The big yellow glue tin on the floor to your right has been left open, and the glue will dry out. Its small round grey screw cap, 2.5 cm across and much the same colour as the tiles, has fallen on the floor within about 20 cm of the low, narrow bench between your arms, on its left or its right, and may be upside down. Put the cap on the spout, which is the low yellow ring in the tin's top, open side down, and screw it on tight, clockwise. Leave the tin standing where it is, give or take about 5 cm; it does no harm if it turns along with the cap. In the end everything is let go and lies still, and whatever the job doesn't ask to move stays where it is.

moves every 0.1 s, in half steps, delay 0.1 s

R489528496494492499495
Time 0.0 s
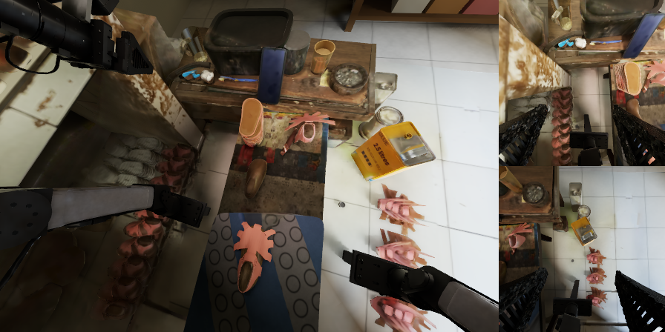C571 R612561276512590542595501469094 L432561332512590543596500472094

R479556493490484497495
R471578490488476497500
R476550496495478494500
R479540499500478490495
R478544502500476490495
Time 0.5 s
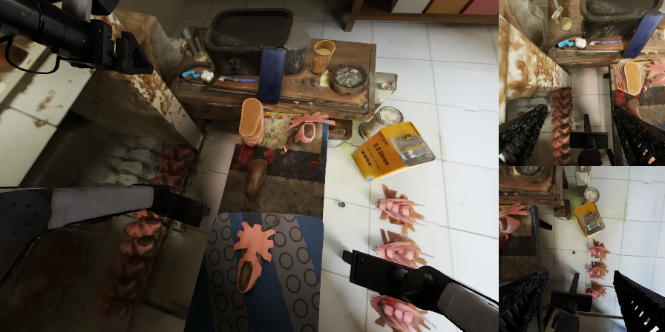C571 R608574274506594533597502478089 L432561332512590543596500472094

R472564497495472491500
R480546498497478492500
R482546499498478491494
R482550499498476491494
R475568494494472492500
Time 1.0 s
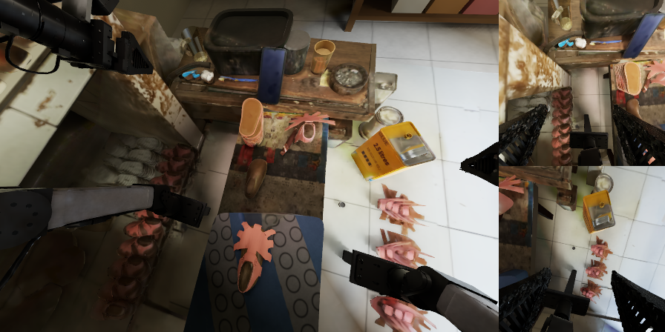C571 R602587272502596528600501492082 L432561332512590543596500472094

R482550496495478491500
R483548501497478490494
R481552502498476491494
R476568496494472492500
R482552496495478494500
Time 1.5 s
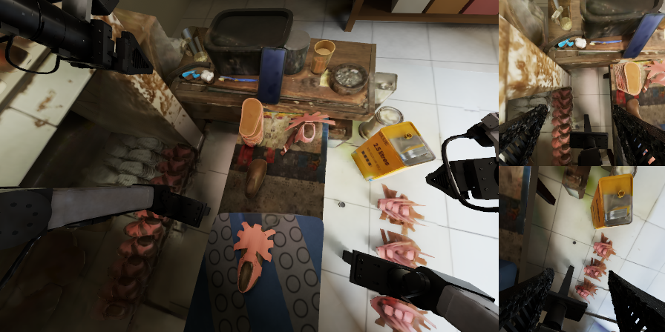C571 R597601270499598520600499507076 L432561332512590543596500472094

R482552499497478492495
R480560501494476492495
R475578494489472493500
R482562496491478495500
R484562500491480495494
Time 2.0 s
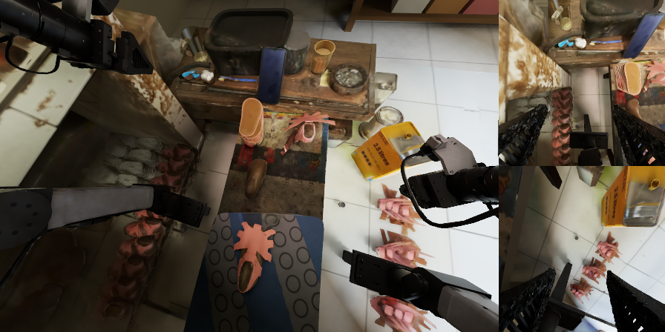C571 R591614268498599513598499522072 L432561332512590543596500472094

R483566501492478493494
R476582496489474496500
R482564494492480496500
R486562498493482495494
R487568503496482495494
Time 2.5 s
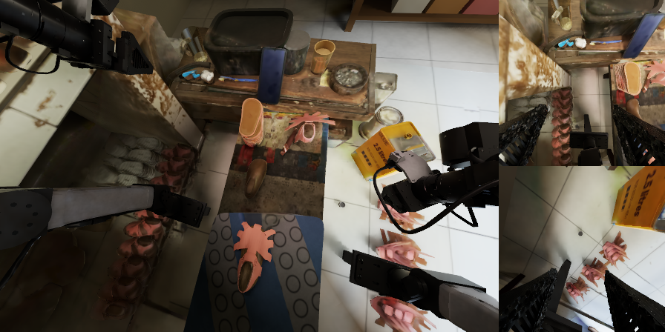C571 R587627267498600506594500534065 L432561332512590543596500472094

R482584496491480495500
R488566494492484496500
R491564502496486495500
R494570505499488496500
R490586500498488497500
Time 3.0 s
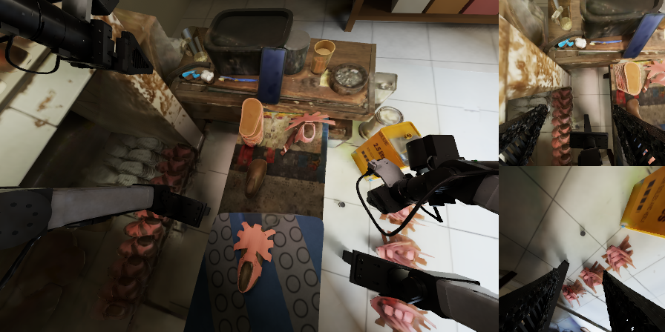C571 R584641266498600501590501543061 L432561332512590543596500472094

R493566498498490497500
R497564505500492497500
R497570510503494498500
R497588500500494497500
R498568494500494497500
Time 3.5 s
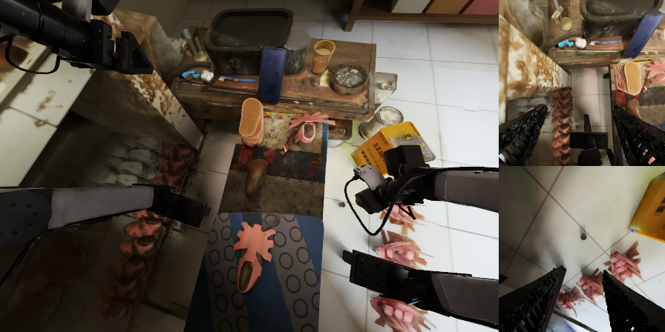C571 R583656266499600498589502546061 L432561332512590543596500472094

R498566504503496498500
R500570513506496498500
R499584506
R500568503
R500554510506498498500
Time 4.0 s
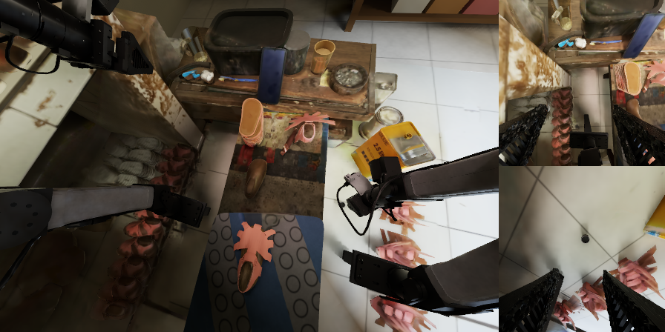C571 R583672264499600496588503547061 L432561332512590543596500472094

R500546516508498497500
R499546511
R499540508
R500532510
R502526509
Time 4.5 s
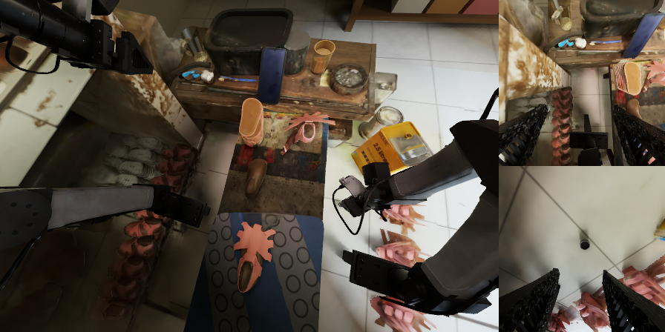C571 R583680265499600498588502548061 L432561332512590543596500472094

R501524504
R502524499
R500522497
R501522494
R501518494
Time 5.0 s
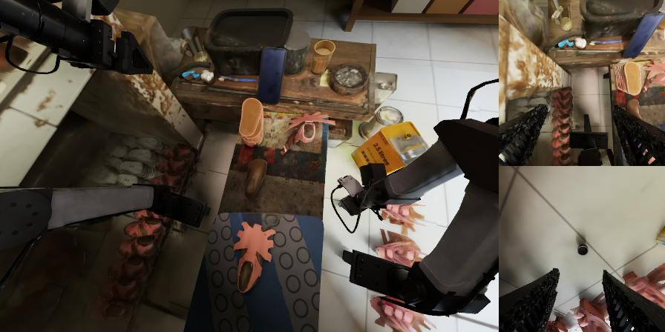C571 R583684266499600500588501548061 L432561332512590543596500472094

R501512494
R501508494
R501506494
R501506492
R500506490
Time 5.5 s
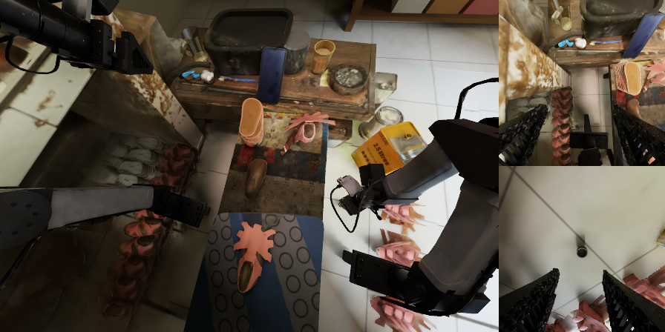C571 R583686267499600501588500548061 L432561332512590543596500472094

R500506490
R501504492
R501502494
R499500493
R499500493
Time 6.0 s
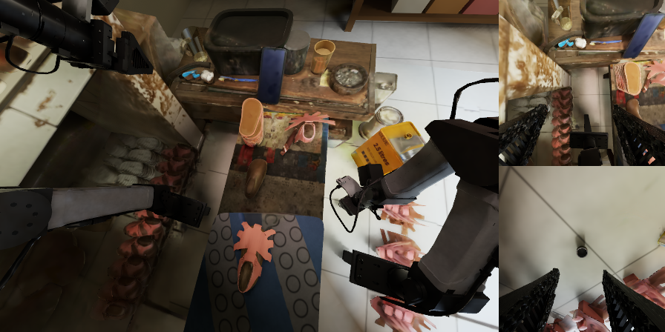C571 R583686267500600500587500549061 L432561332512590543596500472094

R499500493
R499500493
R499500493
R499500493
R499500493
R499500493
R499500496
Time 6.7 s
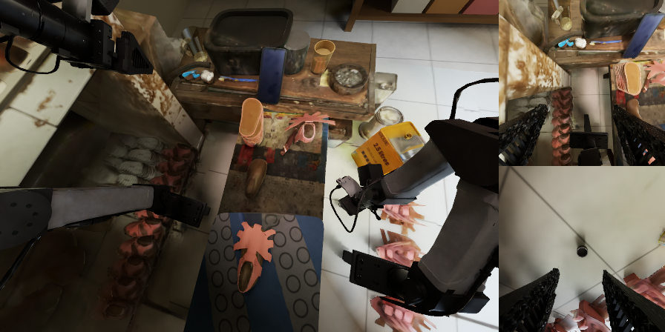C571 R583686266500600500588500548061 L432561332512590543596500472094

hold
hold
hold
hold
R500522500
R501544502
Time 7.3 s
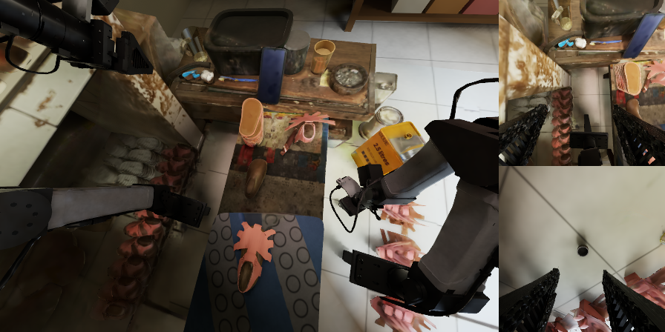C571 R583687266500600499588500548061 L432561332512590543596500472094

R501556507
R500550526508500501500
R501538540514500502500
R501530543516500500500
R500526536514500502500
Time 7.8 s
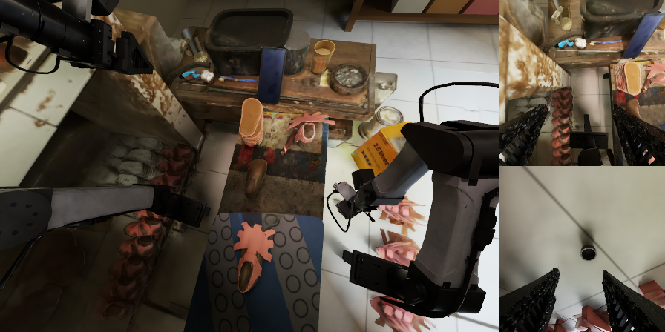C571 R583696262500600493588503548061 L432561332512590543596500472094

R501522530513500500500
R501518527511500501500
R501516530511500501500
R501516530513500500500
R501518527511500501500
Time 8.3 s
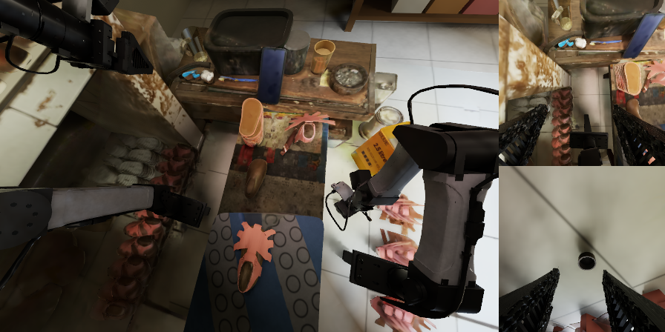C571 R583700263500600494588503548061 L432561332512590543596500472094

R501516524511500501500
R501510524511500501500
R501504527511500501500
R501502527511500501500
R500500526511500501500
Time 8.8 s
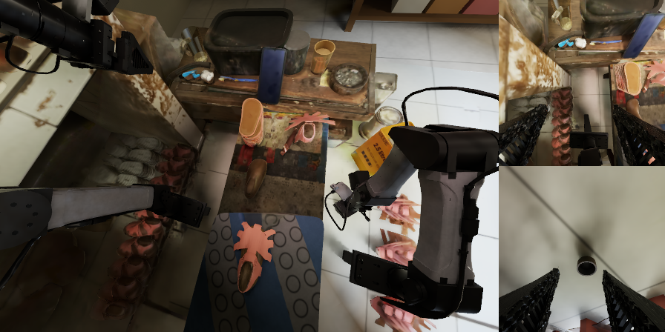C571 R583703263500600494588503548061 L432561332512590543596500472094

R500500526511500501500
R500500523508500501500
R501500514506500501500
R500500510
hold
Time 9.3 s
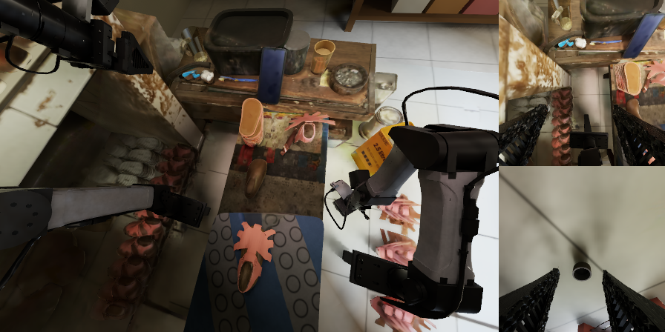C571 R583703266500600498588500548061 L432561332512590543596500472094

hold
hold
hold
R502504499500498500484
R504510499500498500484
R504510499500500500479
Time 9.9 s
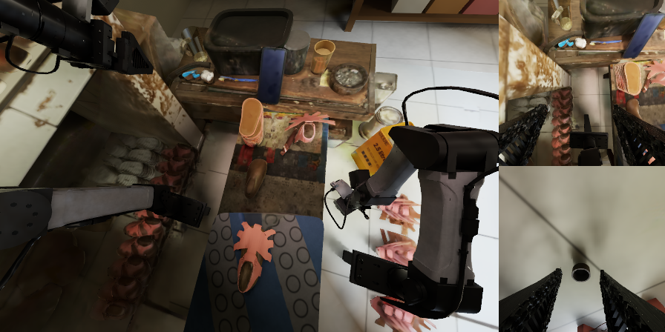C571 R583703267500600499588500548050 L432561332512590543596500472094

R503508498500498500487
R503502498500500500493
hold
hold
hold
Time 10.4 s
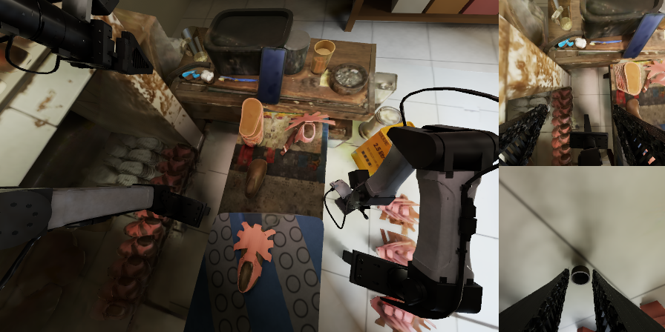C571 R583704267500600499588500548034 L432561332512590543596500472094

R503502498500498500485
R502502499500498500485
R500500497498498501492
R500500497498500501495
R500500497498500501495
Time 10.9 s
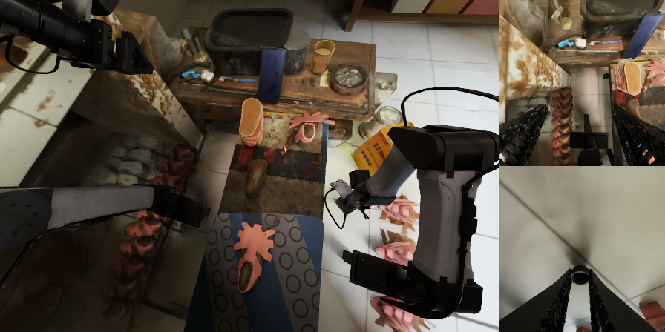C571 R583704267500600500587500549025 L432561332512590543596500472094

R499500496498500501495
R498500497498500501505
R498500497
hold
R498500497
R498500497
R498500497
R498500497
R498500497
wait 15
R499470498 L516504495497502492500
R499440498 L532506492492504486500
R499432506 L538508490490504485500
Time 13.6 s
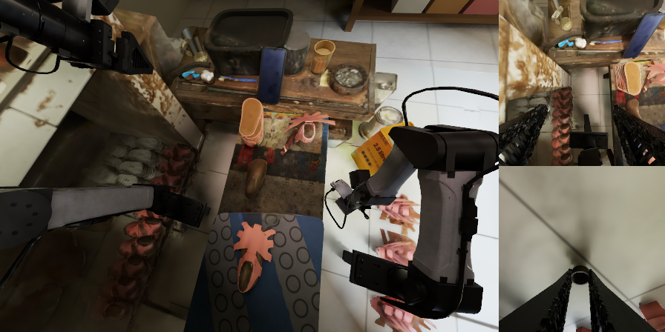C571 R583703266500600498587501549025 L432561332513590542596500471094

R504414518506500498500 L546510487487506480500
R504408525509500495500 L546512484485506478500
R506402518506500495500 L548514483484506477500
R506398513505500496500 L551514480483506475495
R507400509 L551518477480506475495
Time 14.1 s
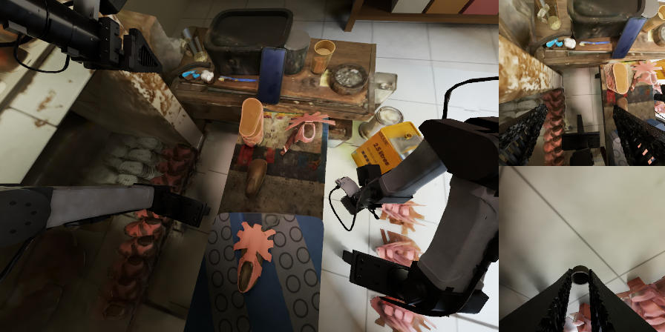C571 R583688266499600498587502549025 L438562331522589539595490469093

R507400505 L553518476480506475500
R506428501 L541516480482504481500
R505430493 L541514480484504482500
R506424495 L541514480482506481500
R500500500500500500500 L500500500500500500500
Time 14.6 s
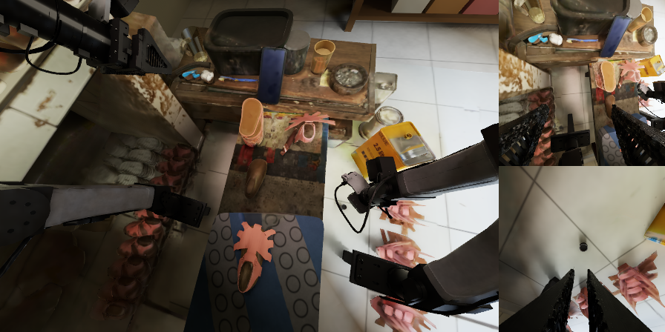C571 R582672266498600497588503548021 L445563329532589533592479467090

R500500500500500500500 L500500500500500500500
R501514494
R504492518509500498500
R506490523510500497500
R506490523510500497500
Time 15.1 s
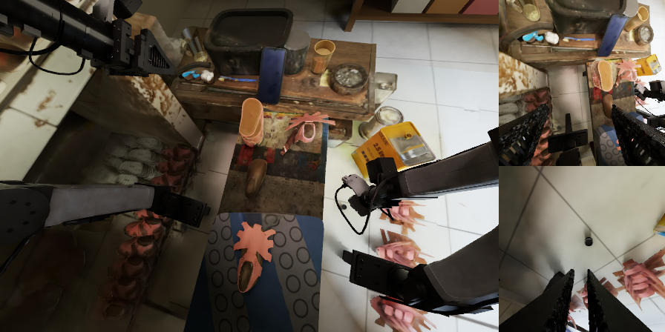C571 R582672263497600492588506548021 L446564329533589532592478467090

R506490523510500497500
R510520525513500494516
R514550524515500493516
R515556522515500493510
R516572518514500492517
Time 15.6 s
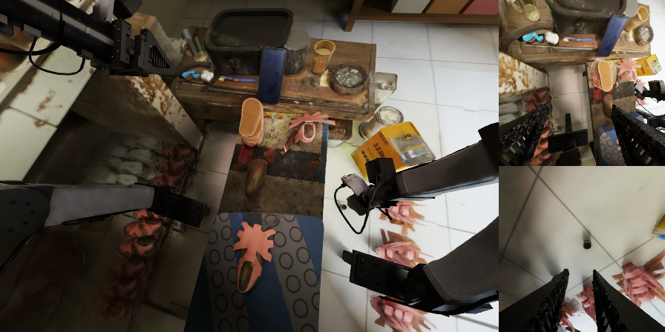C571 R582676264497600494588506548036 L446564329533589532592478467090

R521576529520498489517
R522568531520498489509
R523564535520500489509
R523556545523500490509
R522556544521500488505
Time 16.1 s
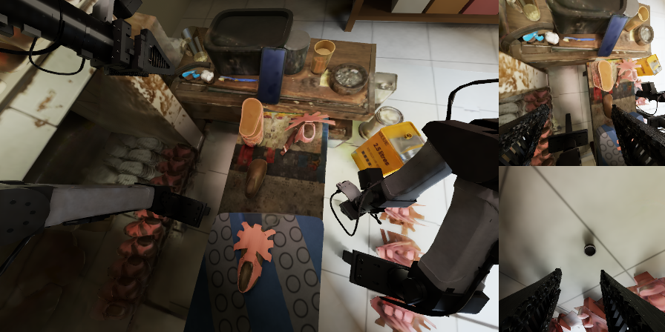C571 R582689262497600495587505548057 L446564329533589532592478467090

R520540532517498489500
R520532528514498489500
R520528528513498490500
R519532523511500491500
R518528516508500491500
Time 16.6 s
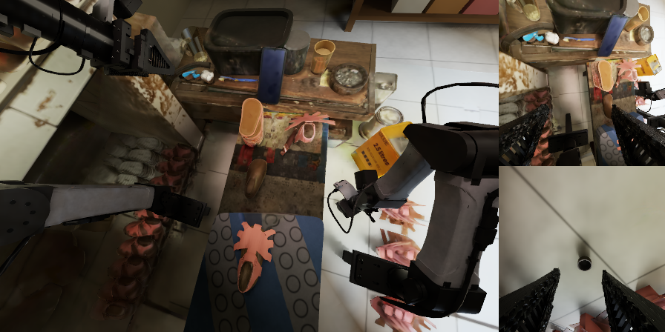C571 R582696265497600500587502549060 L446564329533589532592478467090

R518526513508500491500
R518524513508500491500
R518524513508500491500
R517524512507500489500
R517518512505500491500
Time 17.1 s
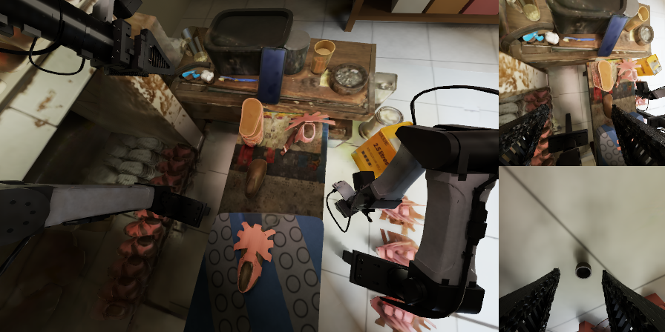C571 R582700265497600501587502548060 L446564329533589532592478467090

R517512512505500491500
R516508510505500491500
R516508508505500491500
R516508508505500491500
R515506506504500492500
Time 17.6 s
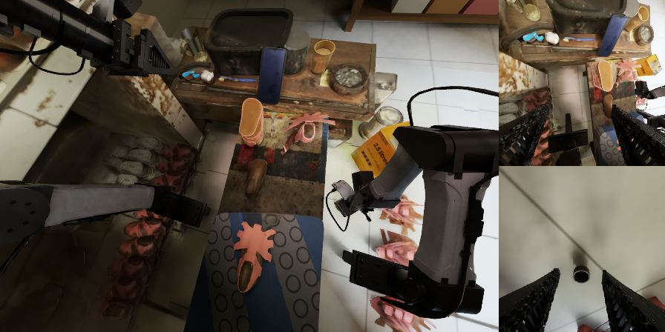C571 R583701266499600502587500548060 L446564329533589532592478467090

R512504506503500495500
R508502507
R504500502
hold
hold
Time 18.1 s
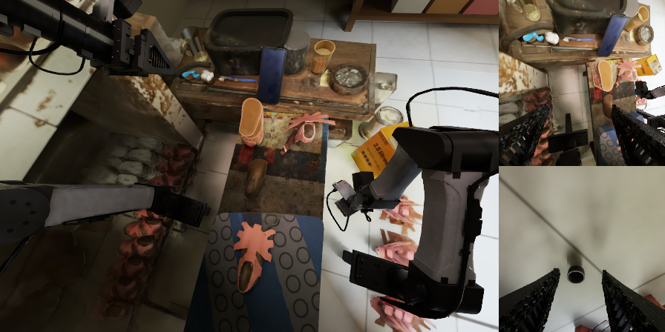C571 R585702266502600503587497548060 L446564329533589532592478467090

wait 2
R496504495497500502493
R495506491494500502493
R494508487492500503488
R495508481491500505492
R494506479491500505495
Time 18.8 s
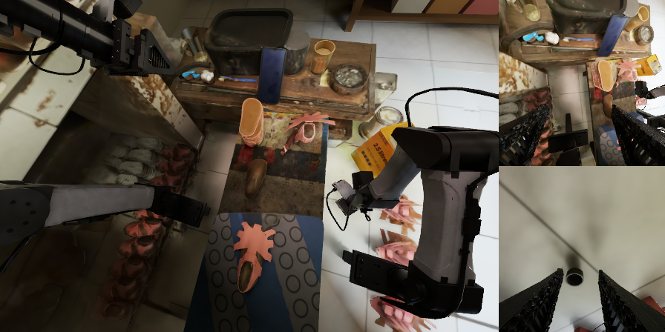C571 R585703267502600503587497549049 L446564329533589532592478467090

R494504479491500505500
R494502479491500505500
R494502479491500505500
R494502479490500503500
R494502479490500503500
R494500482492500503500
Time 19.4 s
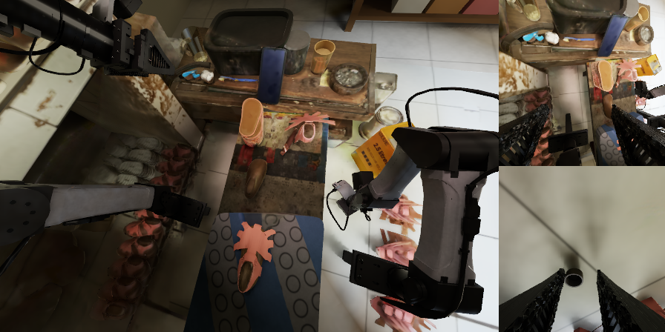C571 R585703267502600502587497549046 L446564329533589532592478467090

R493500485494500502500
R495500491
R495500497
R494500499
R496500501
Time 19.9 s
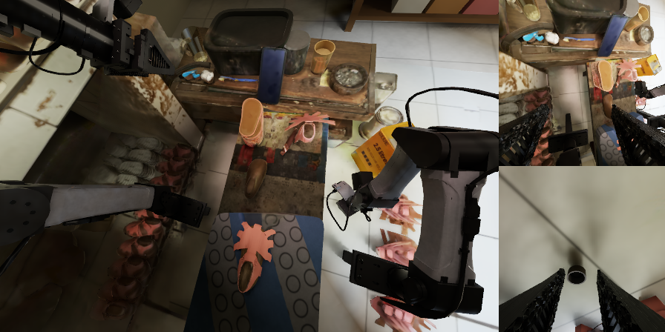C571 R585704265501600500587499549046 L446564329533589532592478467090

hold
hold
R496500498
R494500492
R494500492501500502487
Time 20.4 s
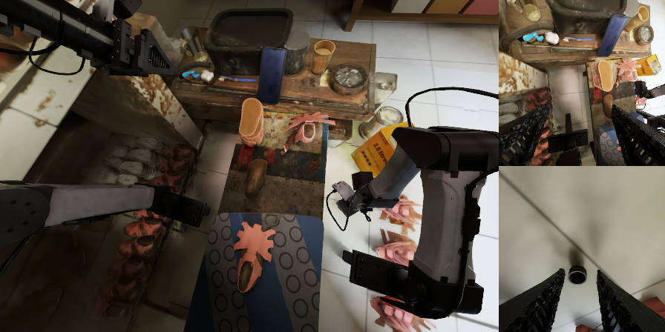C571 R585704265501600499587500549046 L446564329533589532592478467090

R495500494501500502487
R496498495503500500493
R498498497
hold
hold
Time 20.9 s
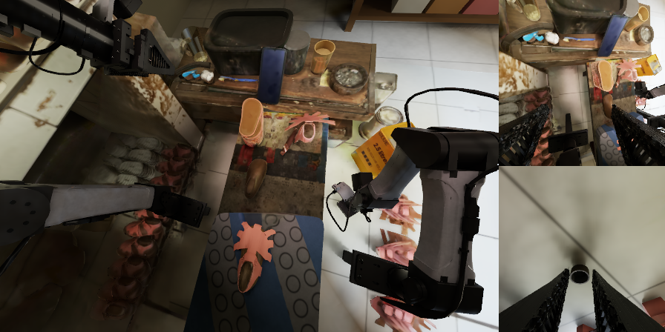C571 R584704264500600499587501549034 L446564329533589532592478467090

R497498502503500500484
R499500506503500500484
R499500506503500500491
R499500506502502499494
R500500503502502499494
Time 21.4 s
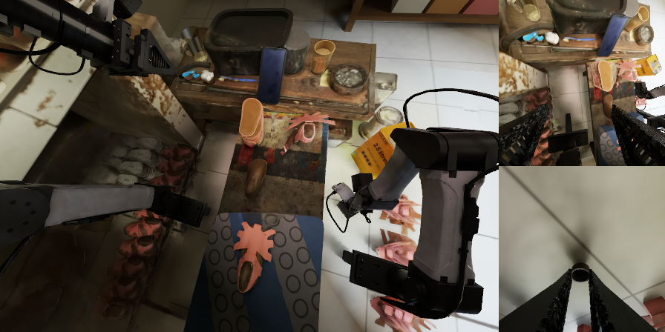C571 R584704263500600499587500549025 L446564329533589532592478467090

R500500503500500500494
R501500502500500500504
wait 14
R500470503 L513504497496502495500
R498440501 L527506492493504488500
R500430503 L529508492492504486500
R501414502 L538510490489506483500
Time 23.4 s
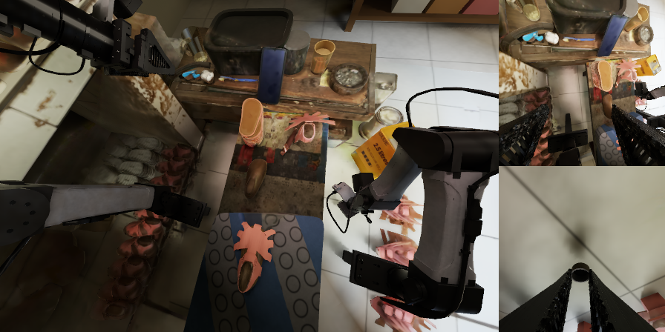C571 R584700264500600500587500549025 L446564329534589532592477467090

R501412494 L544512488487506480500
R499406483493500501500 L548516487485508478500
R498404478493500501500 L548518487484508477495
R498404478490500500500 L550522489483508475495
R499404473490500500500 L553522489483508475500
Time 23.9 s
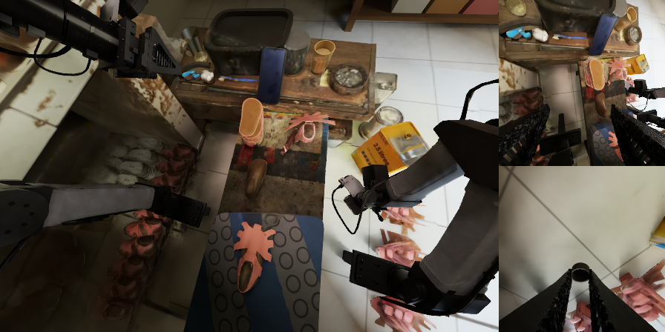C571 R584683268500600505588497548025 L451563327541587528589469466086

R498432468487500500500 L543520494487506480500
R498434466486498501500 L543520494487506480500
R499428463484498500500 L543520494487506480500
R499410467487498500500 L547520491485508478500
R498422471490498500500 L542516492487508480500
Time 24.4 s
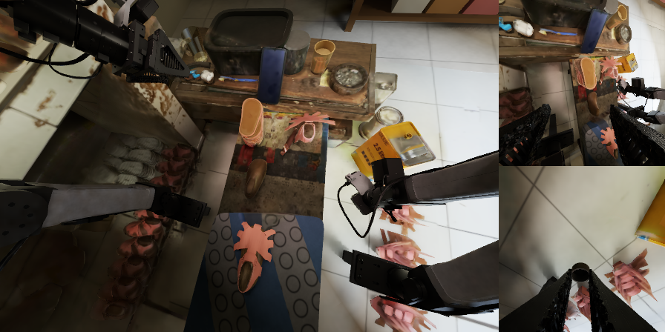C571 R584668267500600504588498548025 L457565325548585523586461466085

R500426464487498500500 L542516492487506480500
R499424460484498500500 L544518491485508478500
R499408467487498500500 L548522490483508478500
R501420479492498499500 L542518492484508480500
R501420482490498500500 L542518492484508480495
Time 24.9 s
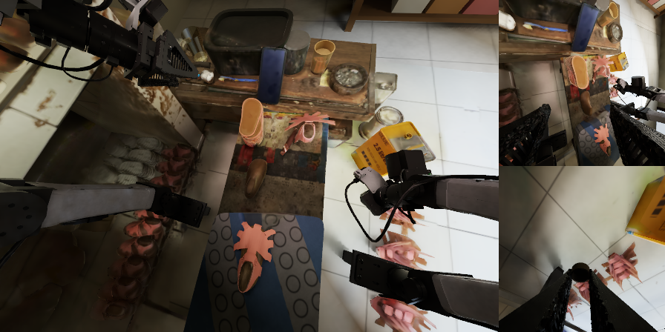C571 R584653266500600504588498548025 L462566324555582518582453467085

R502420473487498500500 L544520491484508480495
R501406476489498499500 L548524490483508478500
R502418480492500499500 L542522492484508480500
R499418480493498501500 L542518492484506480500
R499416476492498503500 L547518491484508477500
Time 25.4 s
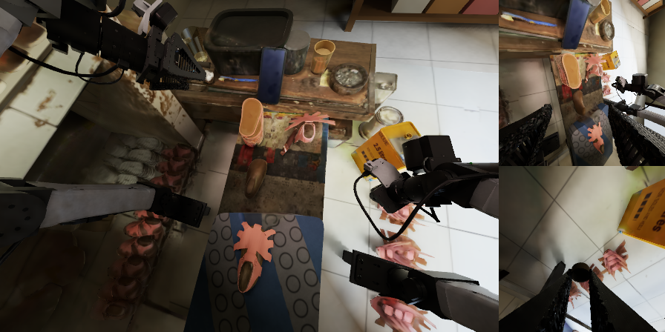C571 R583638267499600503587499549025 L466567323561578514577445467081

R495402481497496505500 L550520489481508477500
R496422485 L541518490484508480500
R490424485499496508500 L542514492484508480500
R485424481499494511500 L545516490484508477500
R483412491504494515500 L548522487483510478500
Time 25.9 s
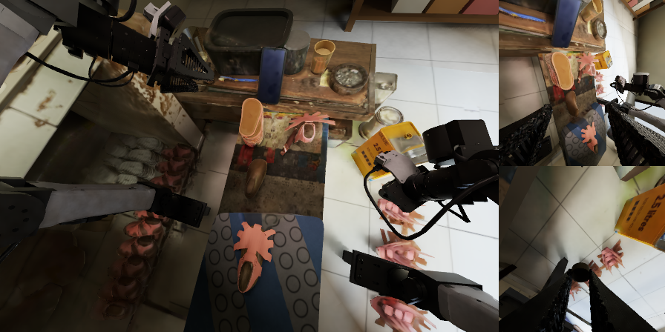C571 R582625267497600504586501550025 L472568321568573509572438468081

R477400500512490518500 L550522486481510477495
R470400501513488523500 L553516486482510474495
R469412496511488524500 L550516489483508475500
R463412501514486527500 L551516487480510475500
R458412505519484531500 L553514486482510474500
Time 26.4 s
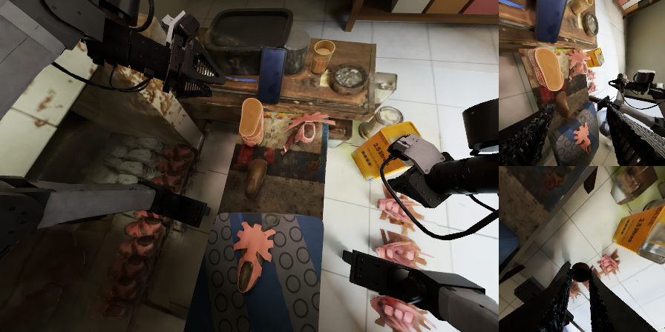C571 R579609271486598512583505555025 L478570320574567503565430471076

R459416507521484529500 L548514487482510474500
R455416510523484533500 L552518485480510475500
R448414515527482537500 L554516485479510473500
R456428512522484531500 L547514485481510477500
R450430517526482533500 L548516487480510475495
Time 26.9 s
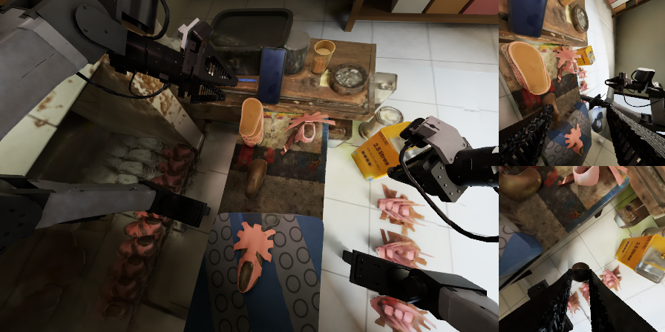C571 R572597275468592522577512563025 L485571317581559497556421474076

R443430522531482536500 L553516486480510472495
R434434532536480543500 L560520483478512469500
R430436543542478546500 L563518480477514467500
R425440554547478547500 L563514483478514466500
R422450557549476545500 L562512484478514466500
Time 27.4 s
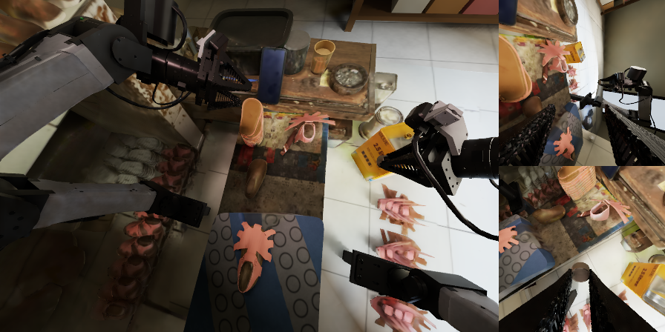C571 R563590280447579529568520571025 L493573315588547490545413479071

R421458555547476547500 L562516484477514467495
R418458555547476550500 L562516484478514469495
R421456558547478550500 L560516483480514468500
R420456561545478551500 L559514484480514468500
R422452562547476550500 L558512482480514468500
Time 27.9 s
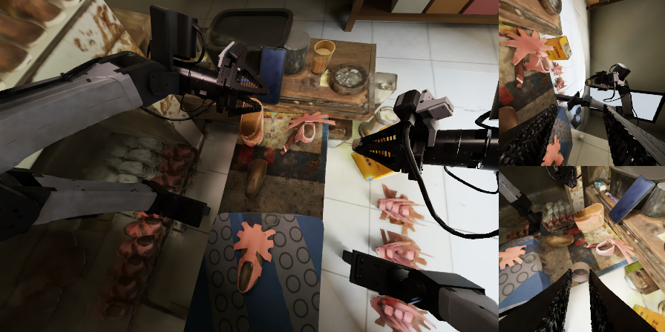C571 R550588289425556537554518582025 L504576312593531483529405487067

R423446561548476551500 L556510484482516468500
R428442554547478547500 L552508482484516470495
R436440545545480544500 L543506481486514473495
R447438537543482538500 L533506481489512476500
R466442525535486528500 L520506484494512482500
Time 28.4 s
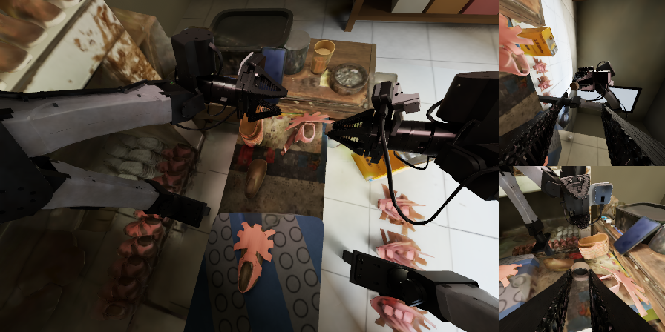C571 R538587300411527536541514590025 L514577311596515477514401496062

R471446515531488524500 L516510485496512485500
R473450511528488519500 L515516483496510488500
R472462507524488517500 L514522479493512491500
R474468506520490515500 L511528478492510493500
R477470503520492515500 L509528483493510495500
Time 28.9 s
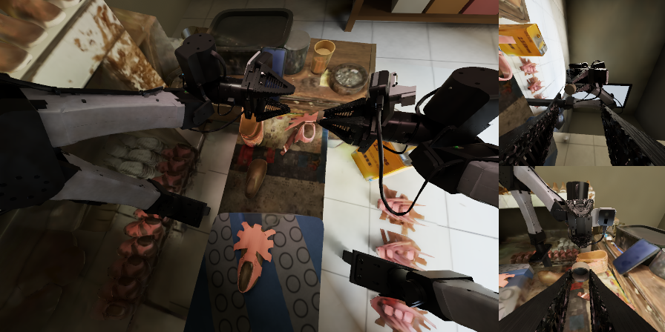C571 R533583304407512534535508593025 L517575310597505475505400498062

R478472502520492515500 L509528483493510495500
R478474502518492513500 L511530481493510495500
R482474499516492510500 L509532483493508498500
R488474494515494509500 L503532485494508499500
R491474492512496506500 L499530486496506501500
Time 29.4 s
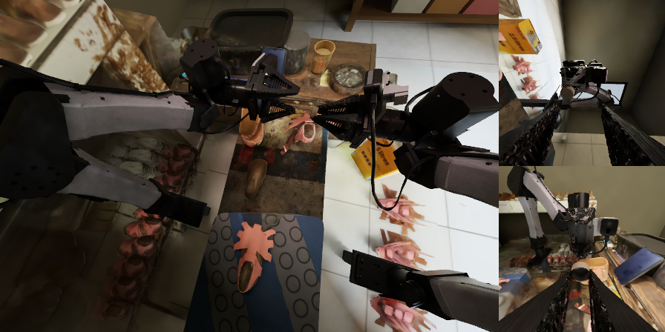C571 R530582307405504532532505595025 L520575310596501473501400500062

R494478492511496504500 L498532488496506501500
R494484492508498504500 L498536488497506502500
R494486492507498502500 L498536488495506504500
R495490494 L498532488495506504500
R496496495 L498516488
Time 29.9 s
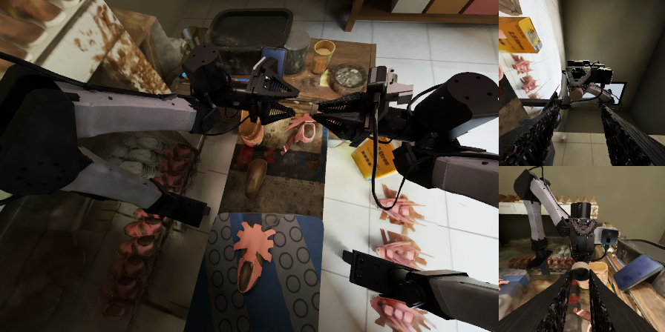C571 R529579306405501531531502595025 L520577309596501472501400502062

R499496498 L499504493
hold
hold
hold
hold
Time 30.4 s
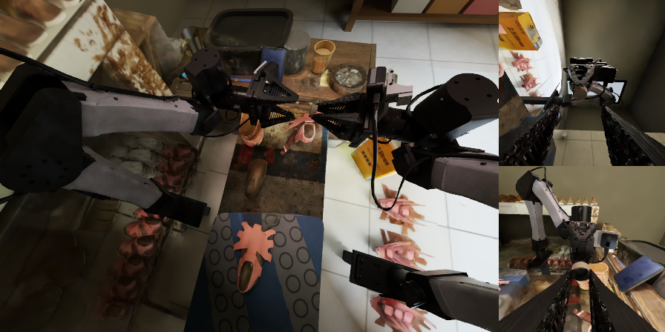C571 R529579306405501530530501595025 L519578308596500470501400501062

hold
L514502499
L525500496
L528498496
L528490503
L527484512503492498500
L530480515503490498500
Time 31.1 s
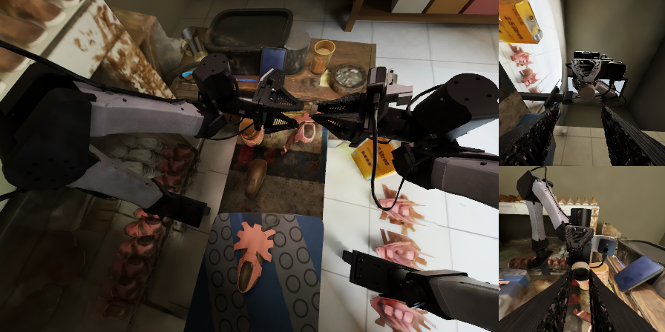C571 R529579306405501530530501595025 L522581304594502466503400503062

L526480517503490498500
L526482520503490498500
L526484520503490498500
L528486519503490498500
L525484519503490498500
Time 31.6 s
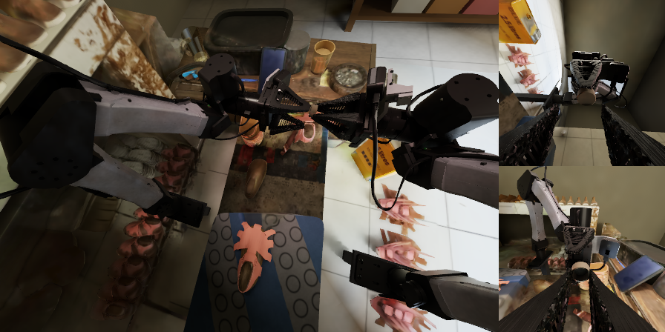C571 R529579306405501530530501595025 L525581303594501466503400503062

L519482521503490498500
L516480523503490498500
L513480523503490498500
L513482523503490498500
L512484521502490499500
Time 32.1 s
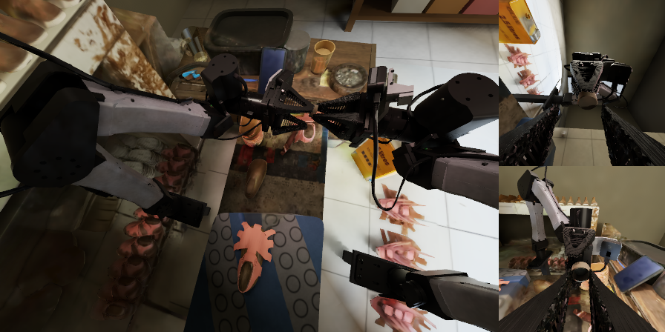C571 R529579306405501530530501595025 L527580303594501466502400502062

L511488517502492499500
L506496511
L504500505
hold
hold
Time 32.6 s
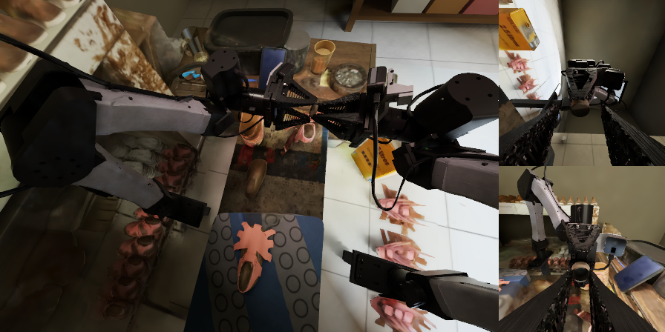C571 R529579306405501530530502595025 L528579305595501470501400501062

hold
hold
hold
L499500498500500500460
L499500498500500500460
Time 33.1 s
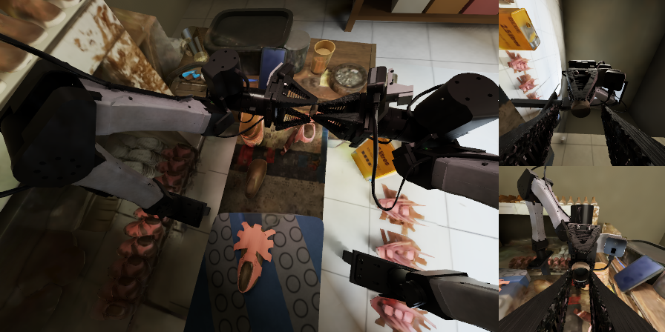C571 R529579306405501530530502595025 L528579305596501470502400502053

L499500498500500500476
L499500498500500500493
L499500498500500500493
L499500498500500500494
L499500498500500500504
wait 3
R500498500501500502528
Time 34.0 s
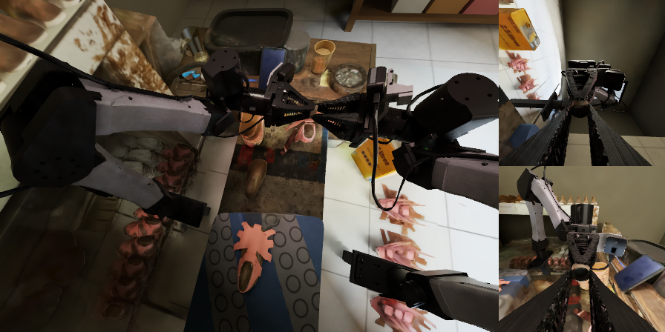C571 R529579306405501530530502595025 L528579306596501470502400502025

R500498500501500502528
R500498500503500500518
hold
hold
hold
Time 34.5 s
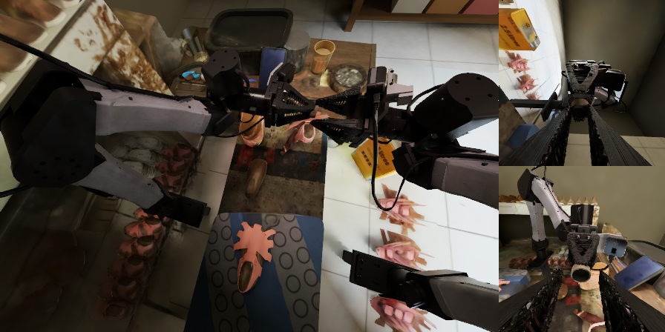C571 R529579306405501530530501595052 L528579305596501470502400502025

R516502495 L487500503
R533502490 L475502507
R550504483496500495500 L468506505504504505500
R561508474494500492500 L465508505509506508500
R567514465490498485500 L466508496517512515500
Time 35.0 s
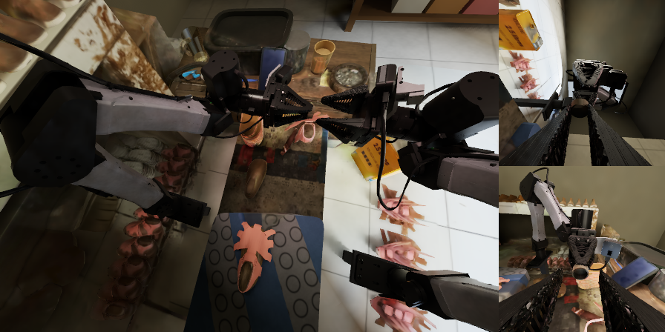C571 R533577305405500531531498595052 L527581307596503471504400503025

R563530457484496480500 L470508488522516518500
R567542452478494472500 L478510485529522523500
R568542451475494469500 L482514484531524526500
R575544440471494464500 L481524479532526531500
R586546424466494458500 L478534472533528535500
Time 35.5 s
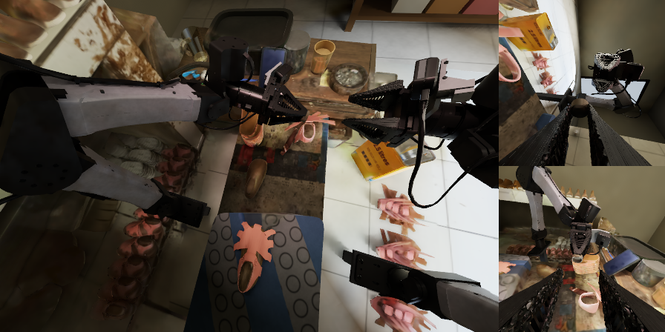C571 R544576303407513533533493594052 L525584307592521466518402488025

R597542410464494452505 L479540471534526539500
R607544400462494446505 L480550472534526542500
R612550390457494440500 L482562471532526546500
R590550395456492451500 L481562479520518538500
R587544385453488450500 L478562482518518539500
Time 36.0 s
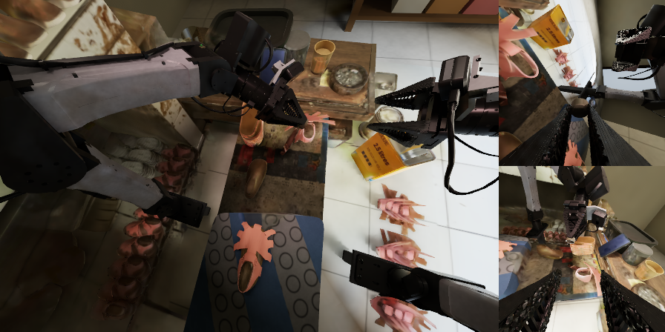C571 R558578300413534537534488593056 L524588303580547462534413463025

R582540384453488453500 L479556483521518539500
R573540389454488458500 L489550486528520542500
R556542400455490462500 L489552483529522543500
R550538412457492462500 L485556484530522545500
R543534425460494463505 L480558488530522548500
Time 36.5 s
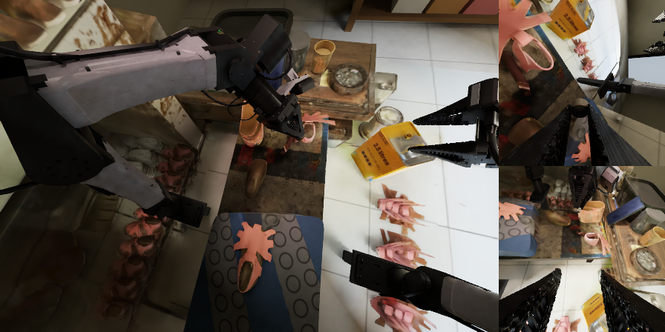C571 R574583288430565529530489595056 L523596300562570464546430445025

R539532433463498463505 L477558487530520548500
R530530441466500463500 L478556489530520548500
R522530444467500462500 L477556490530520548500
R513530452469502461500 L478562489530518548500
R503534459469504458500 L480566488529518546500
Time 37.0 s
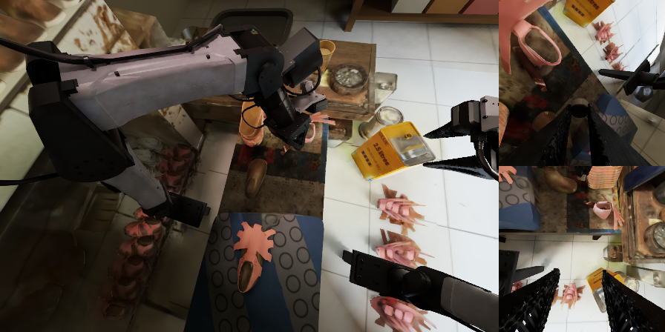C571 R582588283451585520526493596060 L523604297539589475551456426025

R504538466471506457500 L483574485528516544500
R508544468471508457500 L488578484528516542500
R514548469472510458500 L492582483525512539500
R515546470472510461500 L495578484522510534500
R515538470475510466500 L496566488518506526500
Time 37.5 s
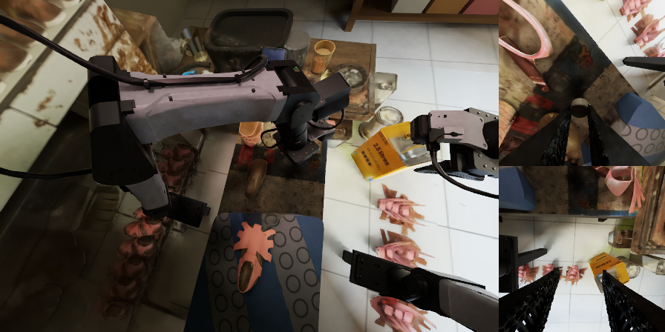C571 R581593282476596511523495597060 L523618291516598487548481414025

R513532472478510472500 L498554494515502522500
R514532469480508478500 L499544498512500516500
R512530470478508482500 L503540500511498514500
R509528470480506485500 L503534500509498511500
R508526471480504488500 L506530501507498509500
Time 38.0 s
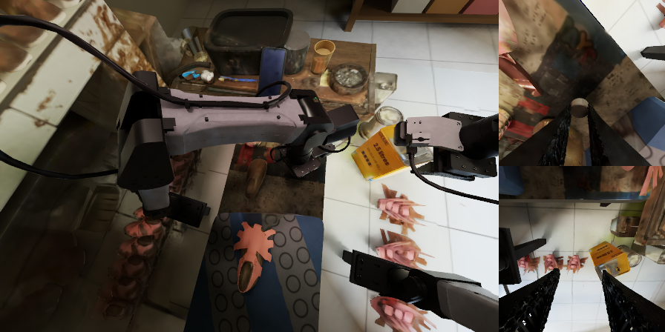C571 R582596282491599508525494597060 L523626288504600495545493411025

R506528469480504488500 L506528501506498508500
R506528469478504489500 L508528501506498508500
R506530469478504489500 L507528499506498508500
R506528469478504492500 L506526501505498506500
R506528469479504493500 L504520502504496505500
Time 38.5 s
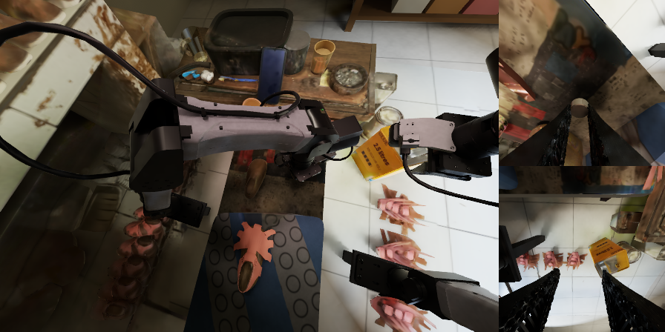C571 R582596282497600508525493597060 L523630287501600498544498410025

R505528468479504496500 L504516505504496505500
R504528469479502496500 L501514504502496506500
R504526469480502498500 L501514504501496504500
R502522473482502499500 L500514503501496504500
R501514476484502500500 L498514504501496504500
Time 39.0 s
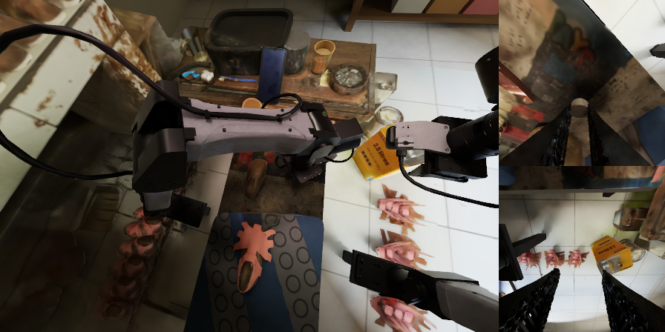C571 R583599281499600505526496596060 L524631287501600499544499410025

R501506479489500499500 L498512504
R501502482492500499500 L500506503
R500500487
R499500493
R499500496
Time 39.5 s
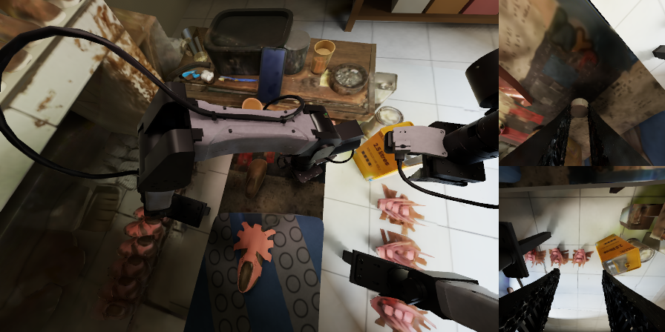C571 R583600278500600499526501596060 L524632287500600499545500411025

L494500499
L494500499
L494502499
L494502499
L494500499
L494500499
L494500499
L496500498
L496500498
L496502498
L496500498
L496502498
L496502498
L497500500
L497508500
L497512500
L497518500
L497524500
L500528500
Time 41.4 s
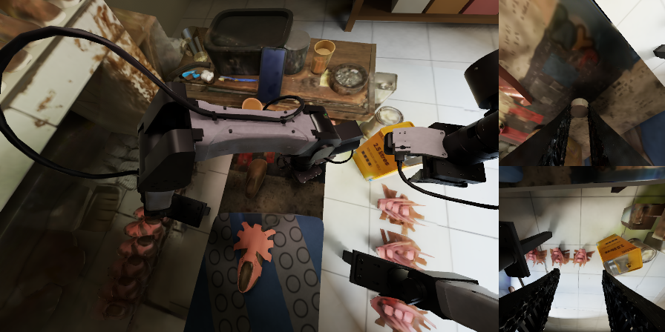C571 R583600278500600498526501596060 L524633287499600499545500411025

L507530502
L511530504
L514532504
L512532503
L512534503
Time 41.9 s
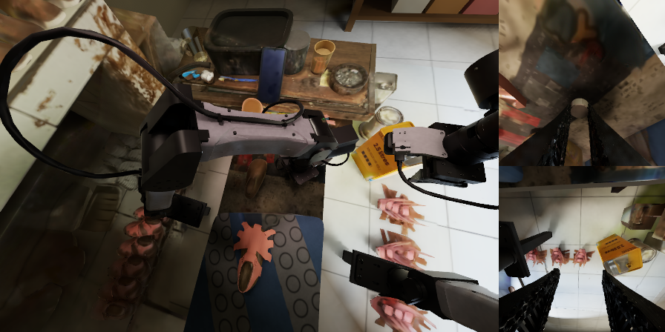C571 R583600278500600498526501596060 L522635287497600499545500411025

L500500500500500500500
hold
L503498500
hold
L503500500502500499528
L503500500502500499528
L503500500502500499517
hold
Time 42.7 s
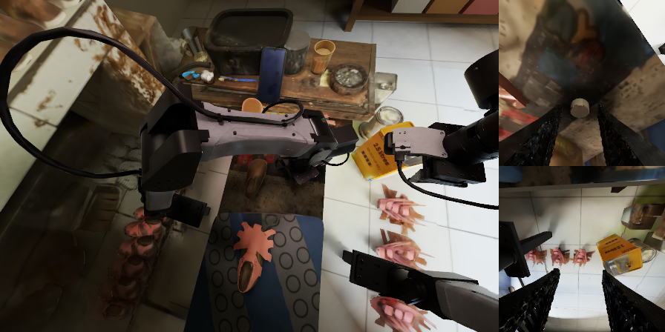C571 R583600278500600498526501596060 L522636287497600499545500411052

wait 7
L501470502
L498440501
L498440501
L492416506
L483396508
L477384510
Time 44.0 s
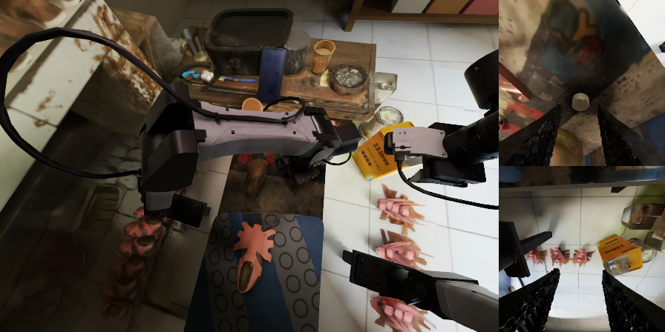C571 R583600278500600498526501596060 L521632286494600499545501411052

R492500503 L471376515499500493500
R485502504 L458378521501500494500
R481504505 L447390524
R469508506 L434400527
R459512510 L426406528
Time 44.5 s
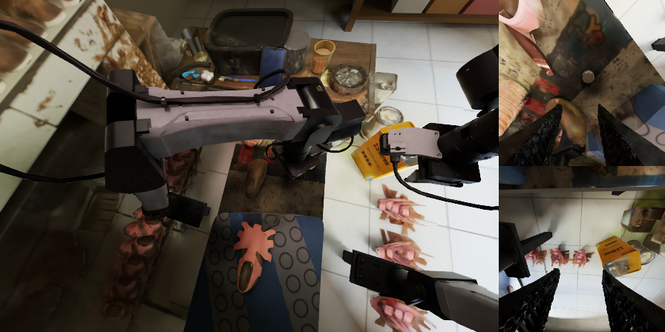C571 R581600278500600499524501597060 L516616288496600499546501411052

R452514510 L421416529
R442518513500508500500 L408434529
R434522517498508501500 L403448529497506502500
R425528518498510501500 L398456530497506502500
R448526518497510500500 L424462520498506501500
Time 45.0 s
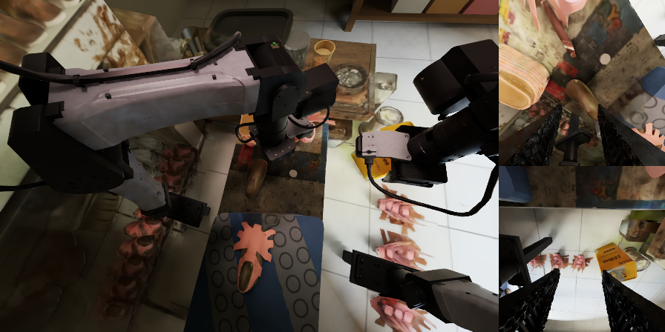C571 R569602278500600500521500598060 L503606295497600499547501412052

R445524521500512500500 L427464520499506498500
R439522523500512500500 L422466521499508498500
R420524525500510500500 L404466527499506498500
R437518527500510500500 L425466521
R436514533504510502500 L425466518500508497500
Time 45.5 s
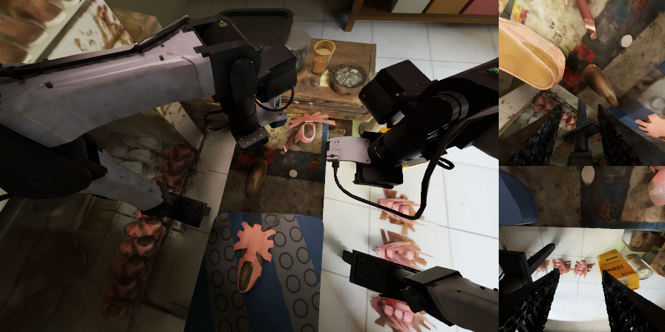C571 R556606279501600497521502598060 L488602301497600499548500412052

R432512533504512502500 L422468518499508498500
R416516533504508502500 L406470523498506501500
R432516531504508502500 L424470517497506500500
R434520529504510502500 L424470514499508498500
R431522532502510503500 L419472513497510500500
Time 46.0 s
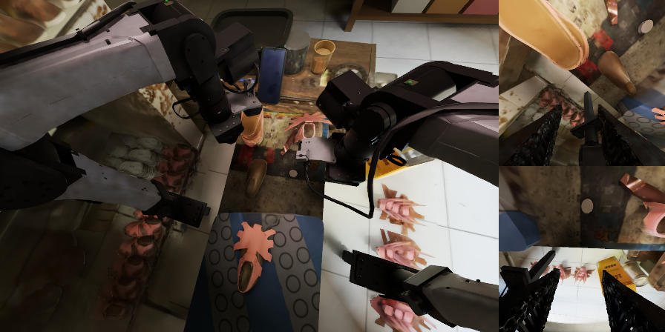C571 R543609281501600498522502598060 L476598306498600499549500413052

R424524533502508503500 L414472514497508500500
R425530531501508502500 L420470512497508500500
R436530528501510502500 L434474504497510500500
R444528526501510502500 L443478499498510501500
R456524525502508503500 L453482496498510501500
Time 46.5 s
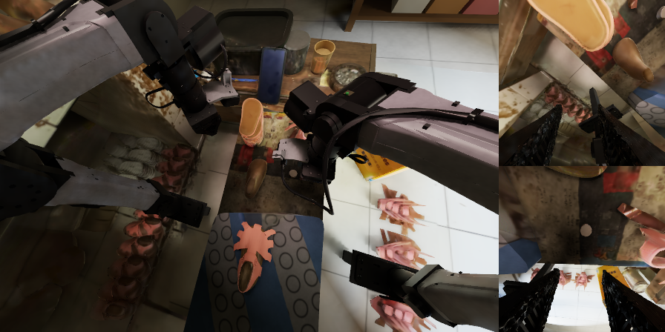C571 R531613284502600498523502597060 L463595312498600499549500413052

R465526523502506503500 L465484492499508498500
R470526524502506503500 L474484490499508498500
R473526521502506503500 L481486489499506498500
R475526520 L483486488
R475524520 L484486490
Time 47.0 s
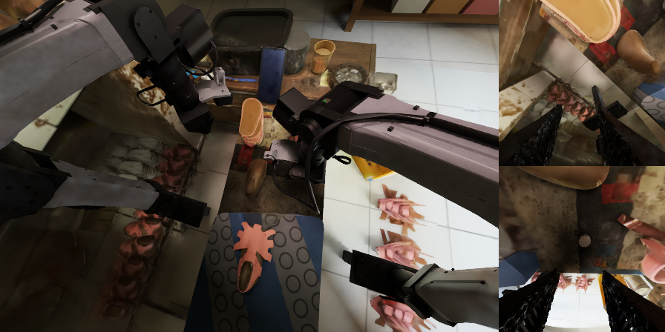C571 R527617285501600499525501597060 L460595313498600499546500411052

R478528517 L484486490
R478530517 L487488490
R481524515 L493492491
R486520514 L498498494
R487516513
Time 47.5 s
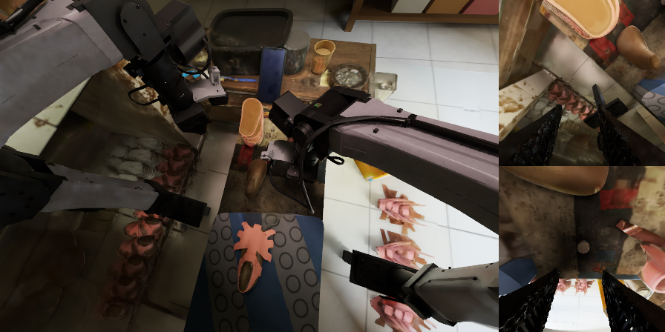C571 R525619286501600499525500597060 L458593312498600499545500411052

R489514512
R489514512
R490514510
R490512510
R491504507
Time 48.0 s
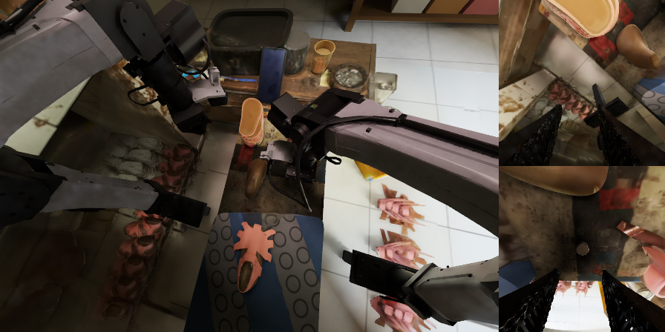C571 R525621286502600499526501597060 L457593311498600499545500411052

R492498506
R495496504
hold
hold
hold
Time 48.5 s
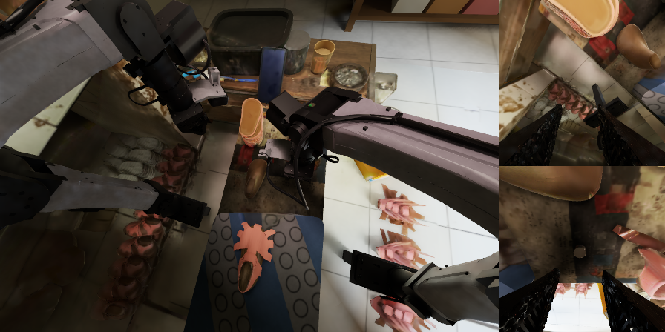C571 R524621288501600500527500596060 L457593311498600499545500411052

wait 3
R498520497
R493538495
R493538495
R495544491
R498544491
R500542490
R503540490
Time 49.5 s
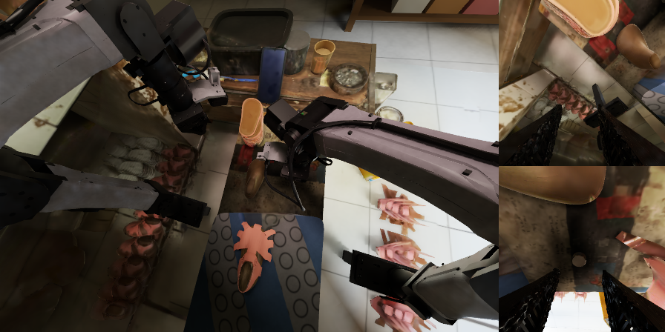C571 R522627288500600500526500597060 L457593311498600499545500411052

R503534490
R502532493
R503526490
R504526489
R506528488
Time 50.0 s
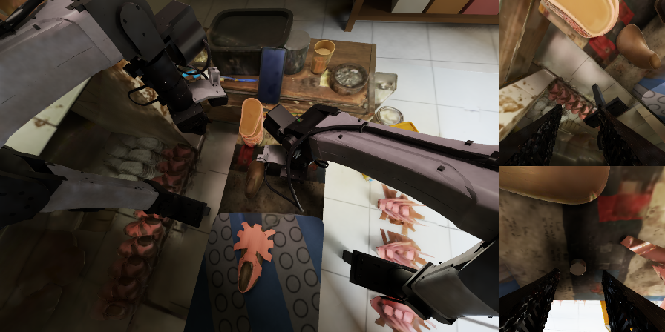C571 R522631289500600501526499596060 L457593311498600499545500411052

R506530488
R507528487
R507522487
R506516488
R506514488
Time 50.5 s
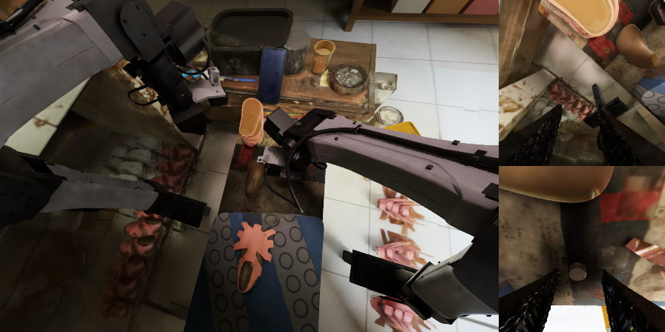C571 R522633288500600501526499596060 L457593311498600499545500411052

R507514487
R506510488
R504506492
hold
hold
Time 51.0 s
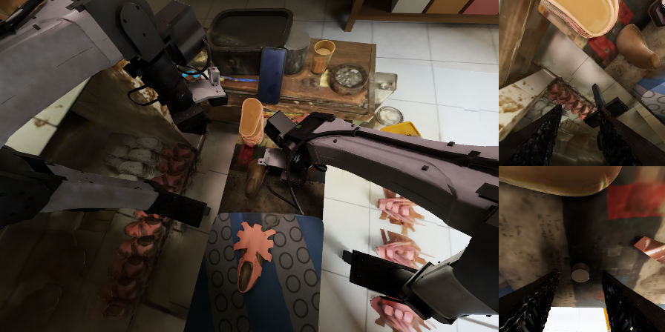C571 R522635287500600499526500596060 L457593311498600499545500411052

hold
hold
hold
R500498500500500500460
R500500500500500500460
R500500500500500500476
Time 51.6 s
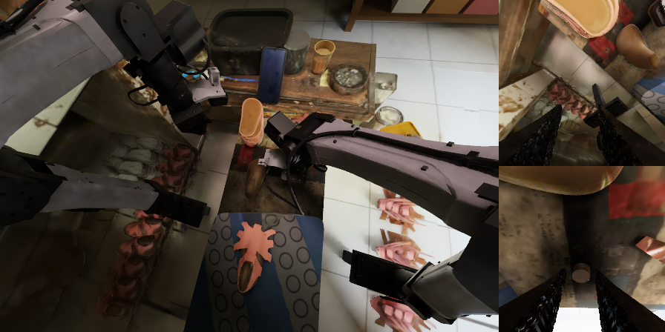C571 R522635287500600499526501596034 L457593311498600499545500411052

R500500500500500500493
R500500500500500500494
R501500502500500500494
R500500500499500498504
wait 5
R504470502
R508440504
R538422513500496500500
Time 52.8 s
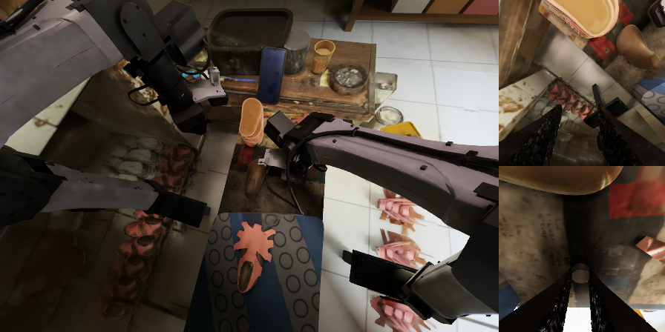C571 R522634287501600499527501596025 L457593311498600499545500411052

R571412518500492500500
R593414521502490499500
R601414527504488502500
R584424522504486502500
R583438521504484502500
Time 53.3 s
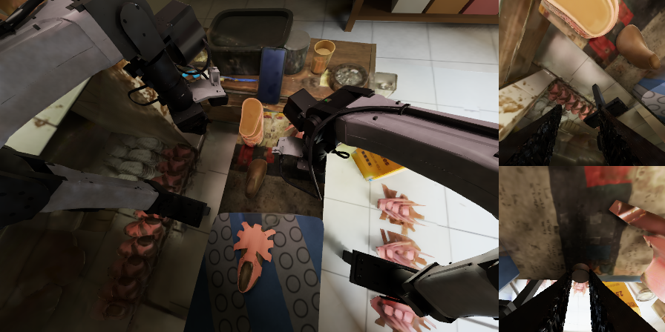C571 R534625291501600497526503596025 L457593311498600499545500411052

R586446521504484502500
R593446523506484501500
R569450516507484502500
R570454514507484502500
R575458517507484502500
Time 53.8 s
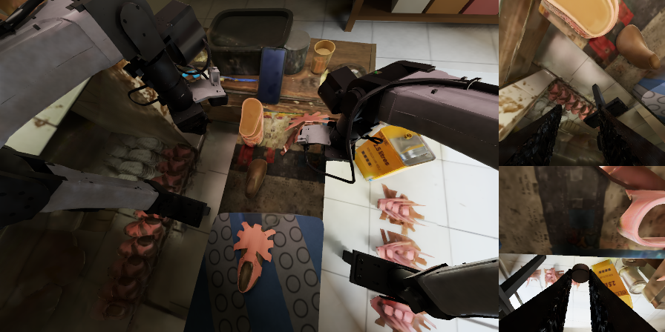C571 R549621296501600496522504597025 L457593311498600499545500411052

R590460520506484501500
R575462517506488501500
R572462517506486501500
R575464520507484499500
R587468523506482501500
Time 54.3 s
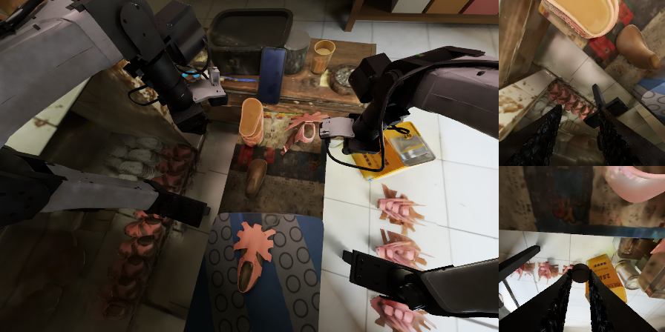C571 R562620300500600496518504598025 L457593311498600499545500411052

R575472517506486501500
R575476517504486499500
R575484514502484499500
R587486520502484499500
R575492514499488498500
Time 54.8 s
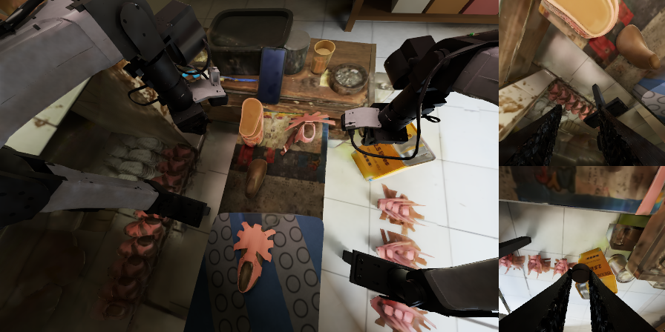C571 R576618305500600500514500599025 L457593311498600499545500411052

R576496512496486498500
R576494512496484498500
R586494516496484498500
R575494507496488498500
R575496504496486498500
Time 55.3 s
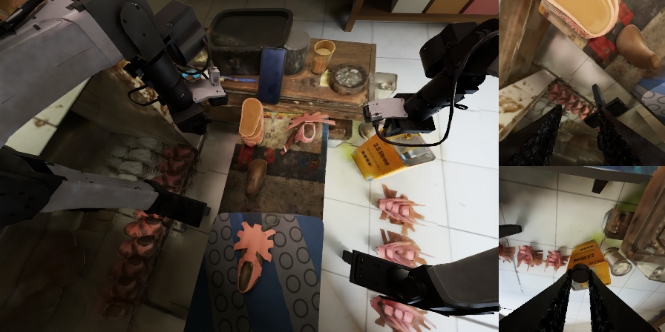C571 R591618311500600501511499599025 L458593311498600499545500411052

R575498504494486499500
R586500511496486498500
R596508511496488498500
R593514508494486499500
R574512503494486499500
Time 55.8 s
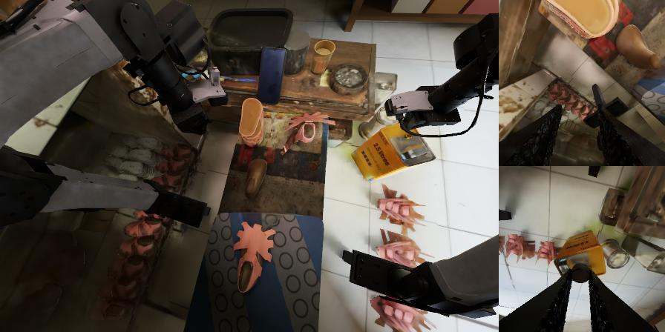C571 R606620316500600501508499600025 L458593311498600499545500411052

R568518502494486499500
R560518498494486499500
R557518498494488499500
R543514494494490499500
R537512491494492499500
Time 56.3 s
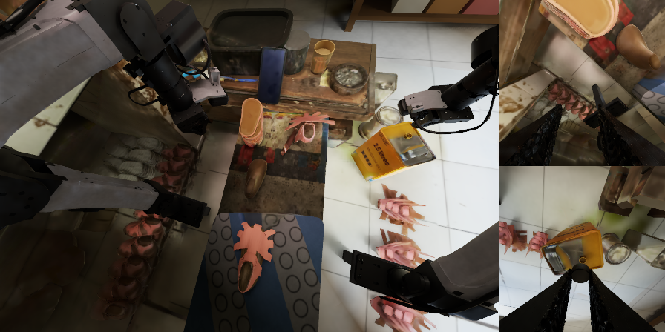C571 R618625319500600501503499600025 L458593311498600499545500411052

R531512491496492501500
R529512492497494500500
R528512490497494500500
R528510493
R526510497
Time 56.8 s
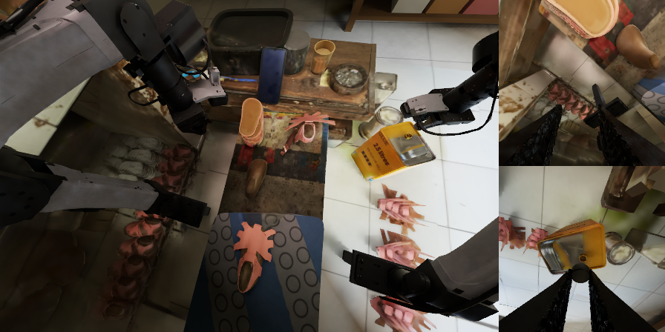C571 R621629319499600499501501600025 L458593311498600499545500411052

R528510500
R530510502
R528504503
R525500503
R521496504
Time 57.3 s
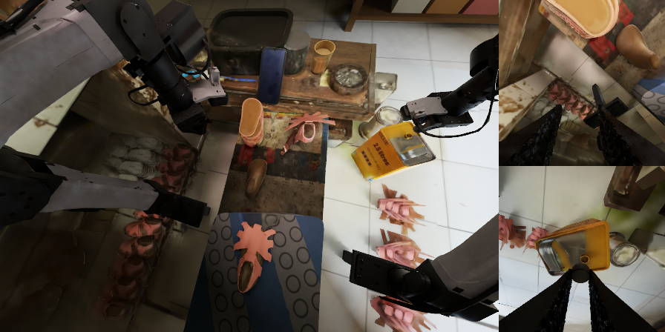C571 R622631319498600497500503600025 L458593311498600499545500411052

R521494504
R521494504
R520494502
R517496502
R511498501
R504498502
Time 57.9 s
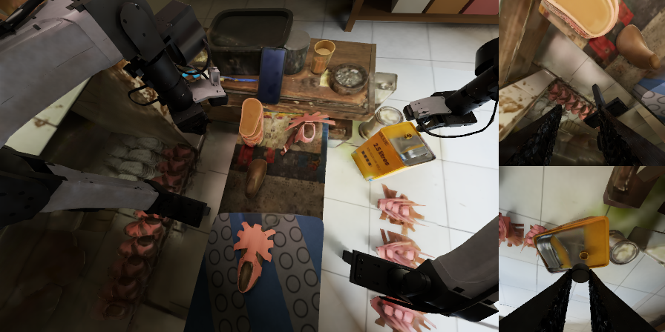C571 R624631319499600498500502600025 L458593311498600499545500411052

hold
hold
hold
R502516503
R504532505
R502536503
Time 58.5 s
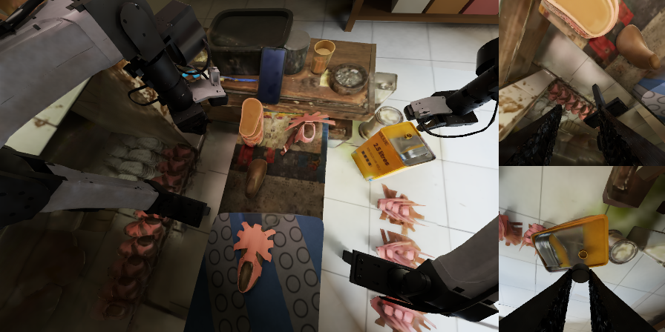C571 R625631320499600500499500600025 L458593311498600499545500411052

R500544500
R498544494
R497544490
R496542488493500501500
R496536488493500501500
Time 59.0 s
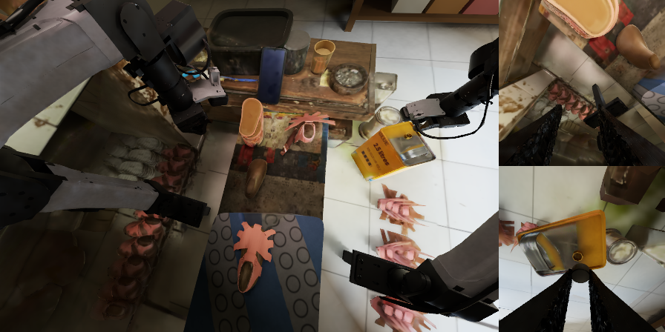C571 R626636322500600501499499600025 L458593311498600499545500411052

R494534487493500501500
R494534487494500502500
R493536485494500502500
R492536483493500501500
R494532482493500501500
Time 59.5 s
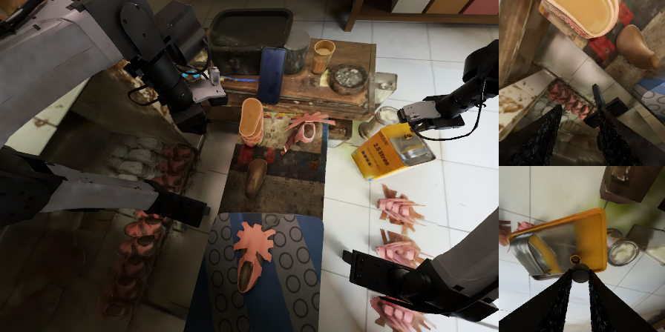C571 R626639322500600502499498600025 L458593311498600499545500411052

R493526485493500501500
R493520485494500502500
R492520483491500502500
R492520483491500502500
R492520483491500502500
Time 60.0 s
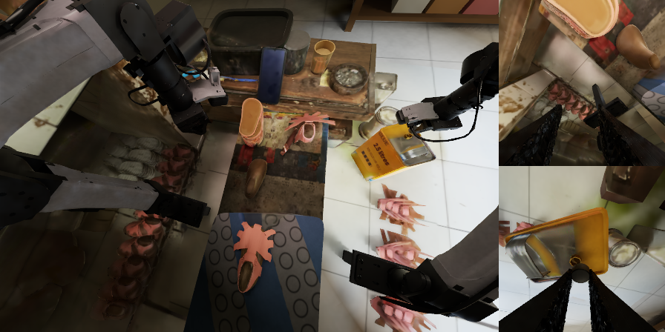C571 R626640322500600502499498600025 L458593311498600499545500411052

R493516485494500502500
R494510487
R495504491
hold
R500496503
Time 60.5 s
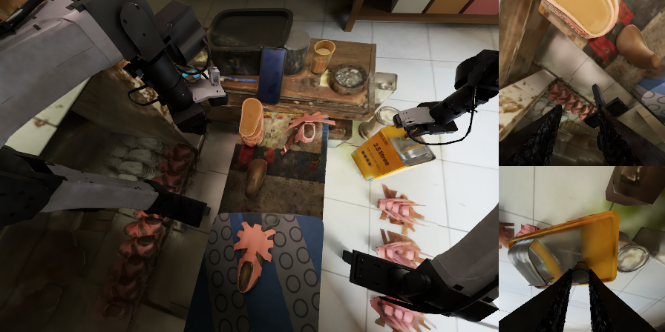C571 R625643320499600498499502600025 L458593311498600499545500411052

R500496503
R500496503
R501496502
R501496502
R501496502
R501496502
R501496502
R501496502
R501496502
R500496503
R501496502
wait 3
R500500503
R501506502
R501512502
R501518502
R500522500
R500526500
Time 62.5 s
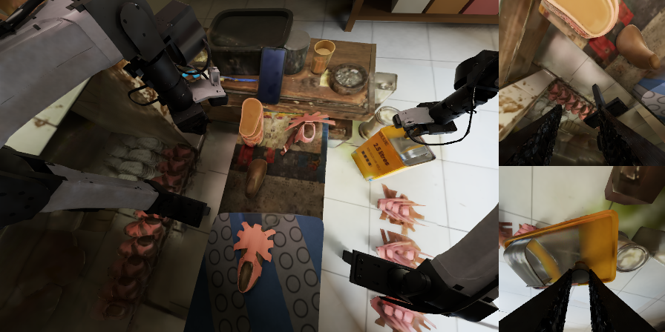C571 R626644320499600499499501600025 L458593311498600499545500411052

R500530497
R500532500
R500532500498526501500
R500534503498554501500
R500536503498578501500
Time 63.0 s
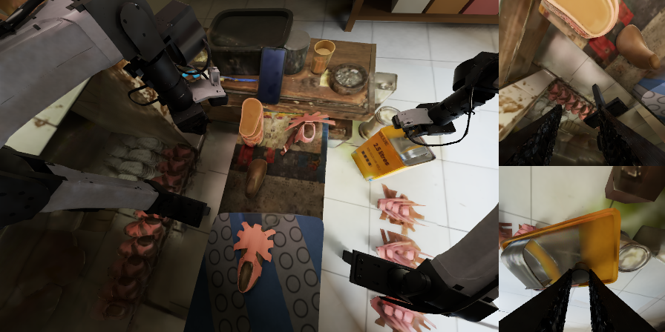C571 R626645320500600499503501600025 L458593311498600499545500411052

R500538503498590501500
R500536500498598501500
R500500500500500500500
R500500500500500500500
R500502500500490500500
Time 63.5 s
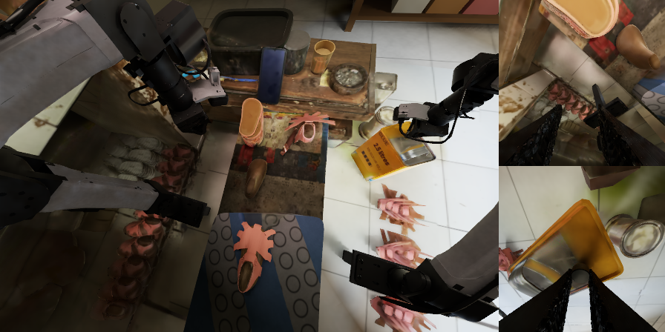C571 R626645320500600499536501593025 L458593311498600499545500411052

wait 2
R501504502
R501510502
R500514503
R500520503
R501522502500512500500
R501524502500524500500
R500526500500542500500
R500528500500554500500
R502528499500570500500
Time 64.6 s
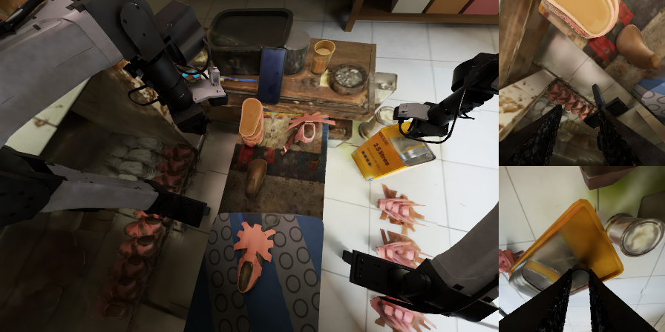C571 R626645320500600499543501590025 L458593311498600499545500411052

R502528499500580500500
R500528497498588501500
R499528498498590501500
R499530498498592501500
R500532497498594501500
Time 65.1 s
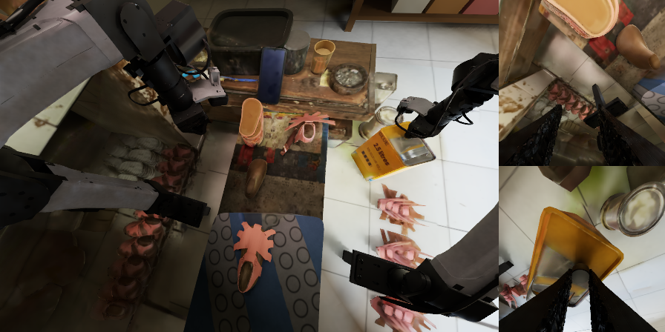C571 R626645320500600500578500563025 L458593311498600499545500411052

R500534497498594501500
R499536496498594501500
R499536496497594502500
R499538496497594502500
R499538496497594502500
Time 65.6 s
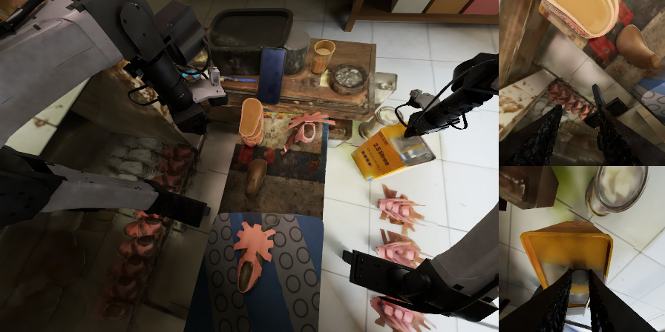C571 R626645320501600500599499515025 L458593311498600499545500411052

R498540497497594502500
R498540497497596502500
R498542497497594502500
R498542497497594502500
R498544497497594502500
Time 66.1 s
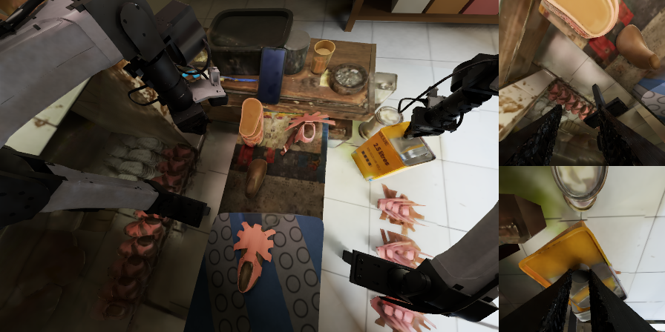C571 R626646320501600500592499462025 L458593311498600499545500411052

R498544497497594502500
R498544497495594504500
R498546497495594504500
R498542497497594505500
R496544498497594505500
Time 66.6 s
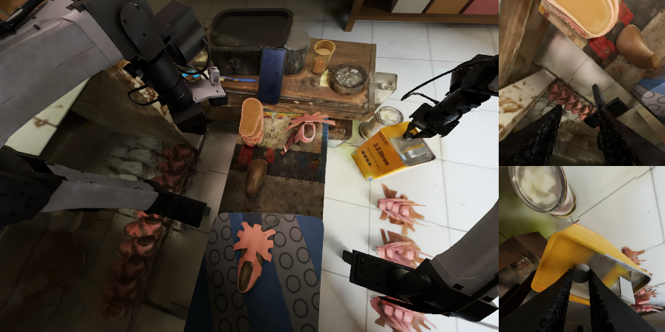C571 R626646320501600499560498420025 L458593312498600499545500411052

R494546499497594505500
R494546499497594505500
R494550499497594505500
R494552499497594505500
R494556499497596505500
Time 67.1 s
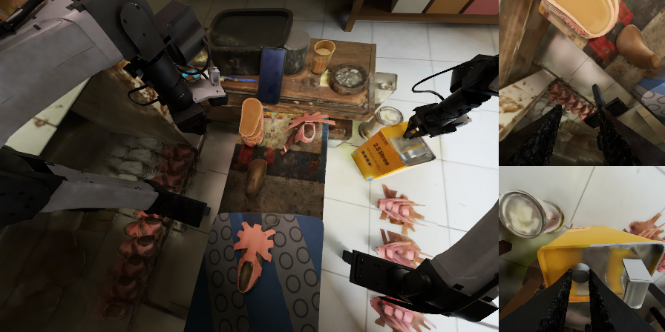C571 R626646320501600499513498401025 L458593312498600499545500411052

R494556499497596505500
R494556499497598505500
R494554499497598505500
R496554501497600505500
R500500500500500500500
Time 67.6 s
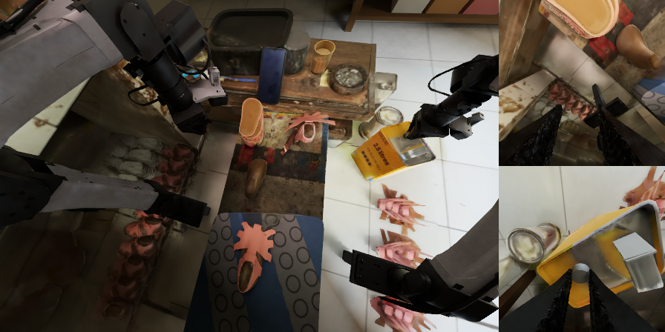C571 R626646319501600498463499407025 L458593312498600499545500411052

R500500500500500500500
R498502501500494500500
hold
hold
R501504502500500500490
R501510502
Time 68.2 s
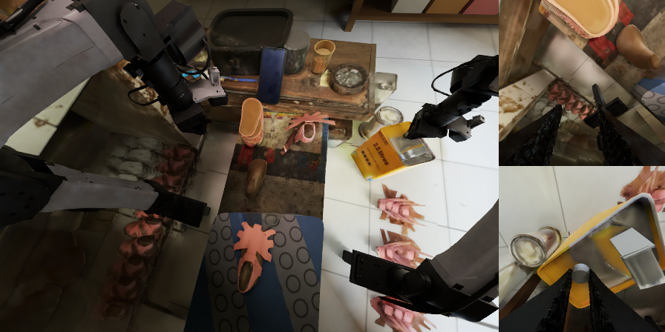C571 R626647319501600498458499409025 L458593312498600499545500411052

R501514502500514500490
R501516502500528500490
R501518502500540500490
R501518502500548500490
R501520502500558500490
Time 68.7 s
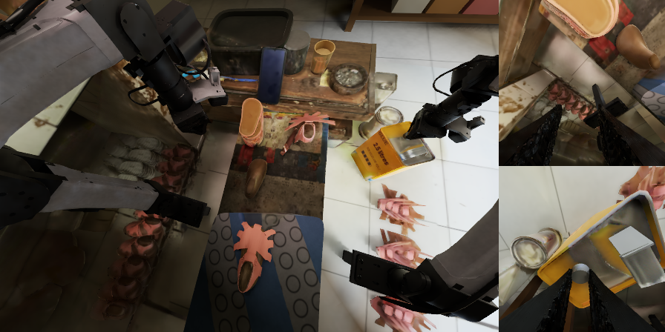C571 R626647319501600498453499411025 L458593312498600499545500411052

R501522502500564500490
R500526500500566500490
R500522500498568501490
R500522497498556501490
R500524497498542501490
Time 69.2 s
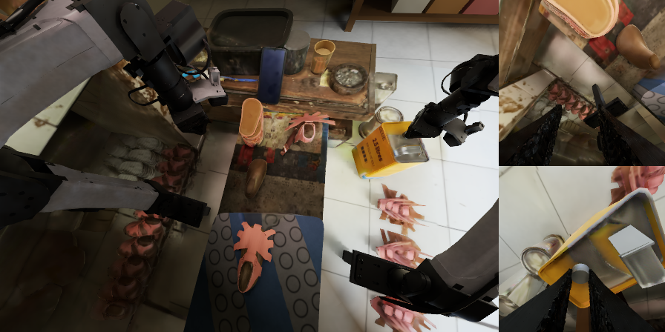C571 R626647320501600499433500425025 L458593312498600499545500411052

R499526496497532500490
R501526494496526501490
R500500500500500500490
hold
hold
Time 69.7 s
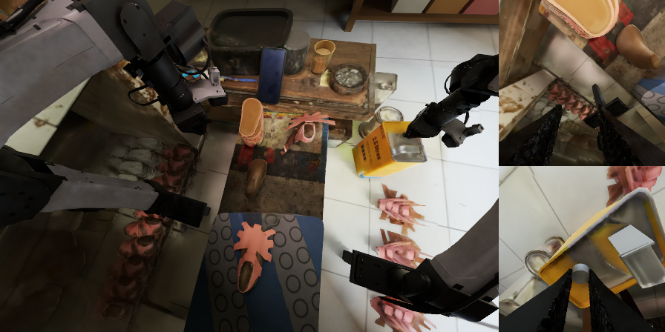C571 R626647321501600500429501429025 L458593312498600499545500411052

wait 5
R500502500500500500516
R500502500500500500516
R500502500500500500512
R498502497
R498502494
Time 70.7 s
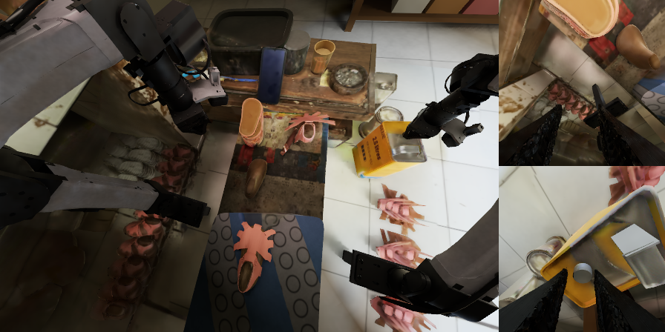C571 R626647321502600501429502429039 L458593312498600499545500411052

R498500494
R499486496
R498470497
R498436497
R498402497
R500364500
R500340500
R497368492
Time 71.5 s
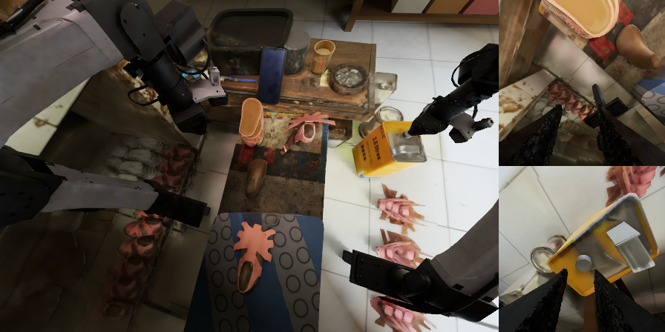C571 R626639322501600500429501429039 L458593312498600499545500411052

R494408482
R490450475494500502500
R494468479494500502500
R497468487
R499468493
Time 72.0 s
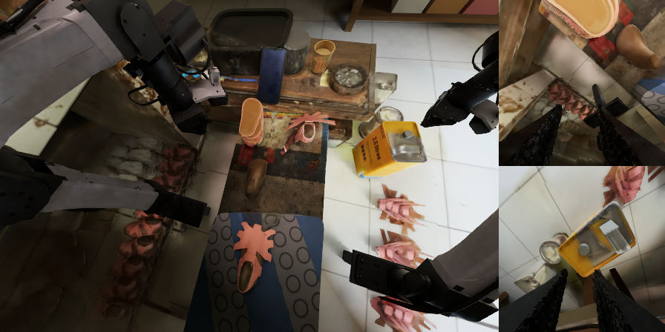C571 R626628321501600499429500429039 L458593312498600499545500411052

R502472499
R503478500
R504488502
R502496503
R504502502
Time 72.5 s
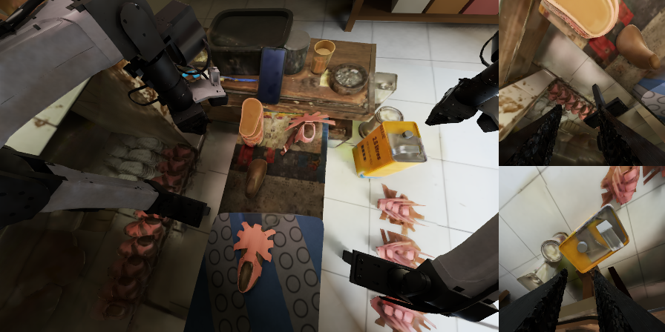C571 R626624321501600500429500429039 L458593312498600499545500411052

R503504500
R503504500
R503504500
R503504500
R503504500
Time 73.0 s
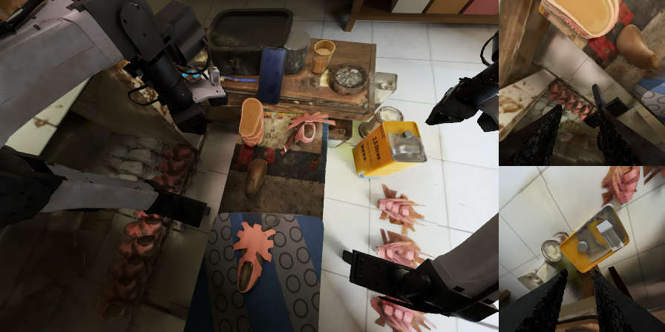C571 R626624321501600500429500429039 L458593312498600499545500411052

R503504500
R503504500
R501504502
R501504502
hold
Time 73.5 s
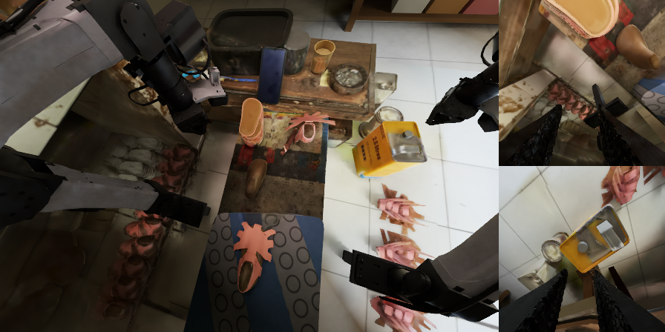C571 R626624321501600500429500429039 L458593312498600499545500411052

hold
hold
hold
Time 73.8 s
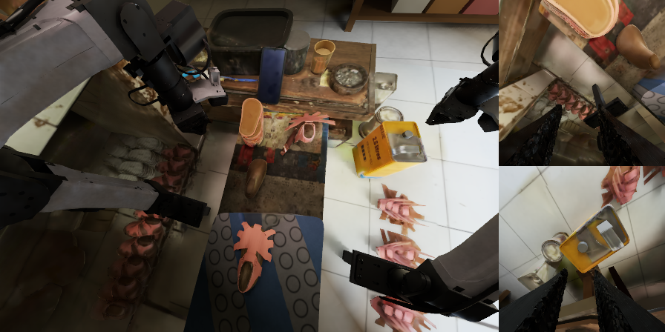C571 R626624321501600500429500429039 L458593312498600499545500411052

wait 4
R500504500
R500504500
R500504500
R500504500
R500504500
hold
R500504500
done
